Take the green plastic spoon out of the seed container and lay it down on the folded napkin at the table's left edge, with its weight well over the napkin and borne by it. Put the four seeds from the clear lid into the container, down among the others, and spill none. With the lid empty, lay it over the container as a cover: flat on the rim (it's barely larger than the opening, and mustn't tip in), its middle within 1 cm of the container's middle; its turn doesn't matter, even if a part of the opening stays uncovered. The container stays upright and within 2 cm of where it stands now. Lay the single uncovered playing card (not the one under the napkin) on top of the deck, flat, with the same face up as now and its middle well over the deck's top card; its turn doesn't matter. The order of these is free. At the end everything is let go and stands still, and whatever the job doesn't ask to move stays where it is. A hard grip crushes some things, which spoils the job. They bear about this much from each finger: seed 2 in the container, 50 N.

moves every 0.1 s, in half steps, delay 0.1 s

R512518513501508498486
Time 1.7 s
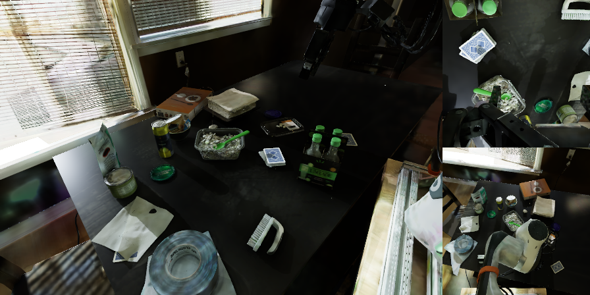C536 R548550390470595493451478415088e641450307

R523536529500514496486
R546568558499528493488
R564596580500538489500
R579618597501546487500
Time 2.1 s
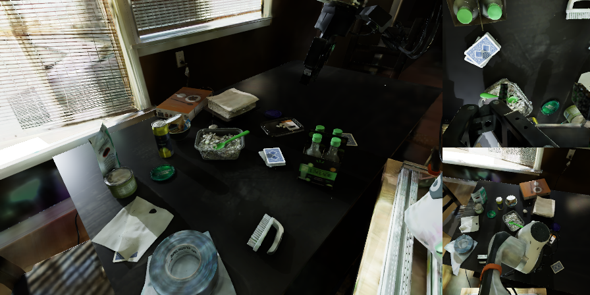C536 R552555393471595494445478419074e638449310

R585628604500550485500
R585632609501552483500
R584632610499552482500
R584632612499552482500
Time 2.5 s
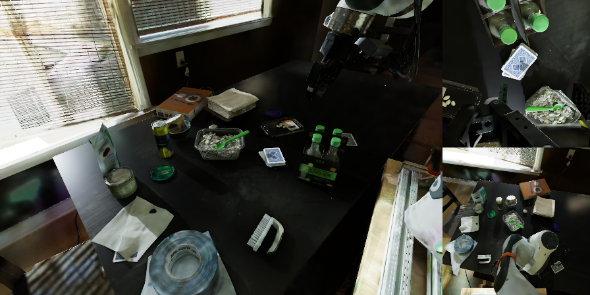C536 R564573406475597500427481435074e626445320

R586632617499552480500
R592630618499554480500
R597630616500554478500
R609626609498550478500
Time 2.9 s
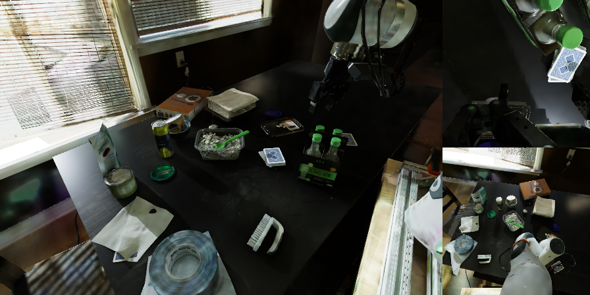C536 R577591419481598503410484460074e608446337

R619622605496548479500
R634616596495548481500
R641610588494550482500
R640604579493550484500
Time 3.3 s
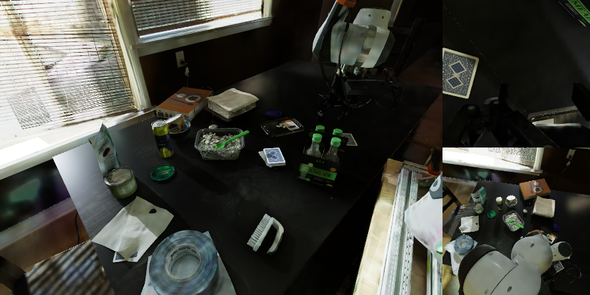C536 R594607430492600504401492486074e592454355

R635600571493550486500
R609592560493542491500
R585588550493534495500
R555578540496522498500
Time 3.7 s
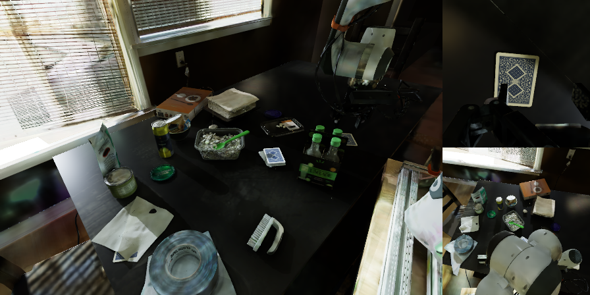C536 R615620438500600501400500509074e587466371

R535568532499512502500
R514546523500506504500
R504526521
R499510519
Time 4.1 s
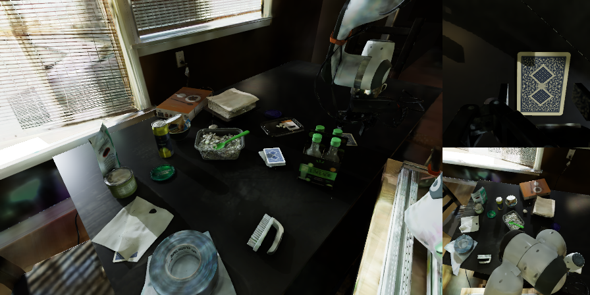C536 R622630440502600499401502516074e587474379

R497502518
R496500516
R497500514
R497500512
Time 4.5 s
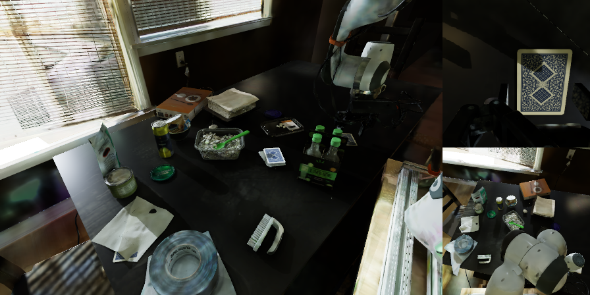C536 R622630442501600500401501516074e588475380

R499500508
hold
hold
hold
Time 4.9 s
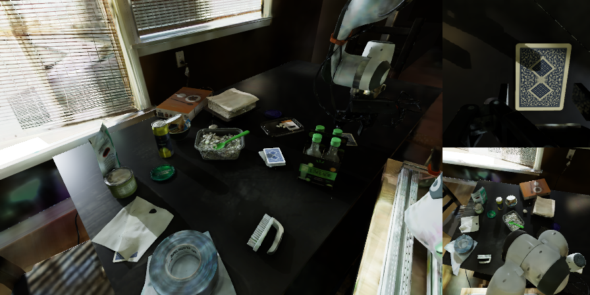C536 R622630443500600501401500516074e589475380

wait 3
R498506495
R492512492498502499500
R493514491
R494520493
R498522495
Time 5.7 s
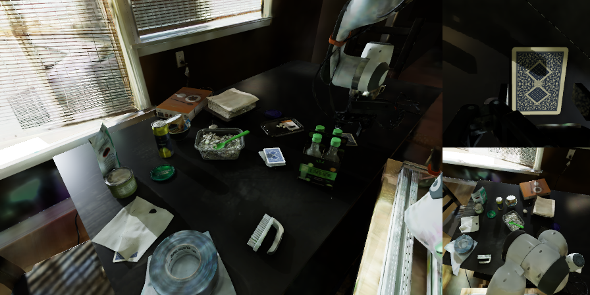C536 R620632442499600500401499516074e588476381

R500518500
R506516502
R508514506
R508512506
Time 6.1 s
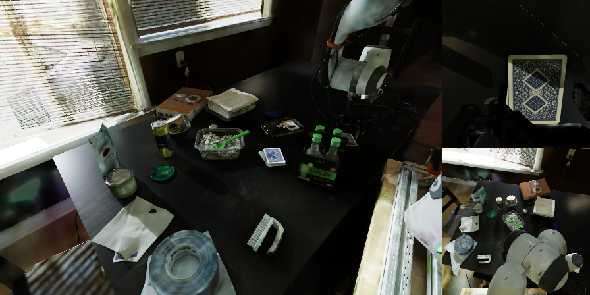C536 R619634441499600499401499517074e588477382

R508510508
R506508507
R506508507
R507508505
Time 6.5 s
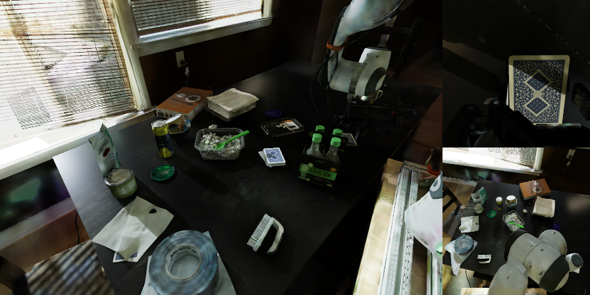C536 R619636441498600499401499517074e588478383

R507508505
R507508505
R507506505
R507506505
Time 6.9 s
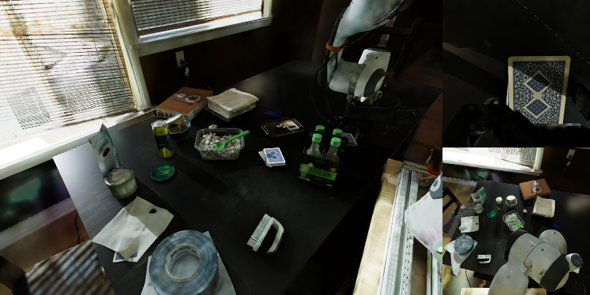C536 R619636441498600499401499517074e588479383

R507506505
R507506505
R507506505
R507506505
R507506503
R506504500
R504504500
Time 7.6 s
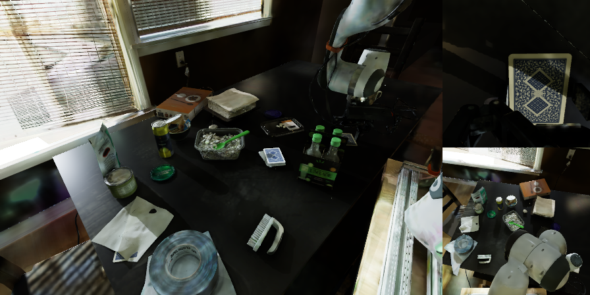C536 R620636442499600500401499517074e588479383

R504502500501502498487
R504498500501502498487
R500500500500500500500
R500500500500500500510
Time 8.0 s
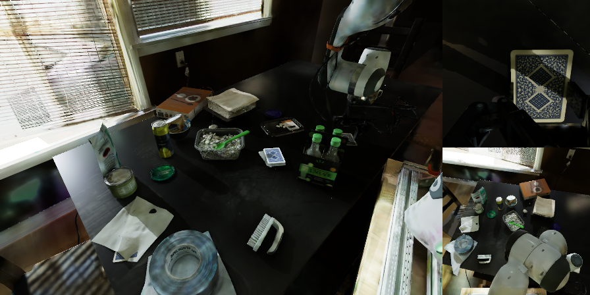C536 R620636442500600501401500517062e588479383

R498498499500500500510
R498498499500500500508
R499496502
R499494502
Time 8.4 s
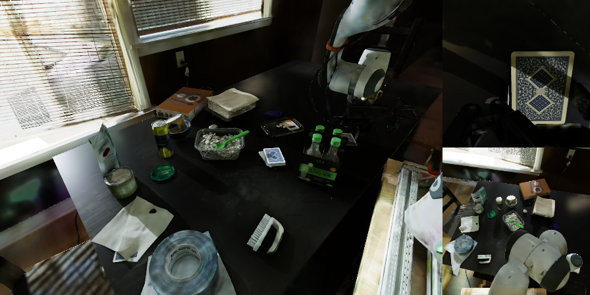C536 R620636442500600500401500517072e588479383

R499492502
R497494501
R497494501
R497494501
R498494499
R498494499500500500494
R498494499500500500494
R498494499500500500493
R500496496
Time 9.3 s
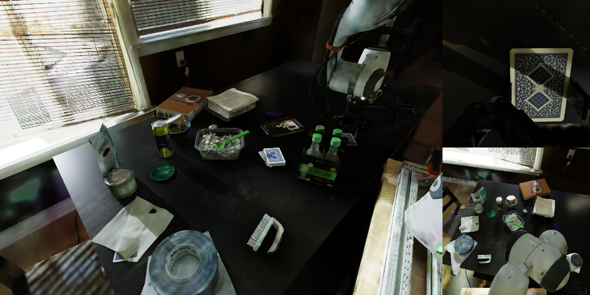C536 R620636443500600501401500517065e588479383

R500496496
R500496496
R500496496
R500496496
R500496496
R500496496
R500496496
R500496496
R498498495
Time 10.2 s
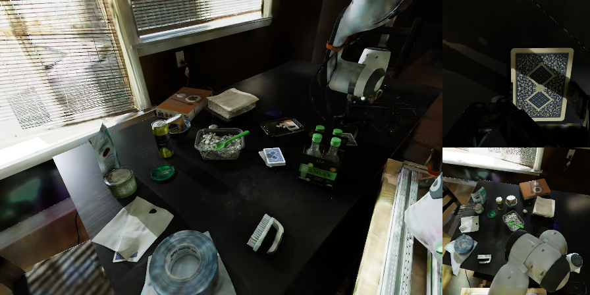C536 R620635443500600501401500517063e588479383

R499498497
hold
hold
hold
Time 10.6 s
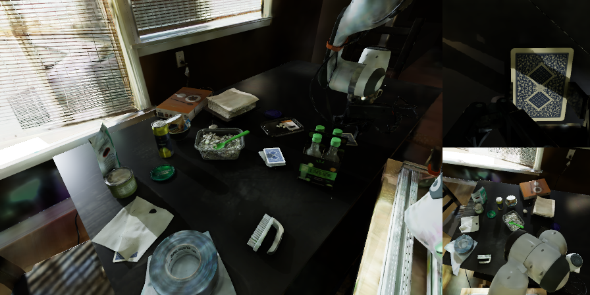C536 R620635442500600501401500516063e588478383

hold
hold
hold
hold
hold
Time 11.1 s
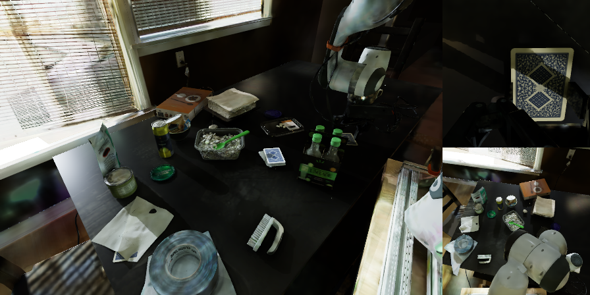C536 R620635442500600501401500517063e588478383

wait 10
R500498500
R500496500
R500492500
R500486500
R500480500
R498476499
R497480497
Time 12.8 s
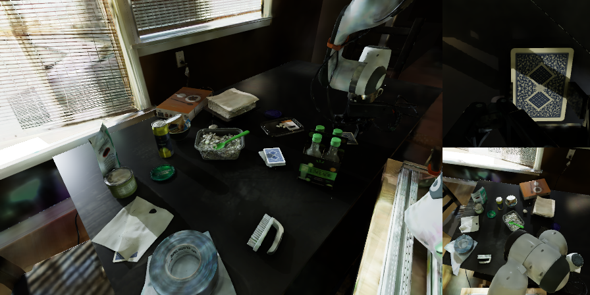C536 R621634443500600501401500517063e588478382

R496486494
R497492492
R499496493
R500496496
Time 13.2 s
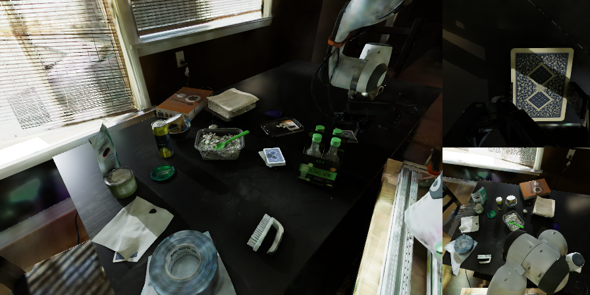C536 R620632443500600501401500517063e588476381

hold
hold
hold
hold
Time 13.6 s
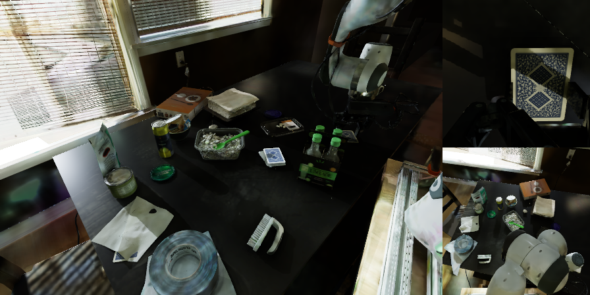C536 R620632442500600501401500517063e588476381

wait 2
R478498502
R456496501
R417490503
R387486501
R361480501
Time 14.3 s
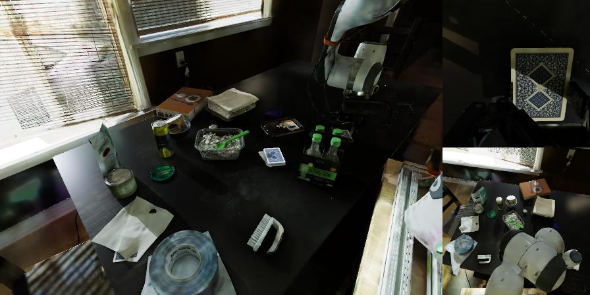C536 R613631443500600501401500517063e585475379

R351478499500498500500
R347478498
R351478495
R356480486498498499500
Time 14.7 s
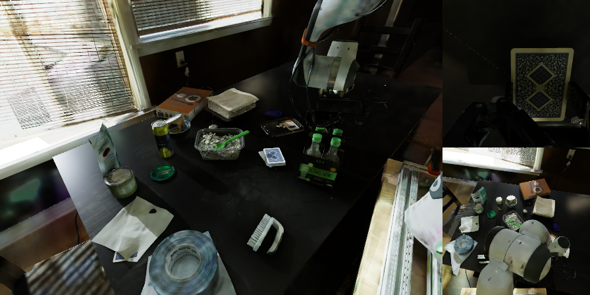C536 R590628443500600501401499516063e576473372

R358484478
R363488461
R366492447
R374496429
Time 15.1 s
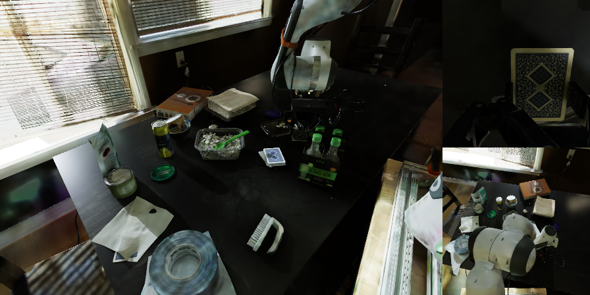C536 R567625438500600500401500514063e567472364

R382498413
R395498409
R406498414
R433510431
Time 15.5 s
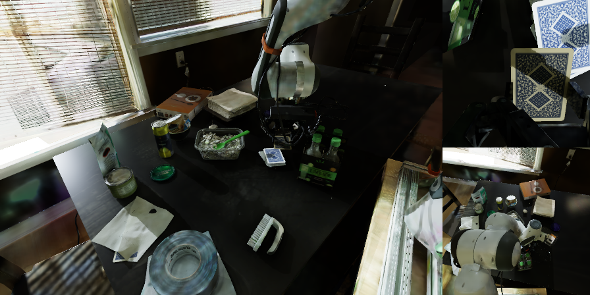C536 R548625424500600498401500514063e561471355

R459522447
R484532472
R497534490506502502500
R501528507506504502500
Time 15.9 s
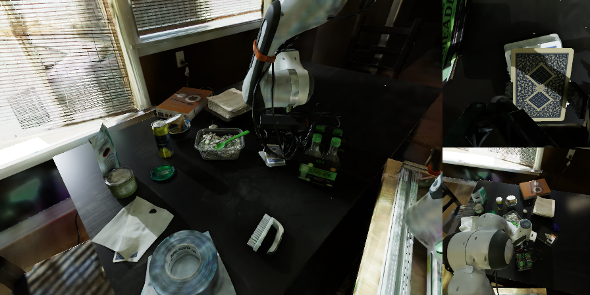C536 R541627414501600498401501514063e559470350

R501524513506502502500
R501520518
R499518517
R499518517
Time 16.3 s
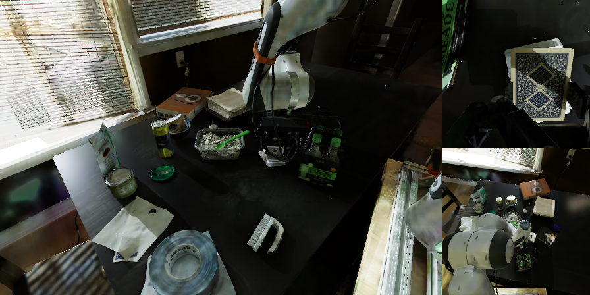C536 R541628414500600498401501515063e559471351

R498518516
R499518513
R499514513
R496508509
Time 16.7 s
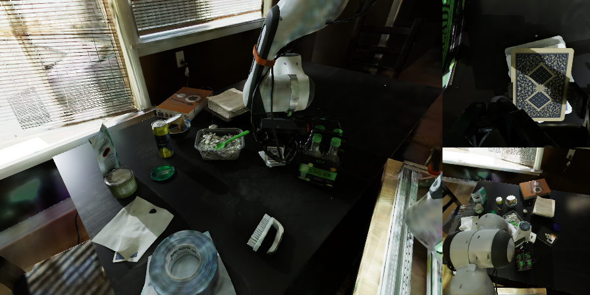C536 R541629414500600500401500515063e558471352

R494502508
R494500504
R497498501
hold
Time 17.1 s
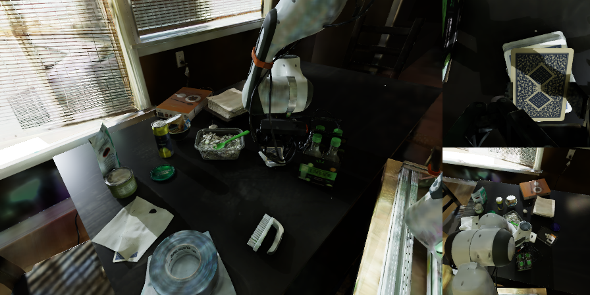C536 R541630416500600500401500515063e558472352

hold
hold
R501498498500500500511
R501498498500500500511
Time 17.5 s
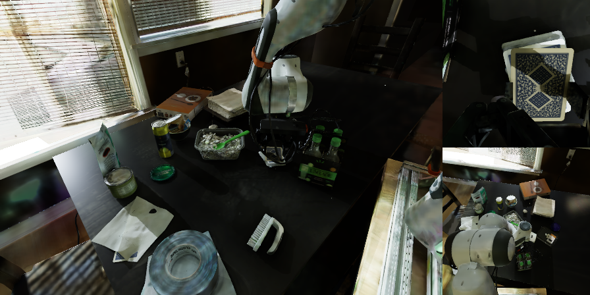C536 R541630416500600500401499515064e558473352

R501498498500500500509
hold
hold
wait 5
R498474499500498500460
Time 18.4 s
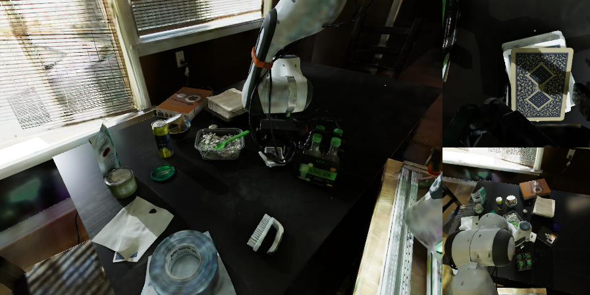C536 R541630416500600500401499515074e558472352

R494452500498496499460
R476424505494466498462
R462404504488436497472
R443392502484414498481
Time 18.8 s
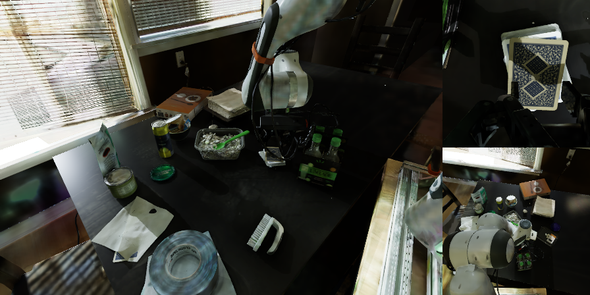C536 R539626418500600501400500505048e559470351

R432390509481404499490
R433408511483400493500
R438428514485398489500
R445454514489396485500
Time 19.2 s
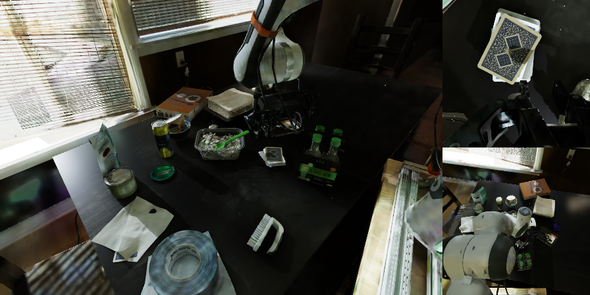C536 R528611420502600495409499458033e564464348

R446472515491396481500
R444484516491394479500
R440492521494394478500
R439498527495396476500
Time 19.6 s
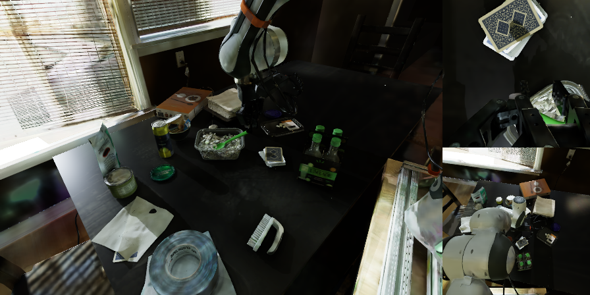C536 R519605421511599495444502417033e564465348

R438500529495396476500
R441502532495396474500
R443502533495396476500
R451510534497410477500
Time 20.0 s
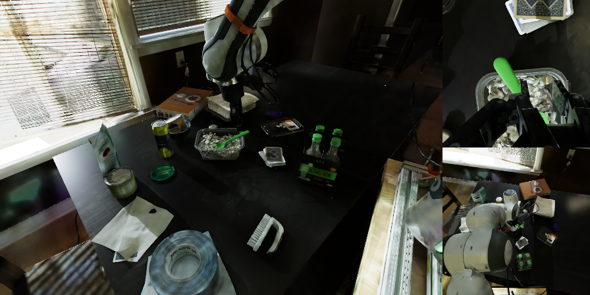C536 R509603423520598502496503400033e559469348

R458520533498422480500
R472536532498450484500
R482548529499472487500
R491540527499488491500
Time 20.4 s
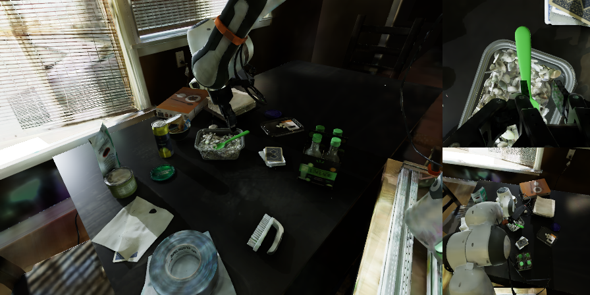C536 R502605425523597509532501405033e556473350

R497528523501494492500
R499514519500498494500
R498506514
R499502513
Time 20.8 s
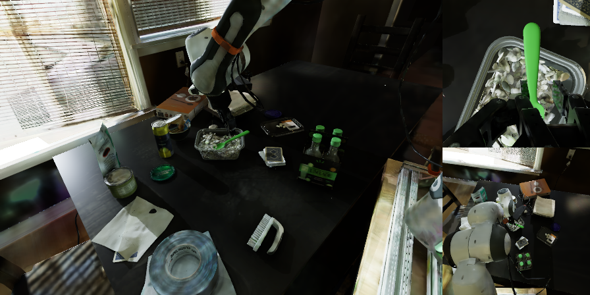C536 R502609427525596509535500406033e553477351

R501502509
R503502508500500494500
R502504505
hold
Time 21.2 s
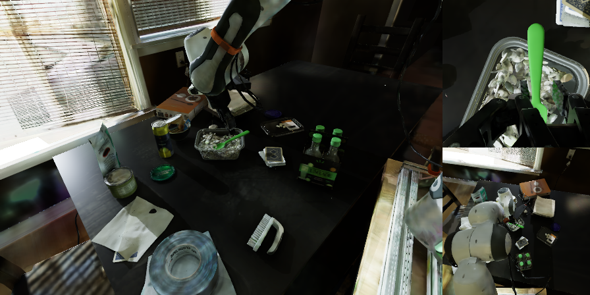C536 R502609428526596510536500407033e553477352

hold
hold
hold
hold
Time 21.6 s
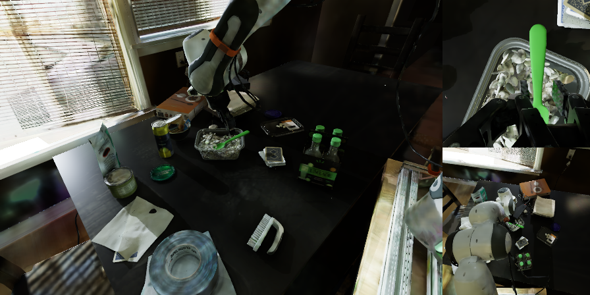C536 R502610428527596510536499407033e553478352

hold
R502498496
hold
hold
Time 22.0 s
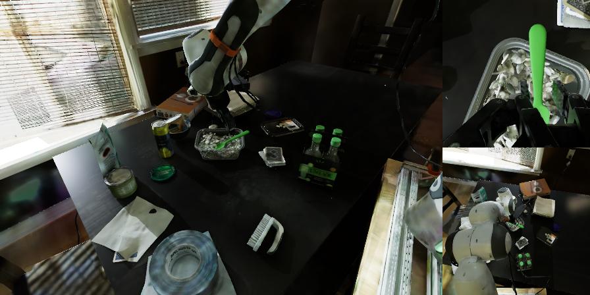C536 R501610428527596510535499406033e553478352

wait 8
R497508490500494500500
R492518484500488500500
R496536488502488501500
R502550496501490503500
R506556507503494503500
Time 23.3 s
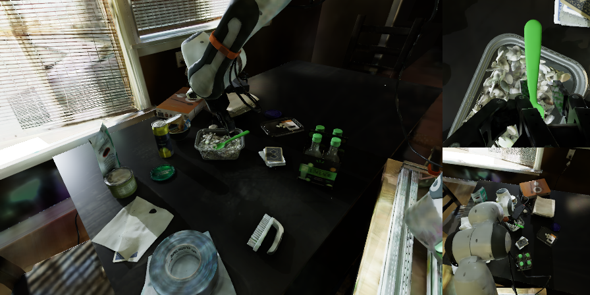C536 R501612426528596510538498407033e552479352

R507560514503494503500
R504554517503494503500
R503548519503496503500
R499534517502496505500
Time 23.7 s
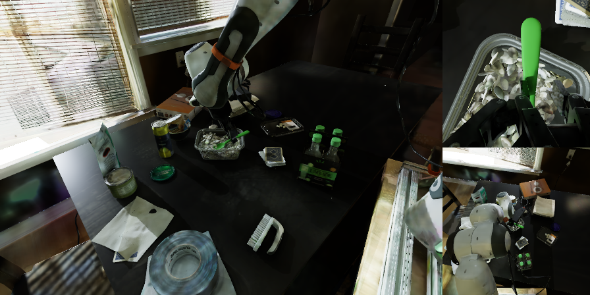C536 R503619425528595510539498408033e551481353

R495524517502496505500
R493516517502496505500
R492514514500496504500
R492514514500496504500
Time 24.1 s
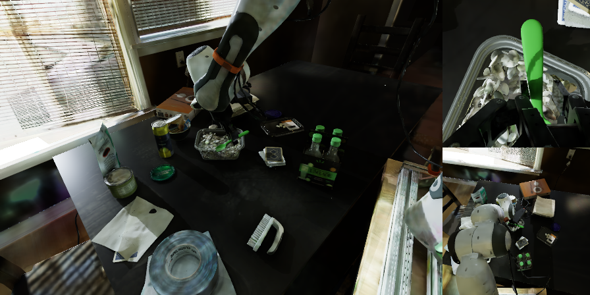C536 R504620426528595510539499408033e550482353

R492512514500496504500
R493512512
R492510508
R494508504
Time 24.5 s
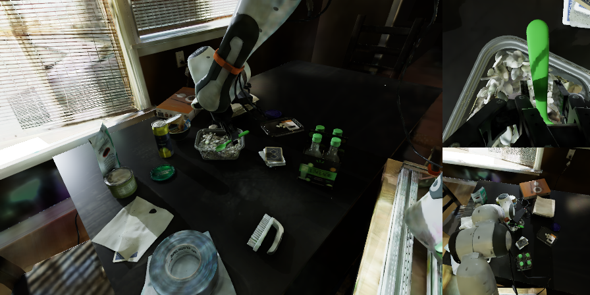C536 R504621427527596511540500408033e550483354

R493504501
R494500500
R494500500
hold
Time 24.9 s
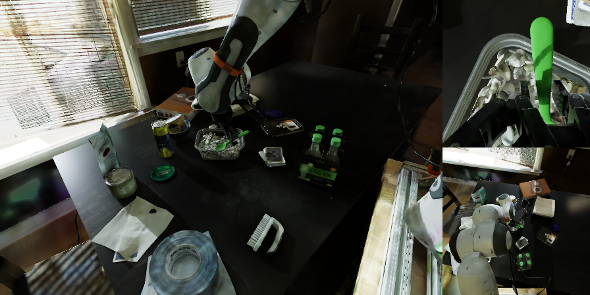C536 R503622427526596511540500409033e550483354

hold
hold
hold
R503498499501500498467
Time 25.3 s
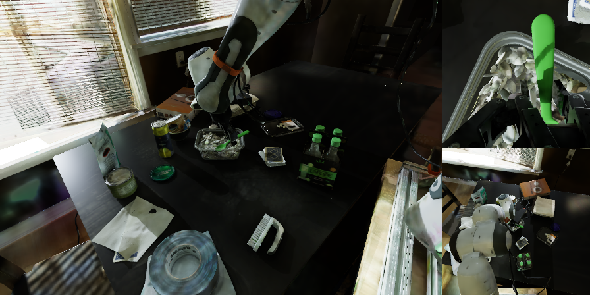C536 R503622427526596511540500408033e550483354

R503498499500500500467
R503498499500500500470
R503498499500500500479
R503498499500500500485
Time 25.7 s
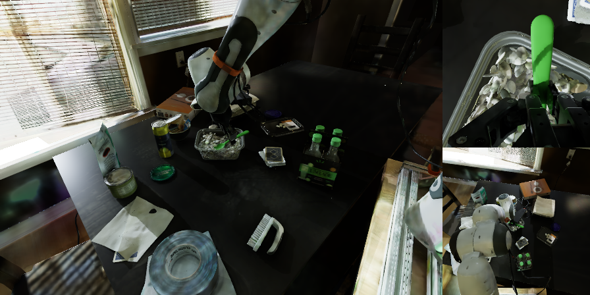C536 R503622427526596511540500408015e550483354

R503498499500500500485
R503498499500500500485
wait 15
R503480499
R502462501
R500426500
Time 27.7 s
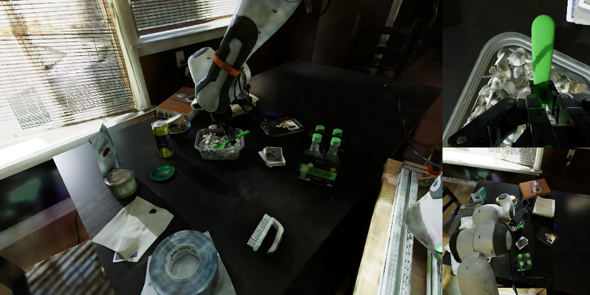C536 R503621427526596511540500408015e551482354

R501398498
R475394462498502499490
R450402427497504501490
R419440391498506506490
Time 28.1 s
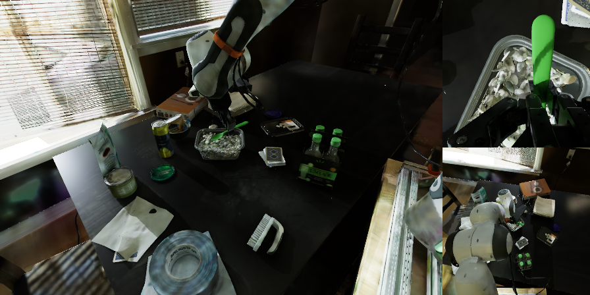C536 R500609427524597511540500408015e554477352

R400476366497512507490
R391504356497514507490
R390516357497516507490
R389518366496516509490
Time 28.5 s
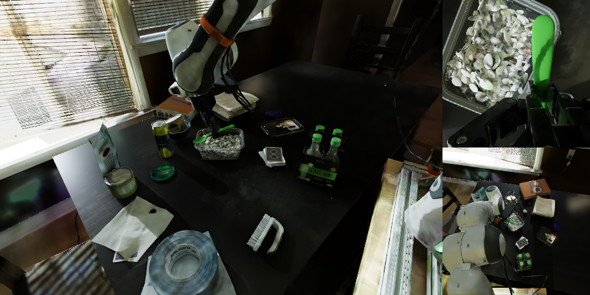C536 R486604409519598508538501407015e554473345

R384520372496516509490
R376520380498516510490
R370524384498518510490
R367528382499518513490
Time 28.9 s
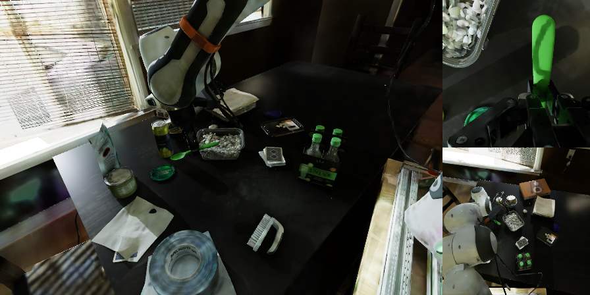C536 R469605385513599504532500405015e550474339

R363532381497518512490
R361534380499516513490
R359534381499516513490
R358536383499516513490
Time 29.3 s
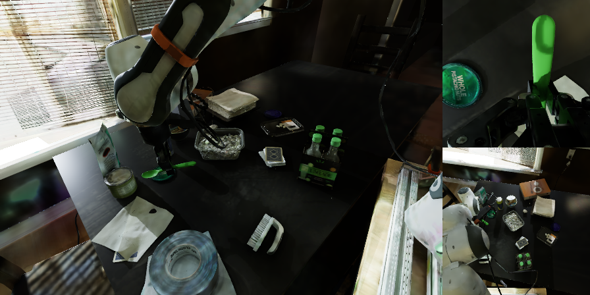C536 R454606368508600501527499404015e546479334

R360536384499516513490
R376552402498514510490
R393568417499514508490
R424594449500512504490
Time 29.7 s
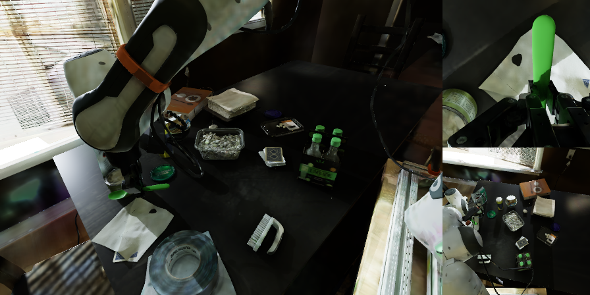C536 R438609351501600500523499403015e540486329

R446614473501510503490
R461610490501508503490
R467598497501506503490
R469576496501506503490
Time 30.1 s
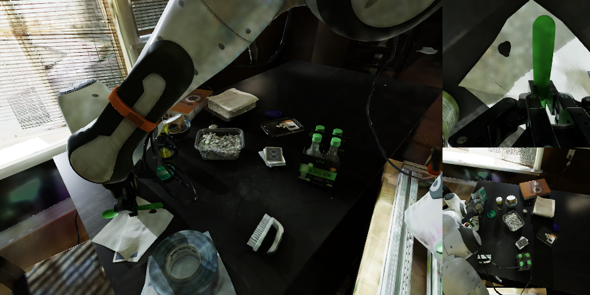C536 R433621346501600500521499402015e535497327

R471558497500506504490
R473538498500506504490
R476526496498506504490
R478520495
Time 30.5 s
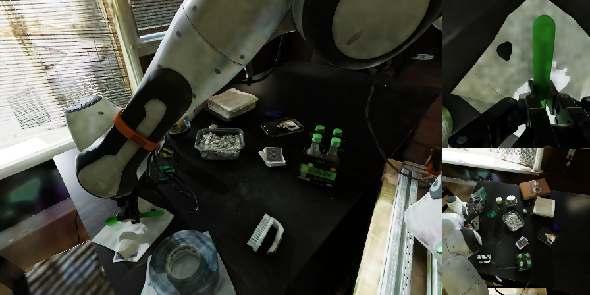C536 R432628346501600500521500402015e533502328

R478516495
R481518494
R482520492
R485518494
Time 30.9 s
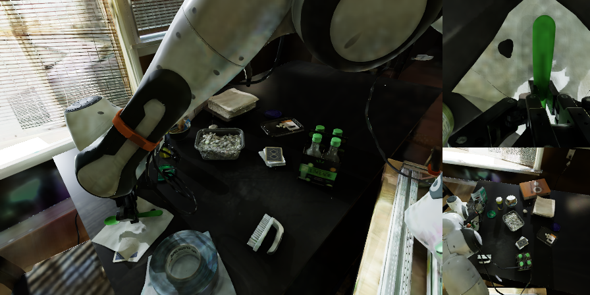C536 R431628346500600500520500402015e533503328

R489514495
R492506499
R496500500
R497494501
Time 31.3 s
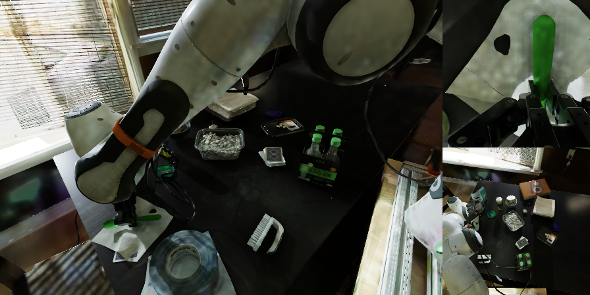C536 R430631346499600499518500402015e532506328

R502494501
R504496500
R507498499
R507498499
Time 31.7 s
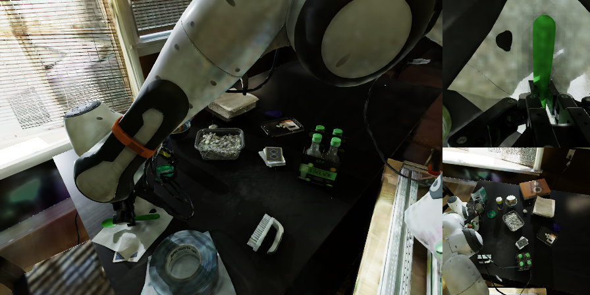C536 R429631346499600499518500402015e532506328

R507498499
R507498499
R507498499
R507498499
R507498499
R507498499
R507498499
R504498500
R504496500
R503496499
R503496499
R503496499501498498522
R503496499503498499522
R500496500502498501522
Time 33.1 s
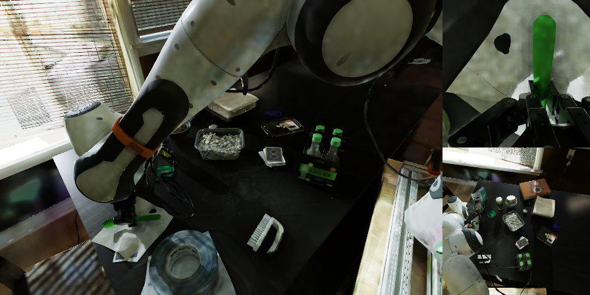C536 R430630346500600499518499402023e532506328

R500498500502498501514
R500500500502498501506
hold
hold
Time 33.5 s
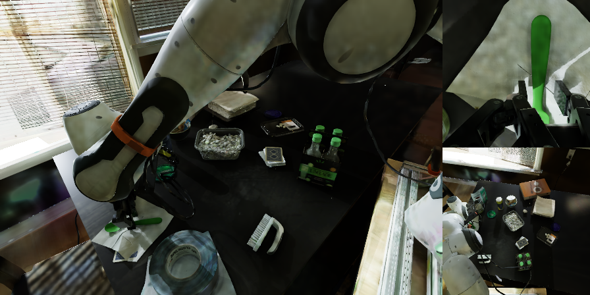C536 R430630345500600499518499402037e532506328

R498502504
R498502506
R498500506
R496500505
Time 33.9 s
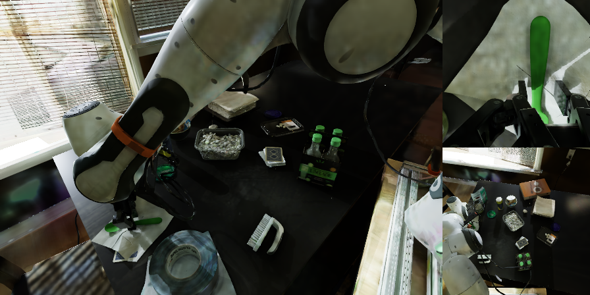C536 R430630345500600499519499402037e532505328

R496500505
R496476505
R497450503
R512416518
R533390531
R558406548500524496483
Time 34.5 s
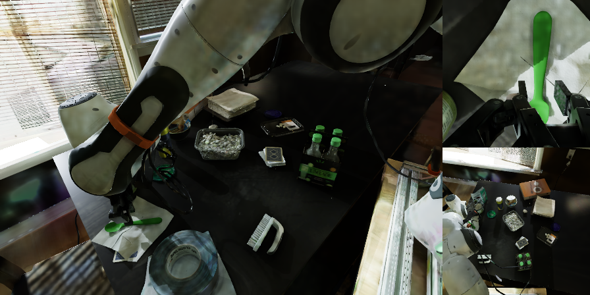C536 R429624347498600500519501402037e533501328

R578430558498548495483
R608460579496570494486
R625478595496582494495
R636484610496588498500
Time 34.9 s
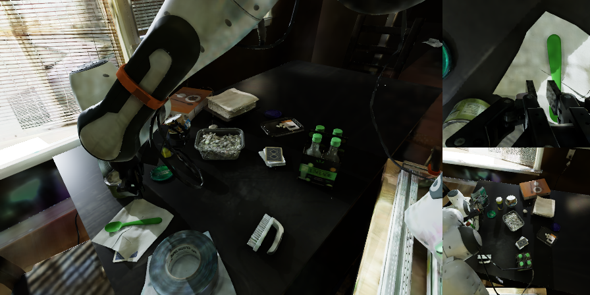C536 R440613360500600502493502400020e539488330

R639484615497592501500
R639480615497594501500
R637478613497594501500
R632476610498594504500
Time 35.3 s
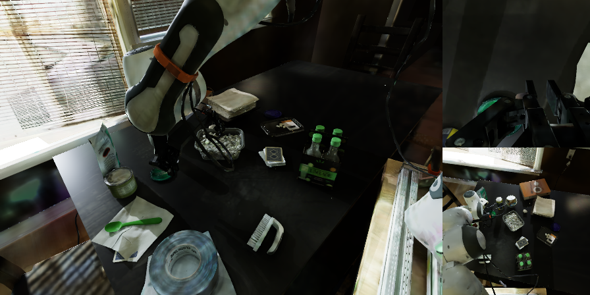C536 R462611381503600503451504413020e545478333

R627476611498594504500
R623480611498594504500
R619482611498596504500
R610486612500596504500
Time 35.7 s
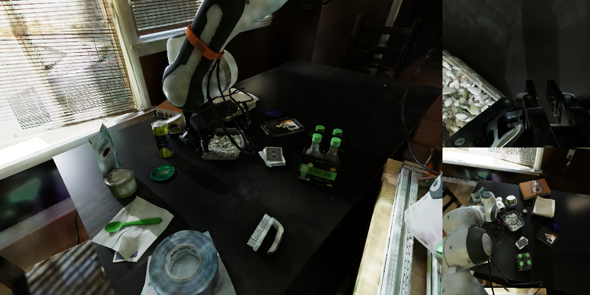C536 R480609398505600502420505440020e551473337

R603490612500596504500
R595494615501594503500
R592496618501592503500
R592502624499592502500
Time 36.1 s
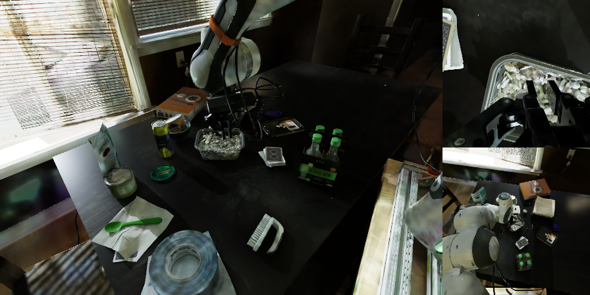C536 R500607417506600501402506482020e554471342

R593508631497592501500
R592518635496594500500
R585524641494594500500
R574530645494594500500
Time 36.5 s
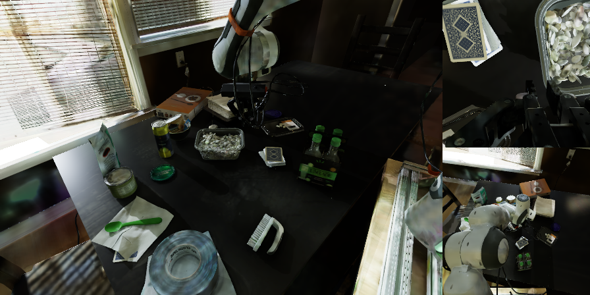C536 R521607438505600499406505534020e557473351

R569534647494594498500
R565536648494592498500
R564540650494592498500
R553540639496590498500
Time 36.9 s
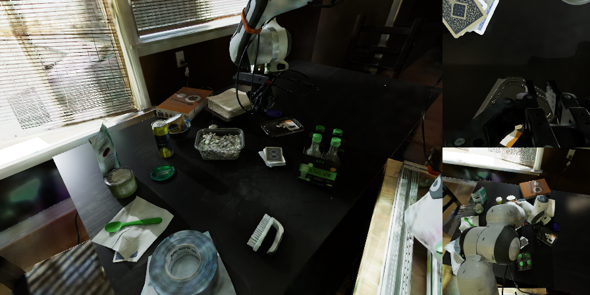C536 R535609456504600496428506569020e557479361

R544542629496588498500
R528550606496572498500
R514558588494556500500
R502576570494534500500
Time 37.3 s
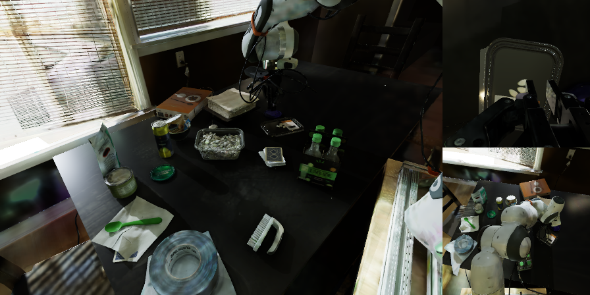C536 R548612473503600495463506593020e559489372

R495592560496518500500
R486594544495508502500
R478592532495504502500
R471568523496504505500
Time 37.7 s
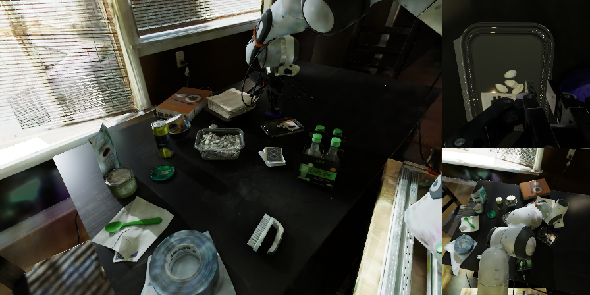C536 R553623480505600494472507596020e560500378

R465544518498504506500
R463526515497504507500
R462516513497502507500
R465516512497502507500
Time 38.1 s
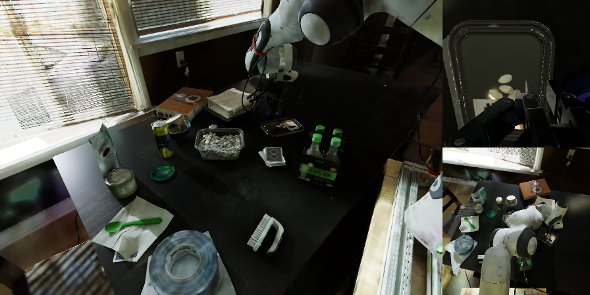C536 R553627481505600494472508596020e560504380

R468518509497504507500
R473516508496502505500
R477508508
R481500509
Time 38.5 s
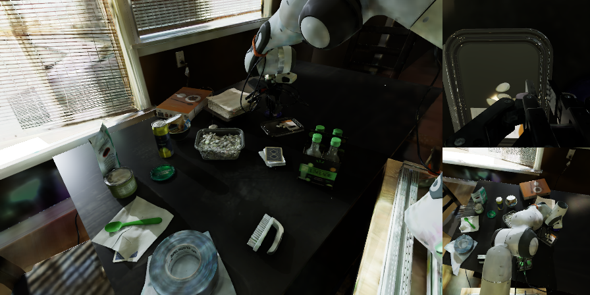C536 R551629481503600492474509596020e561506381

R485494509
R491492505
R497494501
R503496499
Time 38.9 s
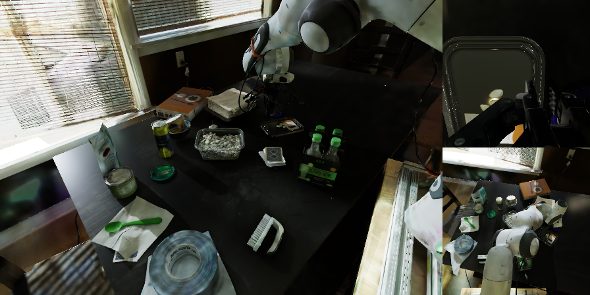C536 R548629482502600492473508596020e561508382

R503498497
R504498495
R503498497
R503498497
R503498497
R503498497
R503498497
R503498497
R503498497
R503498497
R503498497
R502498496
R501498498
R501496498
R501496498
R495502496
R489508495
R487508495
R485512494
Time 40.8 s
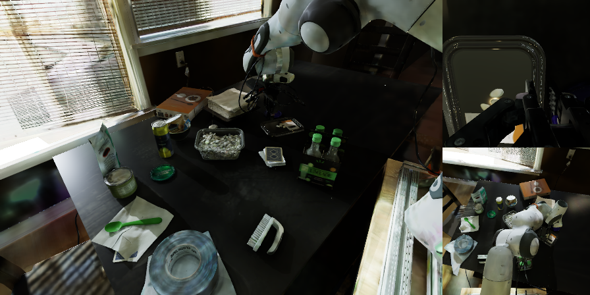C536 R549629482502600492473509596020e561508382

R483518493
R484518496
R488520497
R491520501
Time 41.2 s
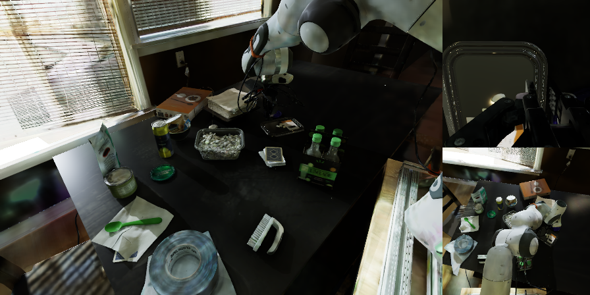C536 R547630481502600491473509596020e561508382

R493522501
R494522504
R494522504
R493520506
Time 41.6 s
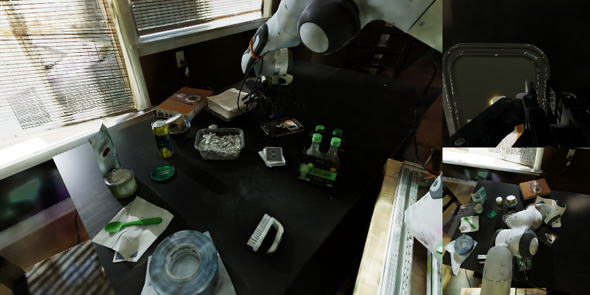C536 R547631480502600491473510596020e561508382

R493520506
R492520508
R492522508
R492522508
R492522508
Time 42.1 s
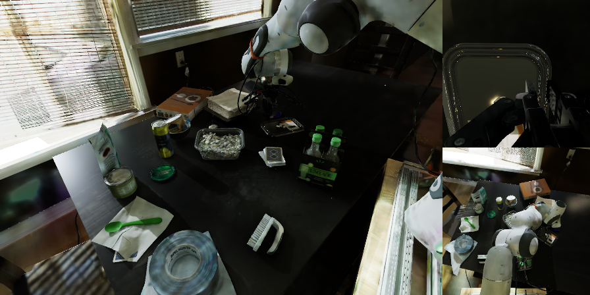C536 R547631480502600490473510596020e561509382

R492522510
R492520510
R491520511
R491518511
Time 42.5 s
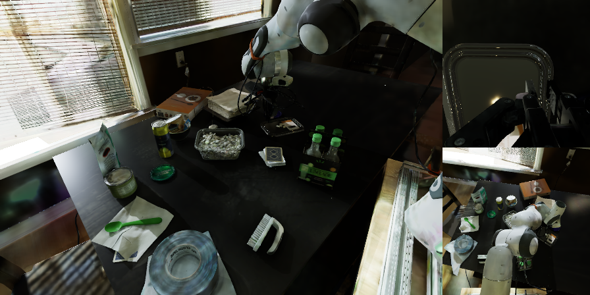C536 R547632480503599490473510596020e561509382

R491518511
R490516513
R492512514
R495510511
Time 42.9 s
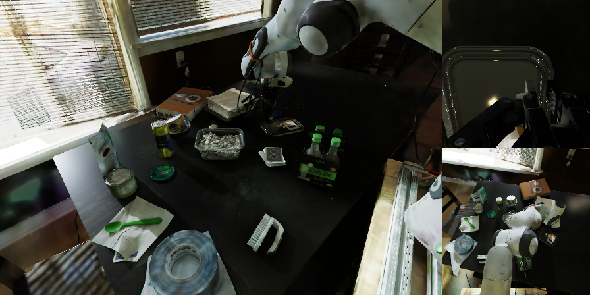C536 R546633480503600491473509596020e561510382

R497510507
R500510506
R500508504
R500508504
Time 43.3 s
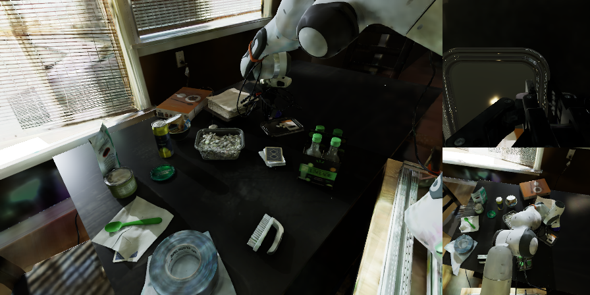C536 R546633481503600492473509596020e561510382

R501506503
R501506503
R500506500
R500506500
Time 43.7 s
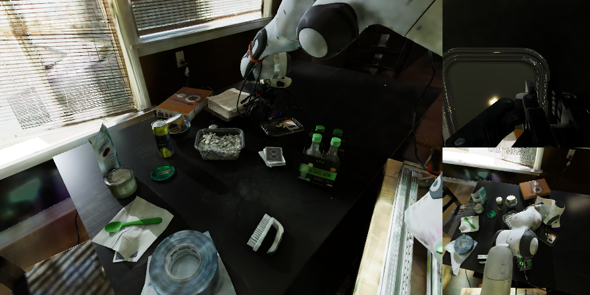C536 R546634481503600492473508596020e561510382

R500506500
R500506500
R500506500
R500506500
R500506500
R500506500
R509506489500498500500
R518504477500496500500
R532504465500492500500
R546502452500488500500
R564500433500484500500
R578498415498480499500
R589496398494478498500
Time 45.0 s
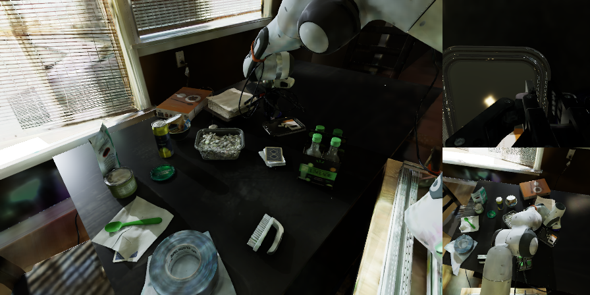C536 R550633481502600495470505595020e561507381

R594500387492476499500
R572496398492480499500
R571498395493480501500
R573500391494478500500
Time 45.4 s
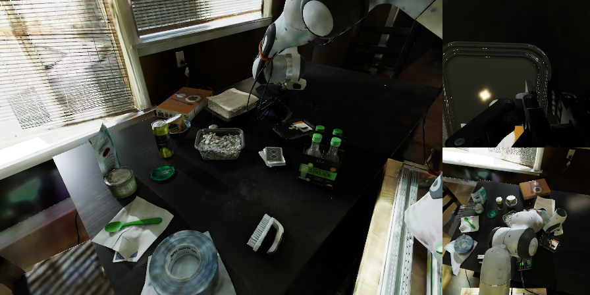C536 R561633473503600496461505592020e561499379

R559498403494480500500
R566496397492480499500
R572496393493478501500
R558496405493482501500
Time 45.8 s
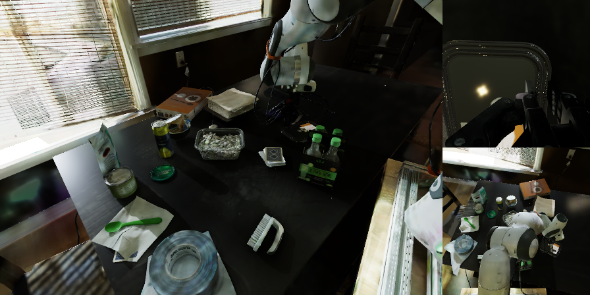C536 R569633467504600496455506589020e562495378

R564492401493480501500
R570490399493478501500
R589490383493470501500e531426476
R587490382493474501500e531426476
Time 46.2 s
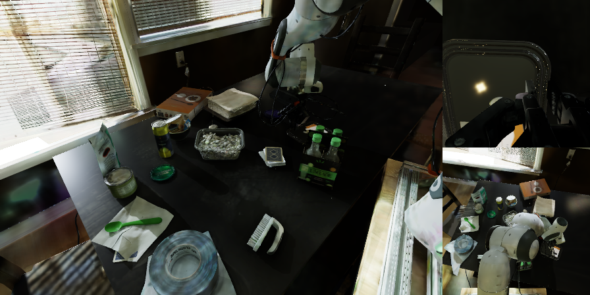C536 R574633463505600497450505586020e563491377

R586490380490476503500
R576486389492476503500
R576488393494474504500
R579490396494474504500
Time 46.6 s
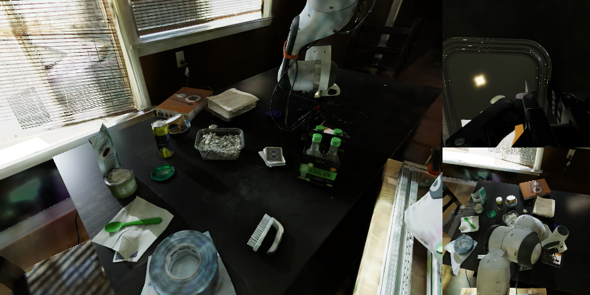C536 R587633453507600496441507580020e567485376

R581488397493474506500
R581488397493474506500
R580486399494472504500
R580488401494472504500
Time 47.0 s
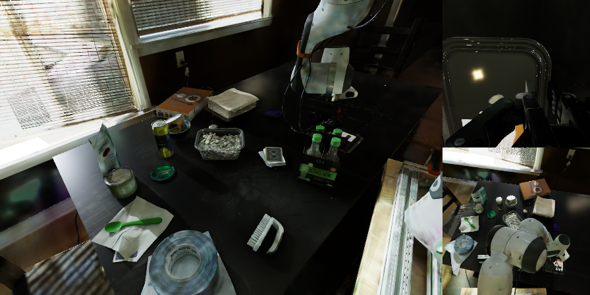C536 R599633445507600496432508573020e572480376

R577488402494472504500
R576488406496472505500
R576486406496474505500
R575484407496474505500
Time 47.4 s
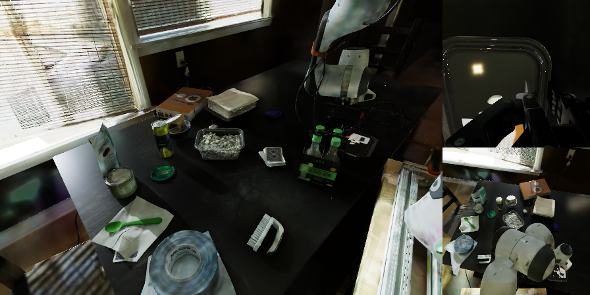C536 R611633437508600497424508565020e579477377

R577482408494472504500
R550484425496478505500
R543484431496480505500
R537486437498480506500
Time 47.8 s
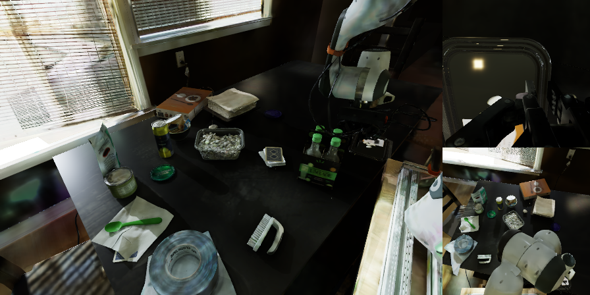C536 R623634429508600497418509556020e587474379

R537490437498480506500
R527492444496486505500
R525494443497488503500
R524490447497488503500
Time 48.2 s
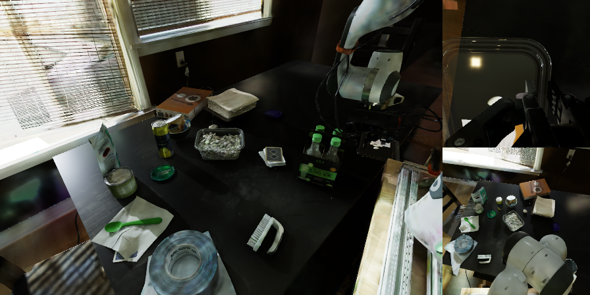C536 R628634426507600498415508552020e592473380

R519488447497488503500
R519486447495488502500
R517486449495488502500
R513486453497488503500
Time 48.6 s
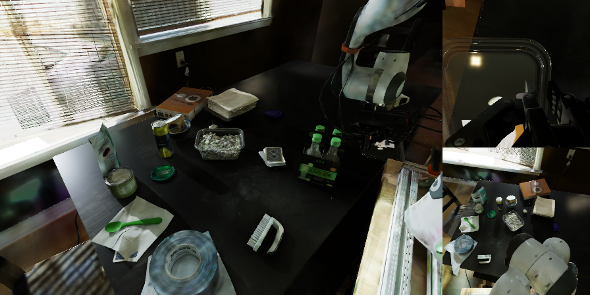C536 R631634424508600498413508550020e595472380

R513486453497488503500
R515486454497490503500
R513488453497490503500
R509488458497492503500
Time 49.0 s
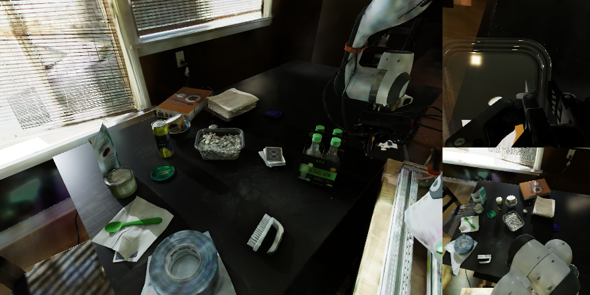C536 R633634423508600498412508547020e596472380

R503488460497492503500
R501488461497494501500
R498490462497494501500
R500500500500500500500
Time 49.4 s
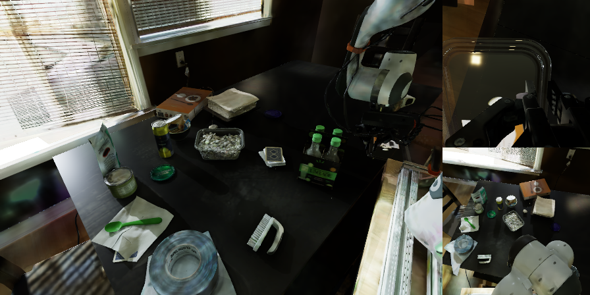C536 R634634422508600498412508547020e597472380

hold
hold
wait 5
R500478496498502499519
R500454494498502499519
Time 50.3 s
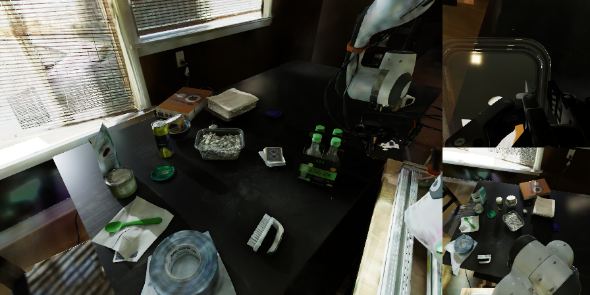C536 R634633423508600498412508547022e597472380

R498428484492528494517
R489408474487552490508
R486406460491556496500
R486414449496552505500
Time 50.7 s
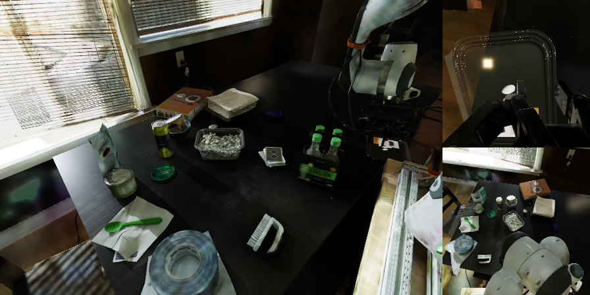C536 R637626423511599493420513559040e591469376

R495440444512526529500
R503460445521506543500
R505468457527494546500
R512466470533486546500
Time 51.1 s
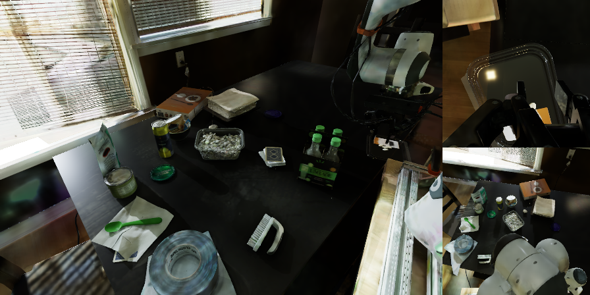C536 R637621418501600495429504570040e594463370

R509464484533484535500
R505468483539478542500
R503476477545472553500
R509482473552468563500
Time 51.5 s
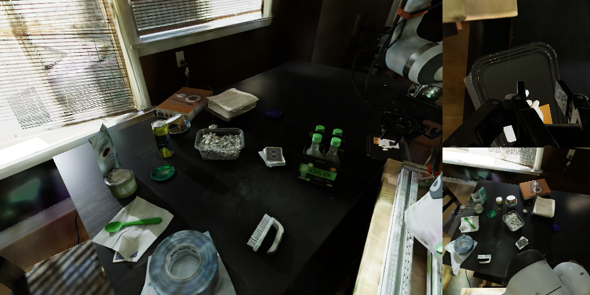C536 R641619415481598510426479564040e611459367

R530486475554470563500
R548492483556472560500
R580522490544476551500
R605554491532476543500
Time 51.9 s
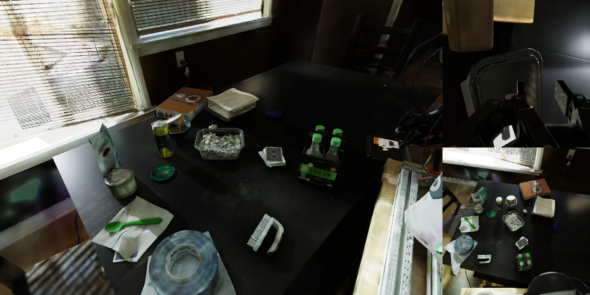C536 R647617411446578532433437540040e630463368

R606578489523476544500
R595590489519474549500
R565584488522476561500
R541572489527480572500
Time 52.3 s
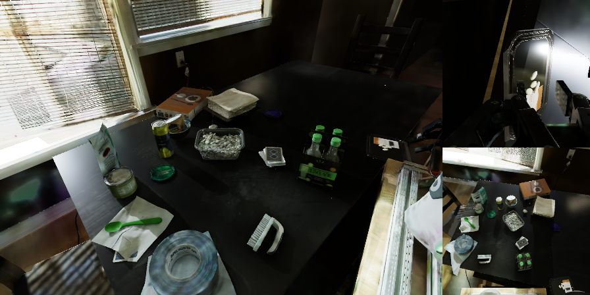C536 R661623410430561537445421527040e648479375

R523560490530482579500
R518550488531484582500
R515540489528484570500
R513532490522486557500
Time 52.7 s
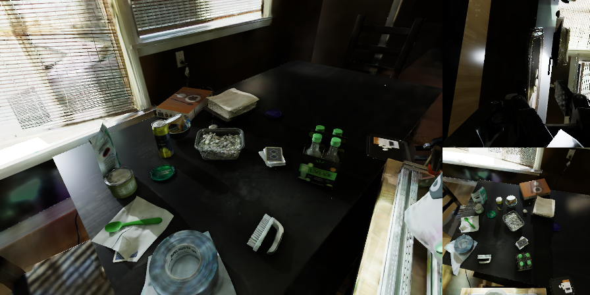C536 R665630409412525541477403510040e669507374

R508520492511486537500
R504508495504486521500
R502496496497486512500
R502488496495486507500
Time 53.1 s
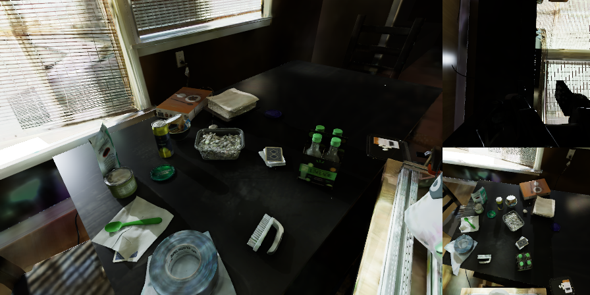C536 R666635409409505541495400500040e677526368

R500486494493488506500
R499488491493490506500
R497492492494494504500
R496498494
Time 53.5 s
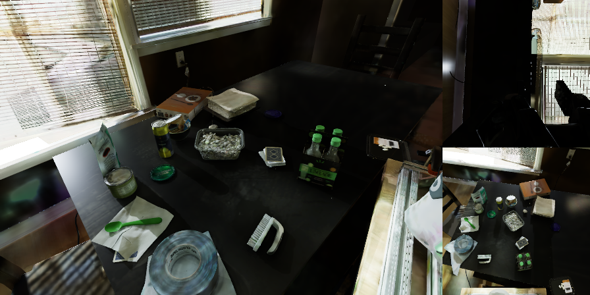C536 R667634409407504537496400501040e677528368

R496500494
R497500497
hold
hold
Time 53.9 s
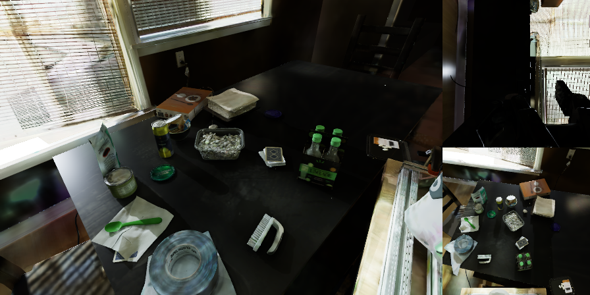C536 R666633408407503536497400502040e677528368

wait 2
R489498506
R477498510
R466498514
R456500517
R455502516
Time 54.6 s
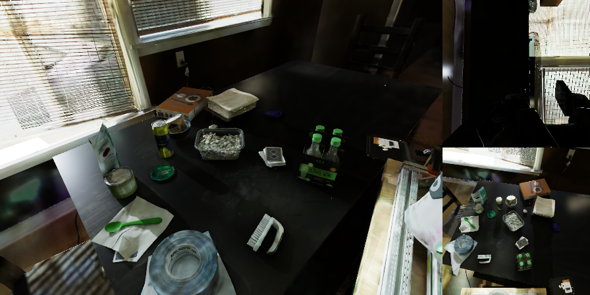C536 R664633409407501536499400501040e676528369

R456502517498502495500
R468504515499502491500
R479502513499504491500
R489500511500504489500
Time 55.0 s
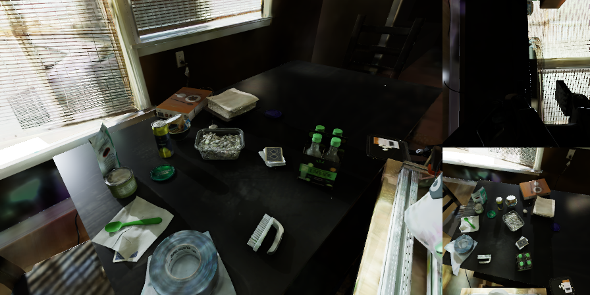C536 R658633410406499534502400502040e675528370

R494500508500506489500
R497502507500506489500
R495502507500504489500
R494500504501504492500
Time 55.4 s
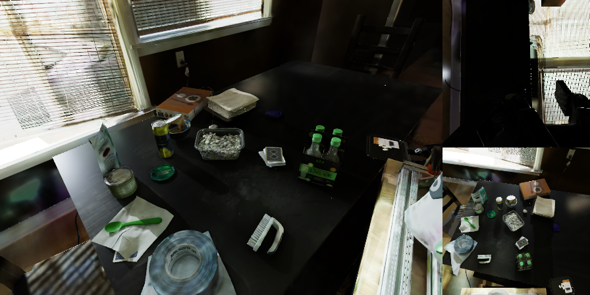C536 R659633411406501535500400502040e675527371

R491500501
R493500497
R496502494
R500504496
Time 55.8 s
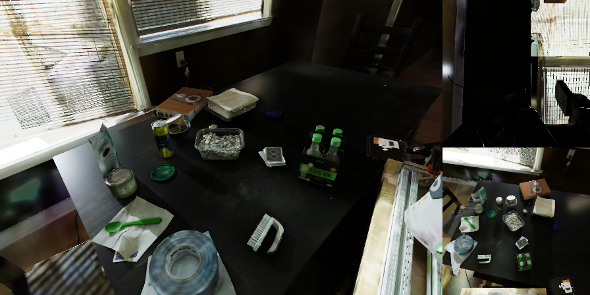C536 R657633412407503537497400501040e674524372

R503504497
R504502500
hold
hold
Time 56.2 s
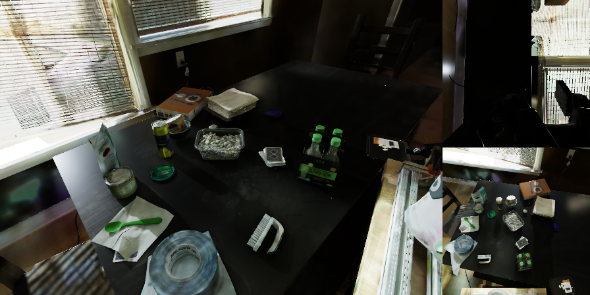C536 R658633411407504537497400502040e674523372

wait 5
R502502501499498502460
R500502500499498502460
R500502500499498502463
R498502499499498502473
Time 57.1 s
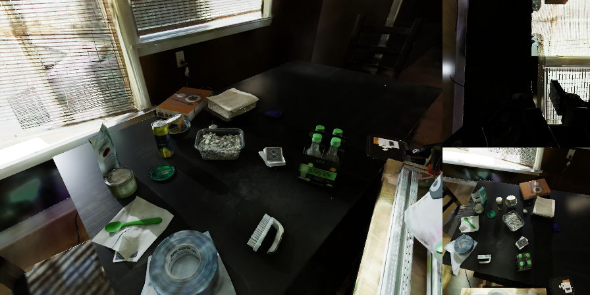C536 R658633411407504537496400501023e674524372

R498502499499498502482
R496502498499498502491
hold
hold
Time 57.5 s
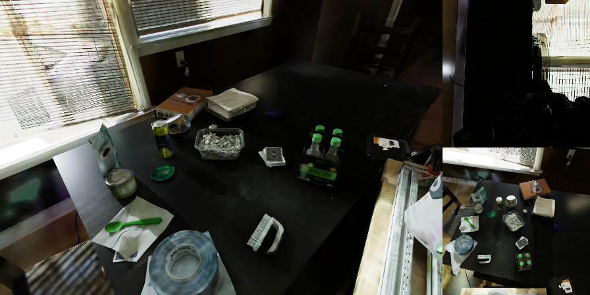C536 R658633412407504537496400501004e674524372

hold
hold
hold
hold
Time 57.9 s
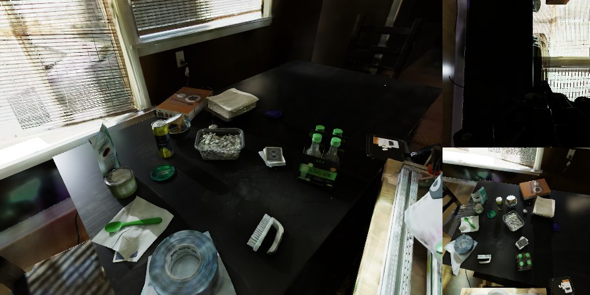C536 R658634411407504536497400502004e674524372

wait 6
R499480502499502502496
R498460504501502503496
R495442513501496503496
R490428520501490503496
R476418538501476503496
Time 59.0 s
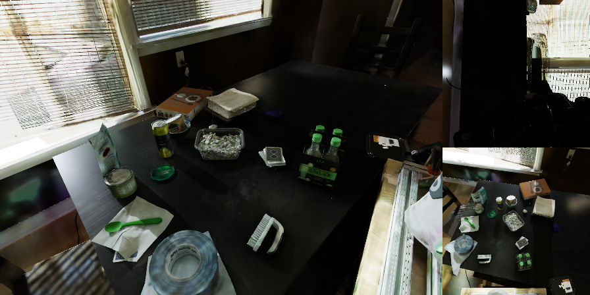C536 R657631412406502535499400501004e673523372

R465412553499466502496
R451408566500456500496
R445410575500452500496
R432420576501454498496
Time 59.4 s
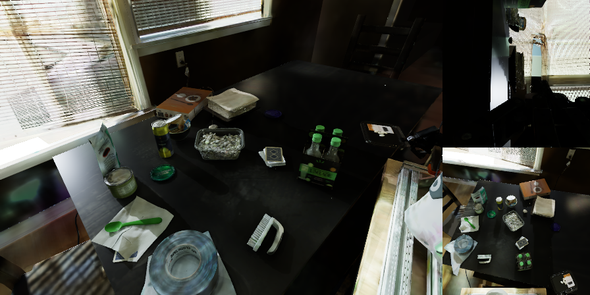C536 R651618421401500515501400501004e668518377

R424430575500456500496
R410450567500464500496
R399464562500468500496
R390478558502474501496
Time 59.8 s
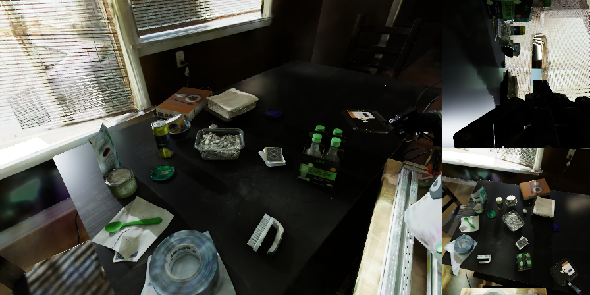C536 R638610433400500494500400501004e660517385

R385484554502476501496
R382492555500480500496
R381498557501482498496
R382504562502482496496
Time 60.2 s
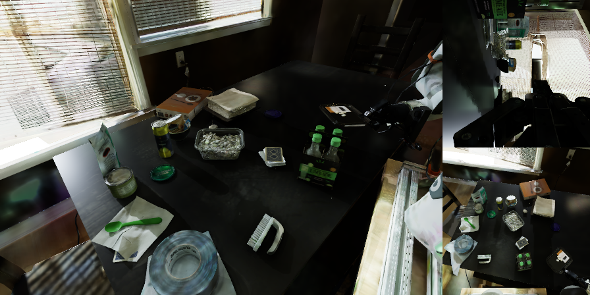C536 R619607440402498480502400501004e651517390

R379508567502484496496
R380510570502484496496
R379512574501486498496
R379512574503486499496
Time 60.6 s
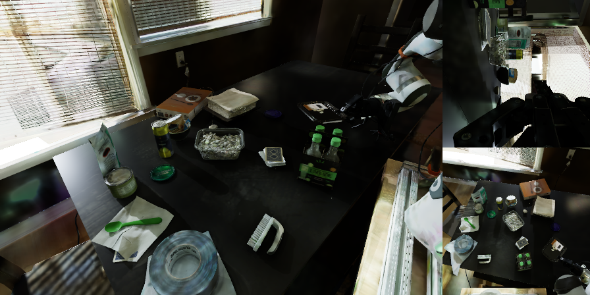C536 R602606447405499470501400501004e643519394

R378512575503486499496
R378512575503486499496
R376512575502486501496
R373510562502484501496
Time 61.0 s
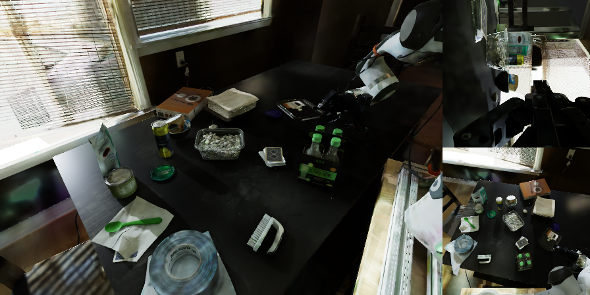C536 R581605457409500459500400501004e633528398

R369508546502482501496
R363502508501492503496
R358492478501502503496
R366484441501512503496e458364509
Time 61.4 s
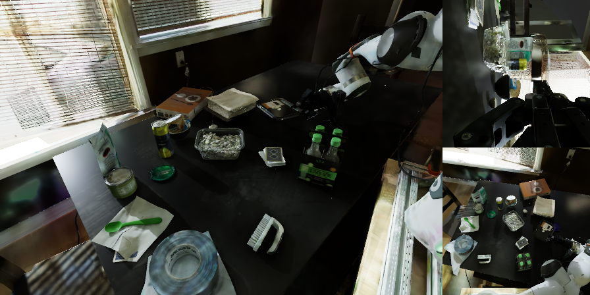C536 R563606460412500452499400501004e624535400

R404482443502516501496
R413468412502518501496
R419462397503522499496
R415460381503524499496
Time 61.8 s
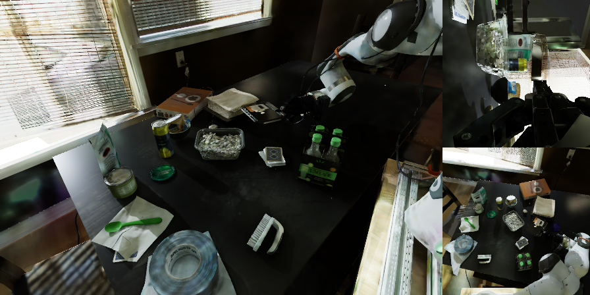C536 R547606453411498455501400502004e618524401

R416470383505520489496
R419480391507518479496
R422492410512514466496
R427498425515510459496
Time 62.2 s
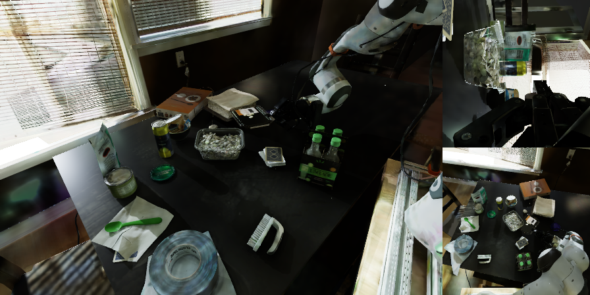C536 R534604440408500461499400502004e614507399

R440500441515506459496
R454502453515506463496
R477500467511506474496
R496498479507508483496
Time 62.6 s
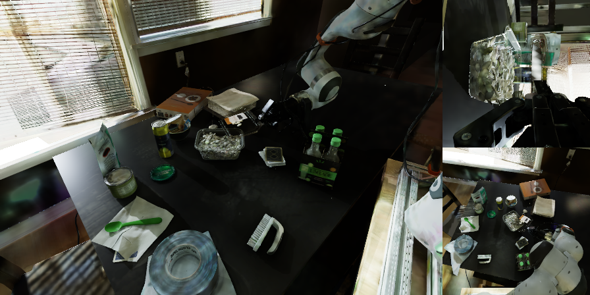C536 R523605433409518461482402496004e606495395

R510498487504508491496
R516500493502508494496
R513500495502508494496
R510500496502508494496
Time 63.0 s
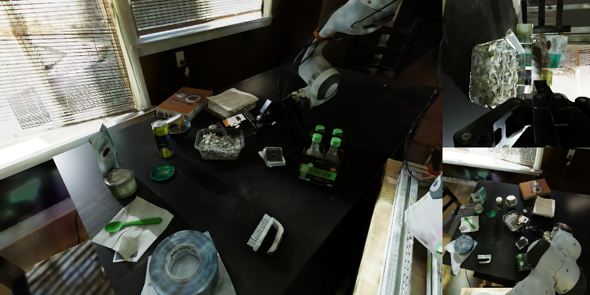C536 R522605431410521462479402495004e604491394

R509498495503506497496
R508496492
R503496493
R502498496
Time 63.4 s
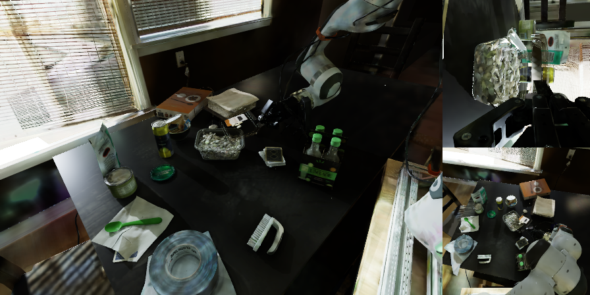C536 R523605431409523465477403495004e605489393

hold
hold
R497504501
R497504501
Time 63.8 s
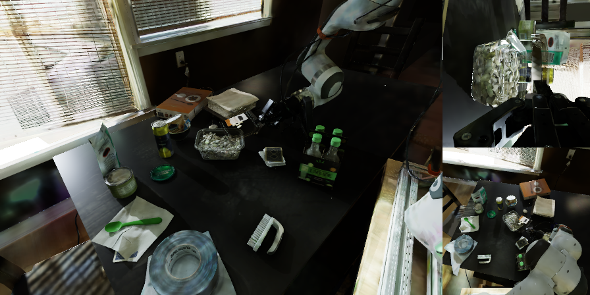C536 R523605430409524465477403495004e605488392

R497504501
R497504501
R497504501
R497504501
R497504501
R497504503
R497504503
R497504503
R498504504
R498502504
R498500504
R498500504
hold
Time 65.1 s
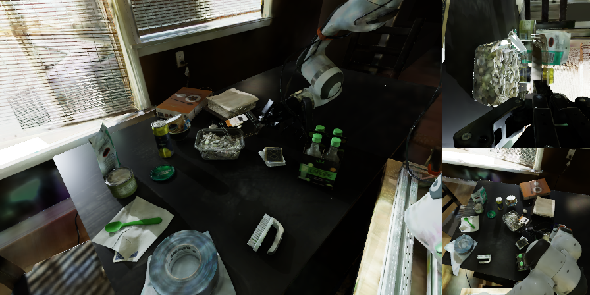C536 R523605431409523465477403495004e605488392

hold
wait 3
R496490498501500487496
R494482500504500476496
R489472500506500464496
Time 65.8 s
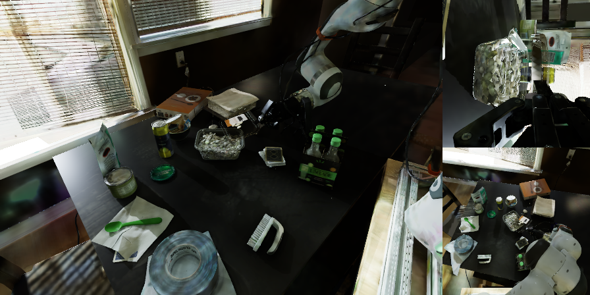C536 R523606431410525465476403494004e604488392

R489460495507498456496
R495456487507498456496
R502460479507498457496
R510466476506500464496
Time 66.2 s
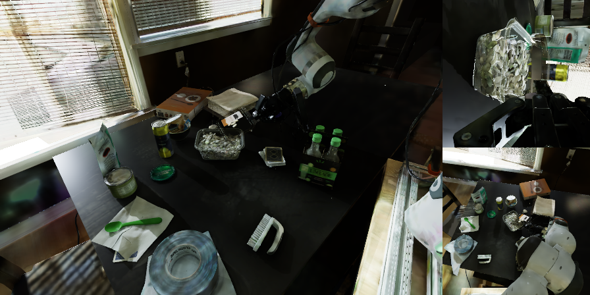C536 R518602434415540466461409489004e599481387

R515474474506500466496
R517478475502502468496
R516478476502502468496
R515478478503502471496
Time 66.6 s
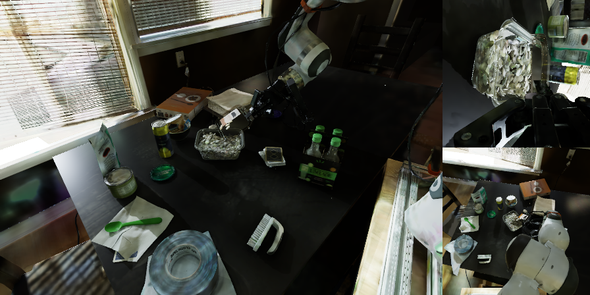C536 R516599433421552468449415486004e595474381

R513476479503502471496
R517480481503502477496
R520486482501502483496
R525490482499502487496
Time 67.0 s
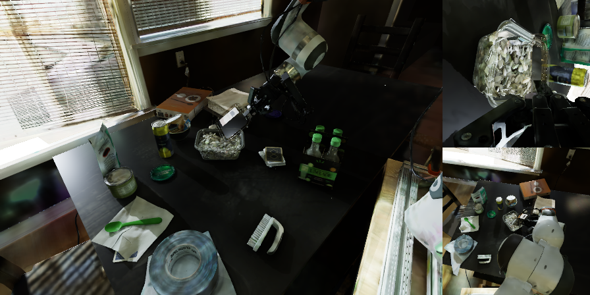C536 R514597432426560469442420484004e592470377

R528496485497502490496
R528496485497502490496
R525496486499500491496
R518492488499500493496
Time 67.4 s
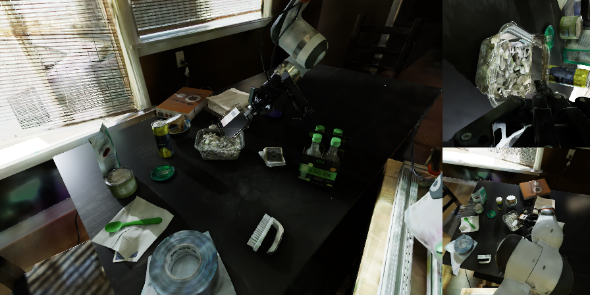C536 R516597431428562469439422485004e592469376

R510492491
R504494495
hold
hold
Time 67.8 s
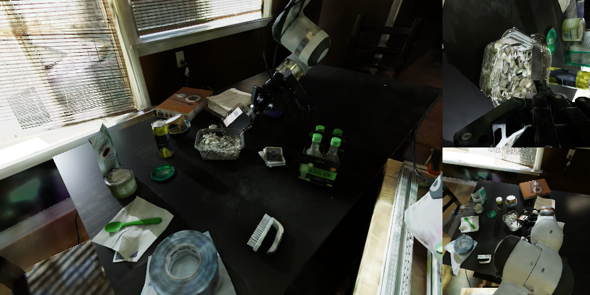C536 R518596430429563469438423485004e593467374

R497504501
R499504502
R499504502
R498504504
R499504502
R497504501
R497504501
R497504501
R497504501
R497502503
R498502504
R498502504
R498500504
R498500504
R498498506
R498498506
R498500504
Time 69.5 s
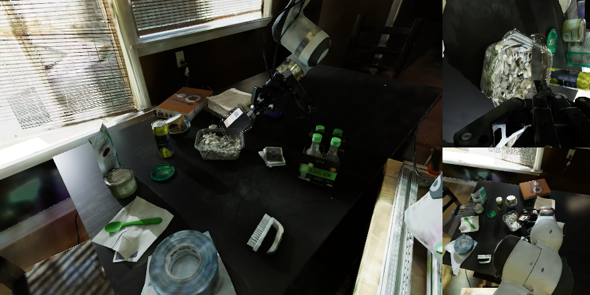C536 R518596430429564469437423486004e593467374

hold
hold
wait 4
R487508488498508514496
R474518479498514527496
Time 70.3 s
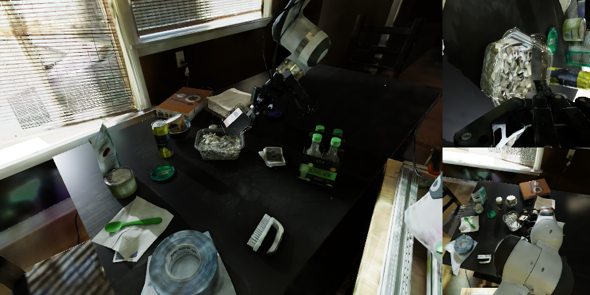C536 R518596430429563469438423486004e593468375

R462530465496522542496
R460538455492526551496
R463536454491526555496
R463532459492528557496
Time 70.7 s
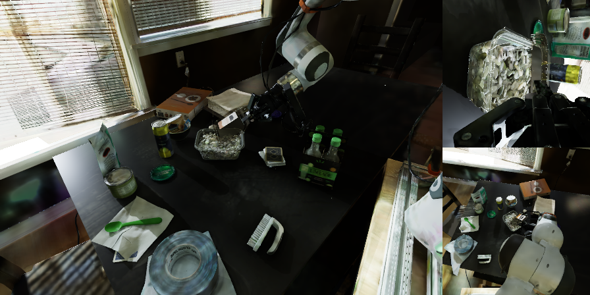C536 R512601426416549475451413492004e593472379

R470526473495522543496
R476522484496516531496
R483512493499508519496
R486504503500506511496
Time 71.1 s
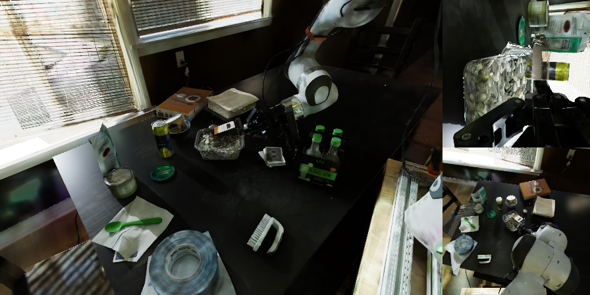C536 R508609421407531482469405499004e596481387

R489496506501504507496
R491494507500504504496
R493494506500504504496
R496494505500504504496
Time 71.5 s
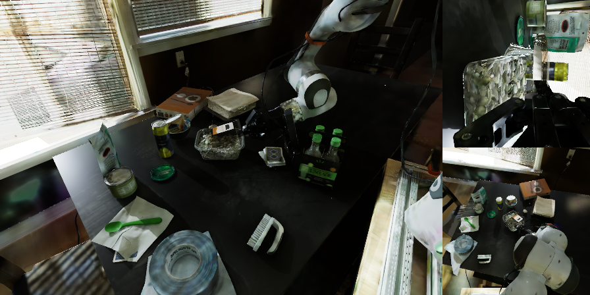C536 R507609421406530482470405499004e596482388

R496492505500504504496
R497492503500504504496
R497494503
R499494502
R500496500
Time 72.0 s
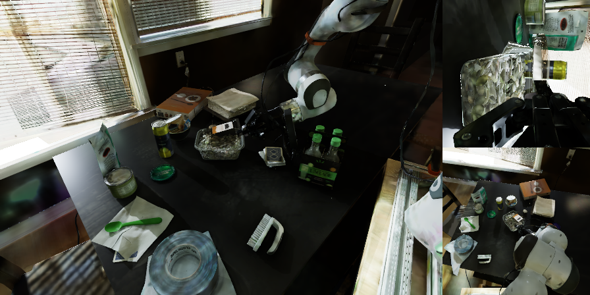C536 R506609422406529484471404499004e596483388

hold
hold
R501498498
R502498496
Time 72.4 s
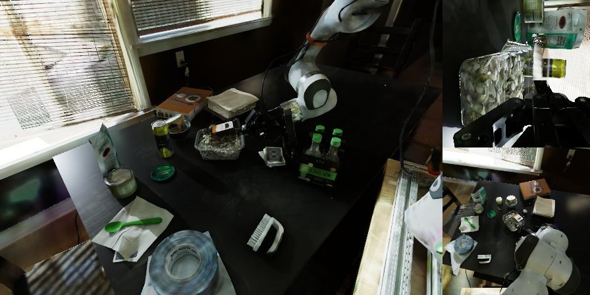C536 R506608422405528484472404499004e597483388

R502498496
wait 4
R501498498500500500518
R501498498500500500518
R502498501500500500517
R502498501500500500508
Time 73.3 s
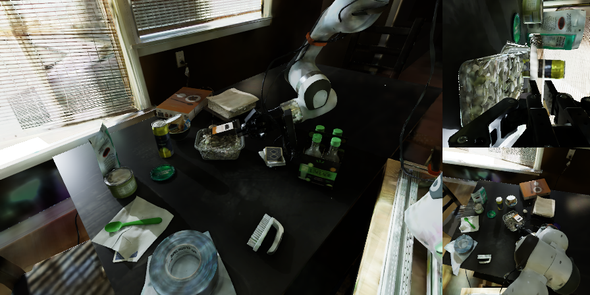C536 R506608421405528484472404500018e597483388

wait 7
R500512500500500489500
R498524499499500480500
R498530499501500470500
R494530498500500463500
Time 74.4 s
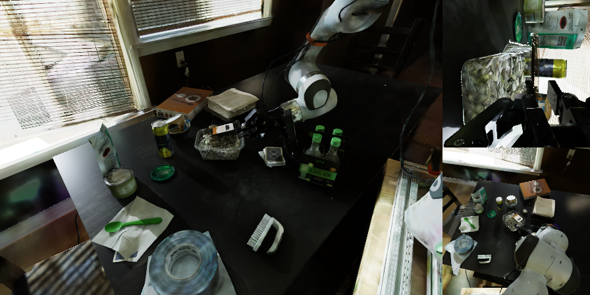C536 R507610422406530485470405499022e597482388

R493520497499500461500
R490514498500500459500
R494508498500500459500
R499508497500500457500
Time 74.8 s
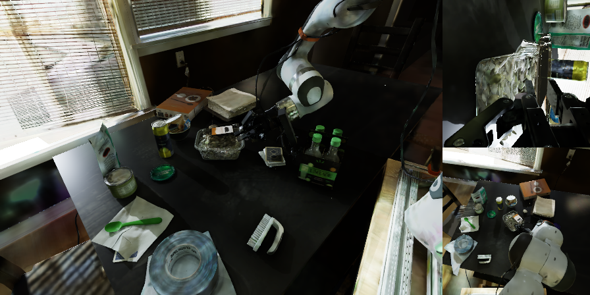C536 R505613422412545485454411499022e592479384

R503508497500500457500
R505508498500500457500
R503506499499500461500
R503506499500500463500
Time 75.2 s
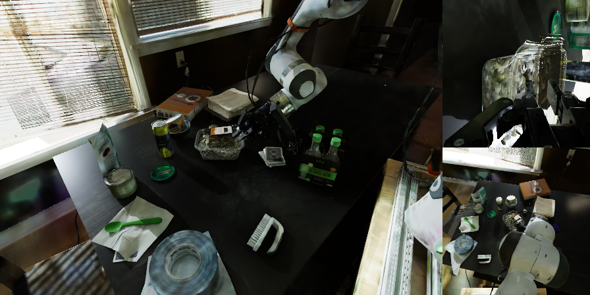C536 R505614421421559485440420498022e587475380

R500506500500500468500
R497506503501502472500
R498506504500502478500
R500504506500502485500
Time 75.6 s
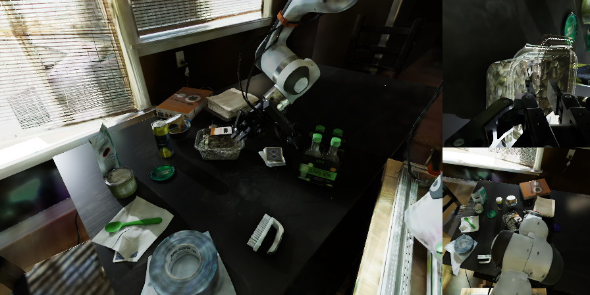C536 R504615420427567484433426498022e584473377

R503504510501502487500
R504504510502502490500
R502504512502502490500
R501502509502502490500
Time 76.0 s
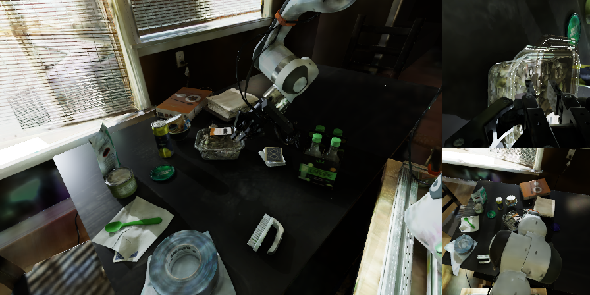C536 R504615420429569484430428498022e583473376

R497500507501502492500
R495498507
R496500505
R500502504
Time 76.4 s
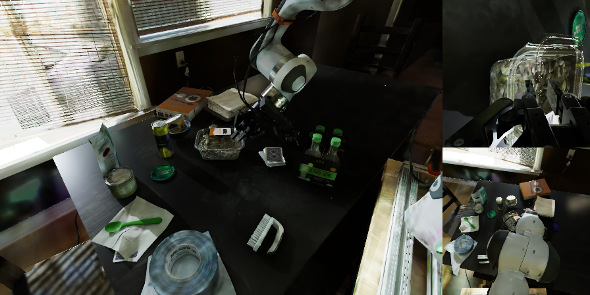C536 R504615421432571485428431498022e582473375

R501504503
R502504501
R500502500
hold
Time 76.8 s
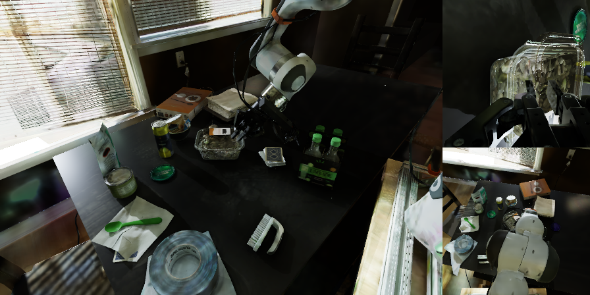C536 R504615421432572485428431498022e582472375

hold
R507496499
R517492501
R532472500
R546450499
R569430496498500514540
R589414489498498525540
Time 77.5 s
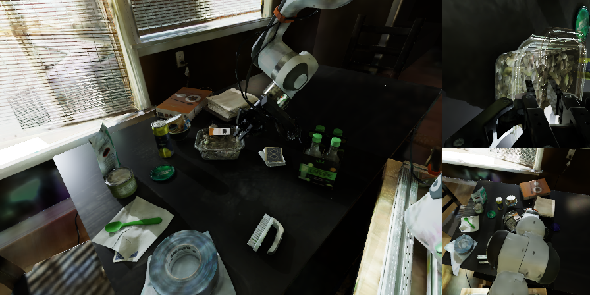C536 R507613423432572486427432498023e584471374

R590420485497498529537
R584432485499498530528
R553452481500498522519
R526468478501496513510
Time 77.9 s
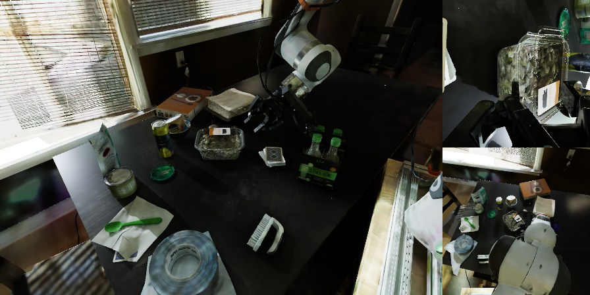C536 R519605425425565485435424500056e592466372

R505478476503496510500
R496480479503496508500
R495482481503496508500
R496482483501496507500
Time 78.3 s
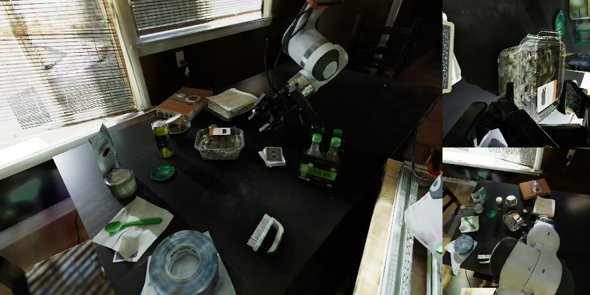C536 R522603424424563485437423500062e594464371

R496484488502498505500
R499488493
R499492497
hold
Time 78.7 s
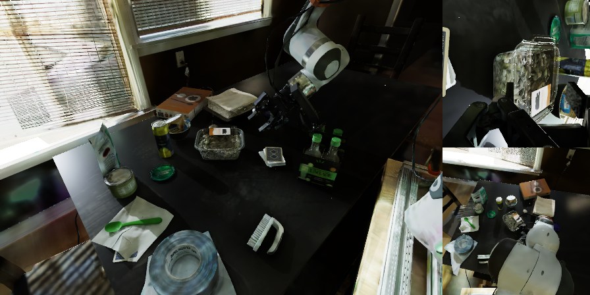C536 R521601422423561484438422498062e594463370

hold
hold
hold
hold
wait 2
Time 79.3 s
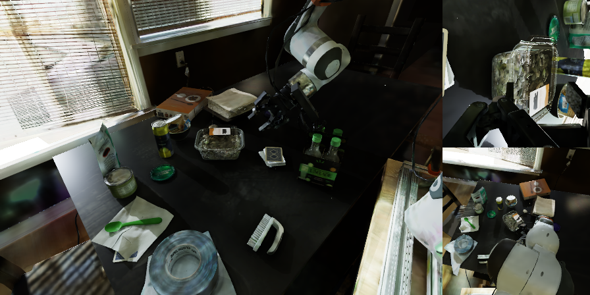C536 R521601422422561485438421498062e595463370

hold
hold
hold
hold
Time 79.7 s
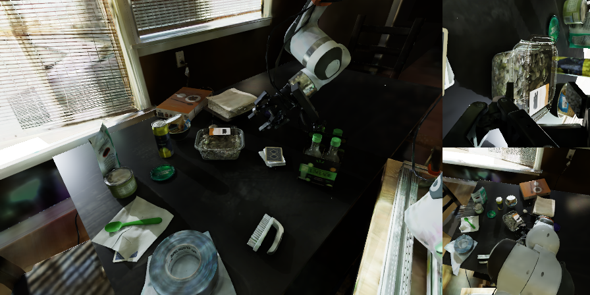C536 R521601422422561485438421498062e595463370

hold
hold
hold
hold
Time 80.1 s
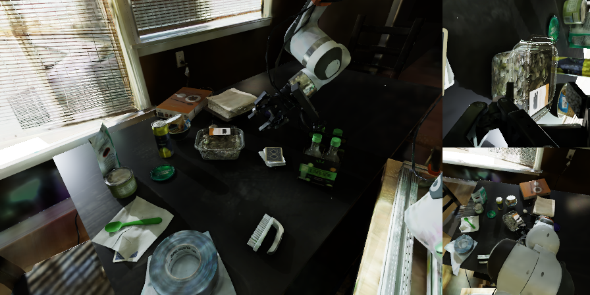C536 R521601422422561485438421498062e595463370

hold
hold
hold
hold
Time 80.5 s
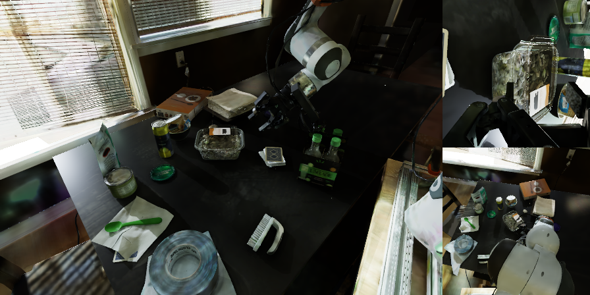C536 R521601422422561485438421499062e595463370

done
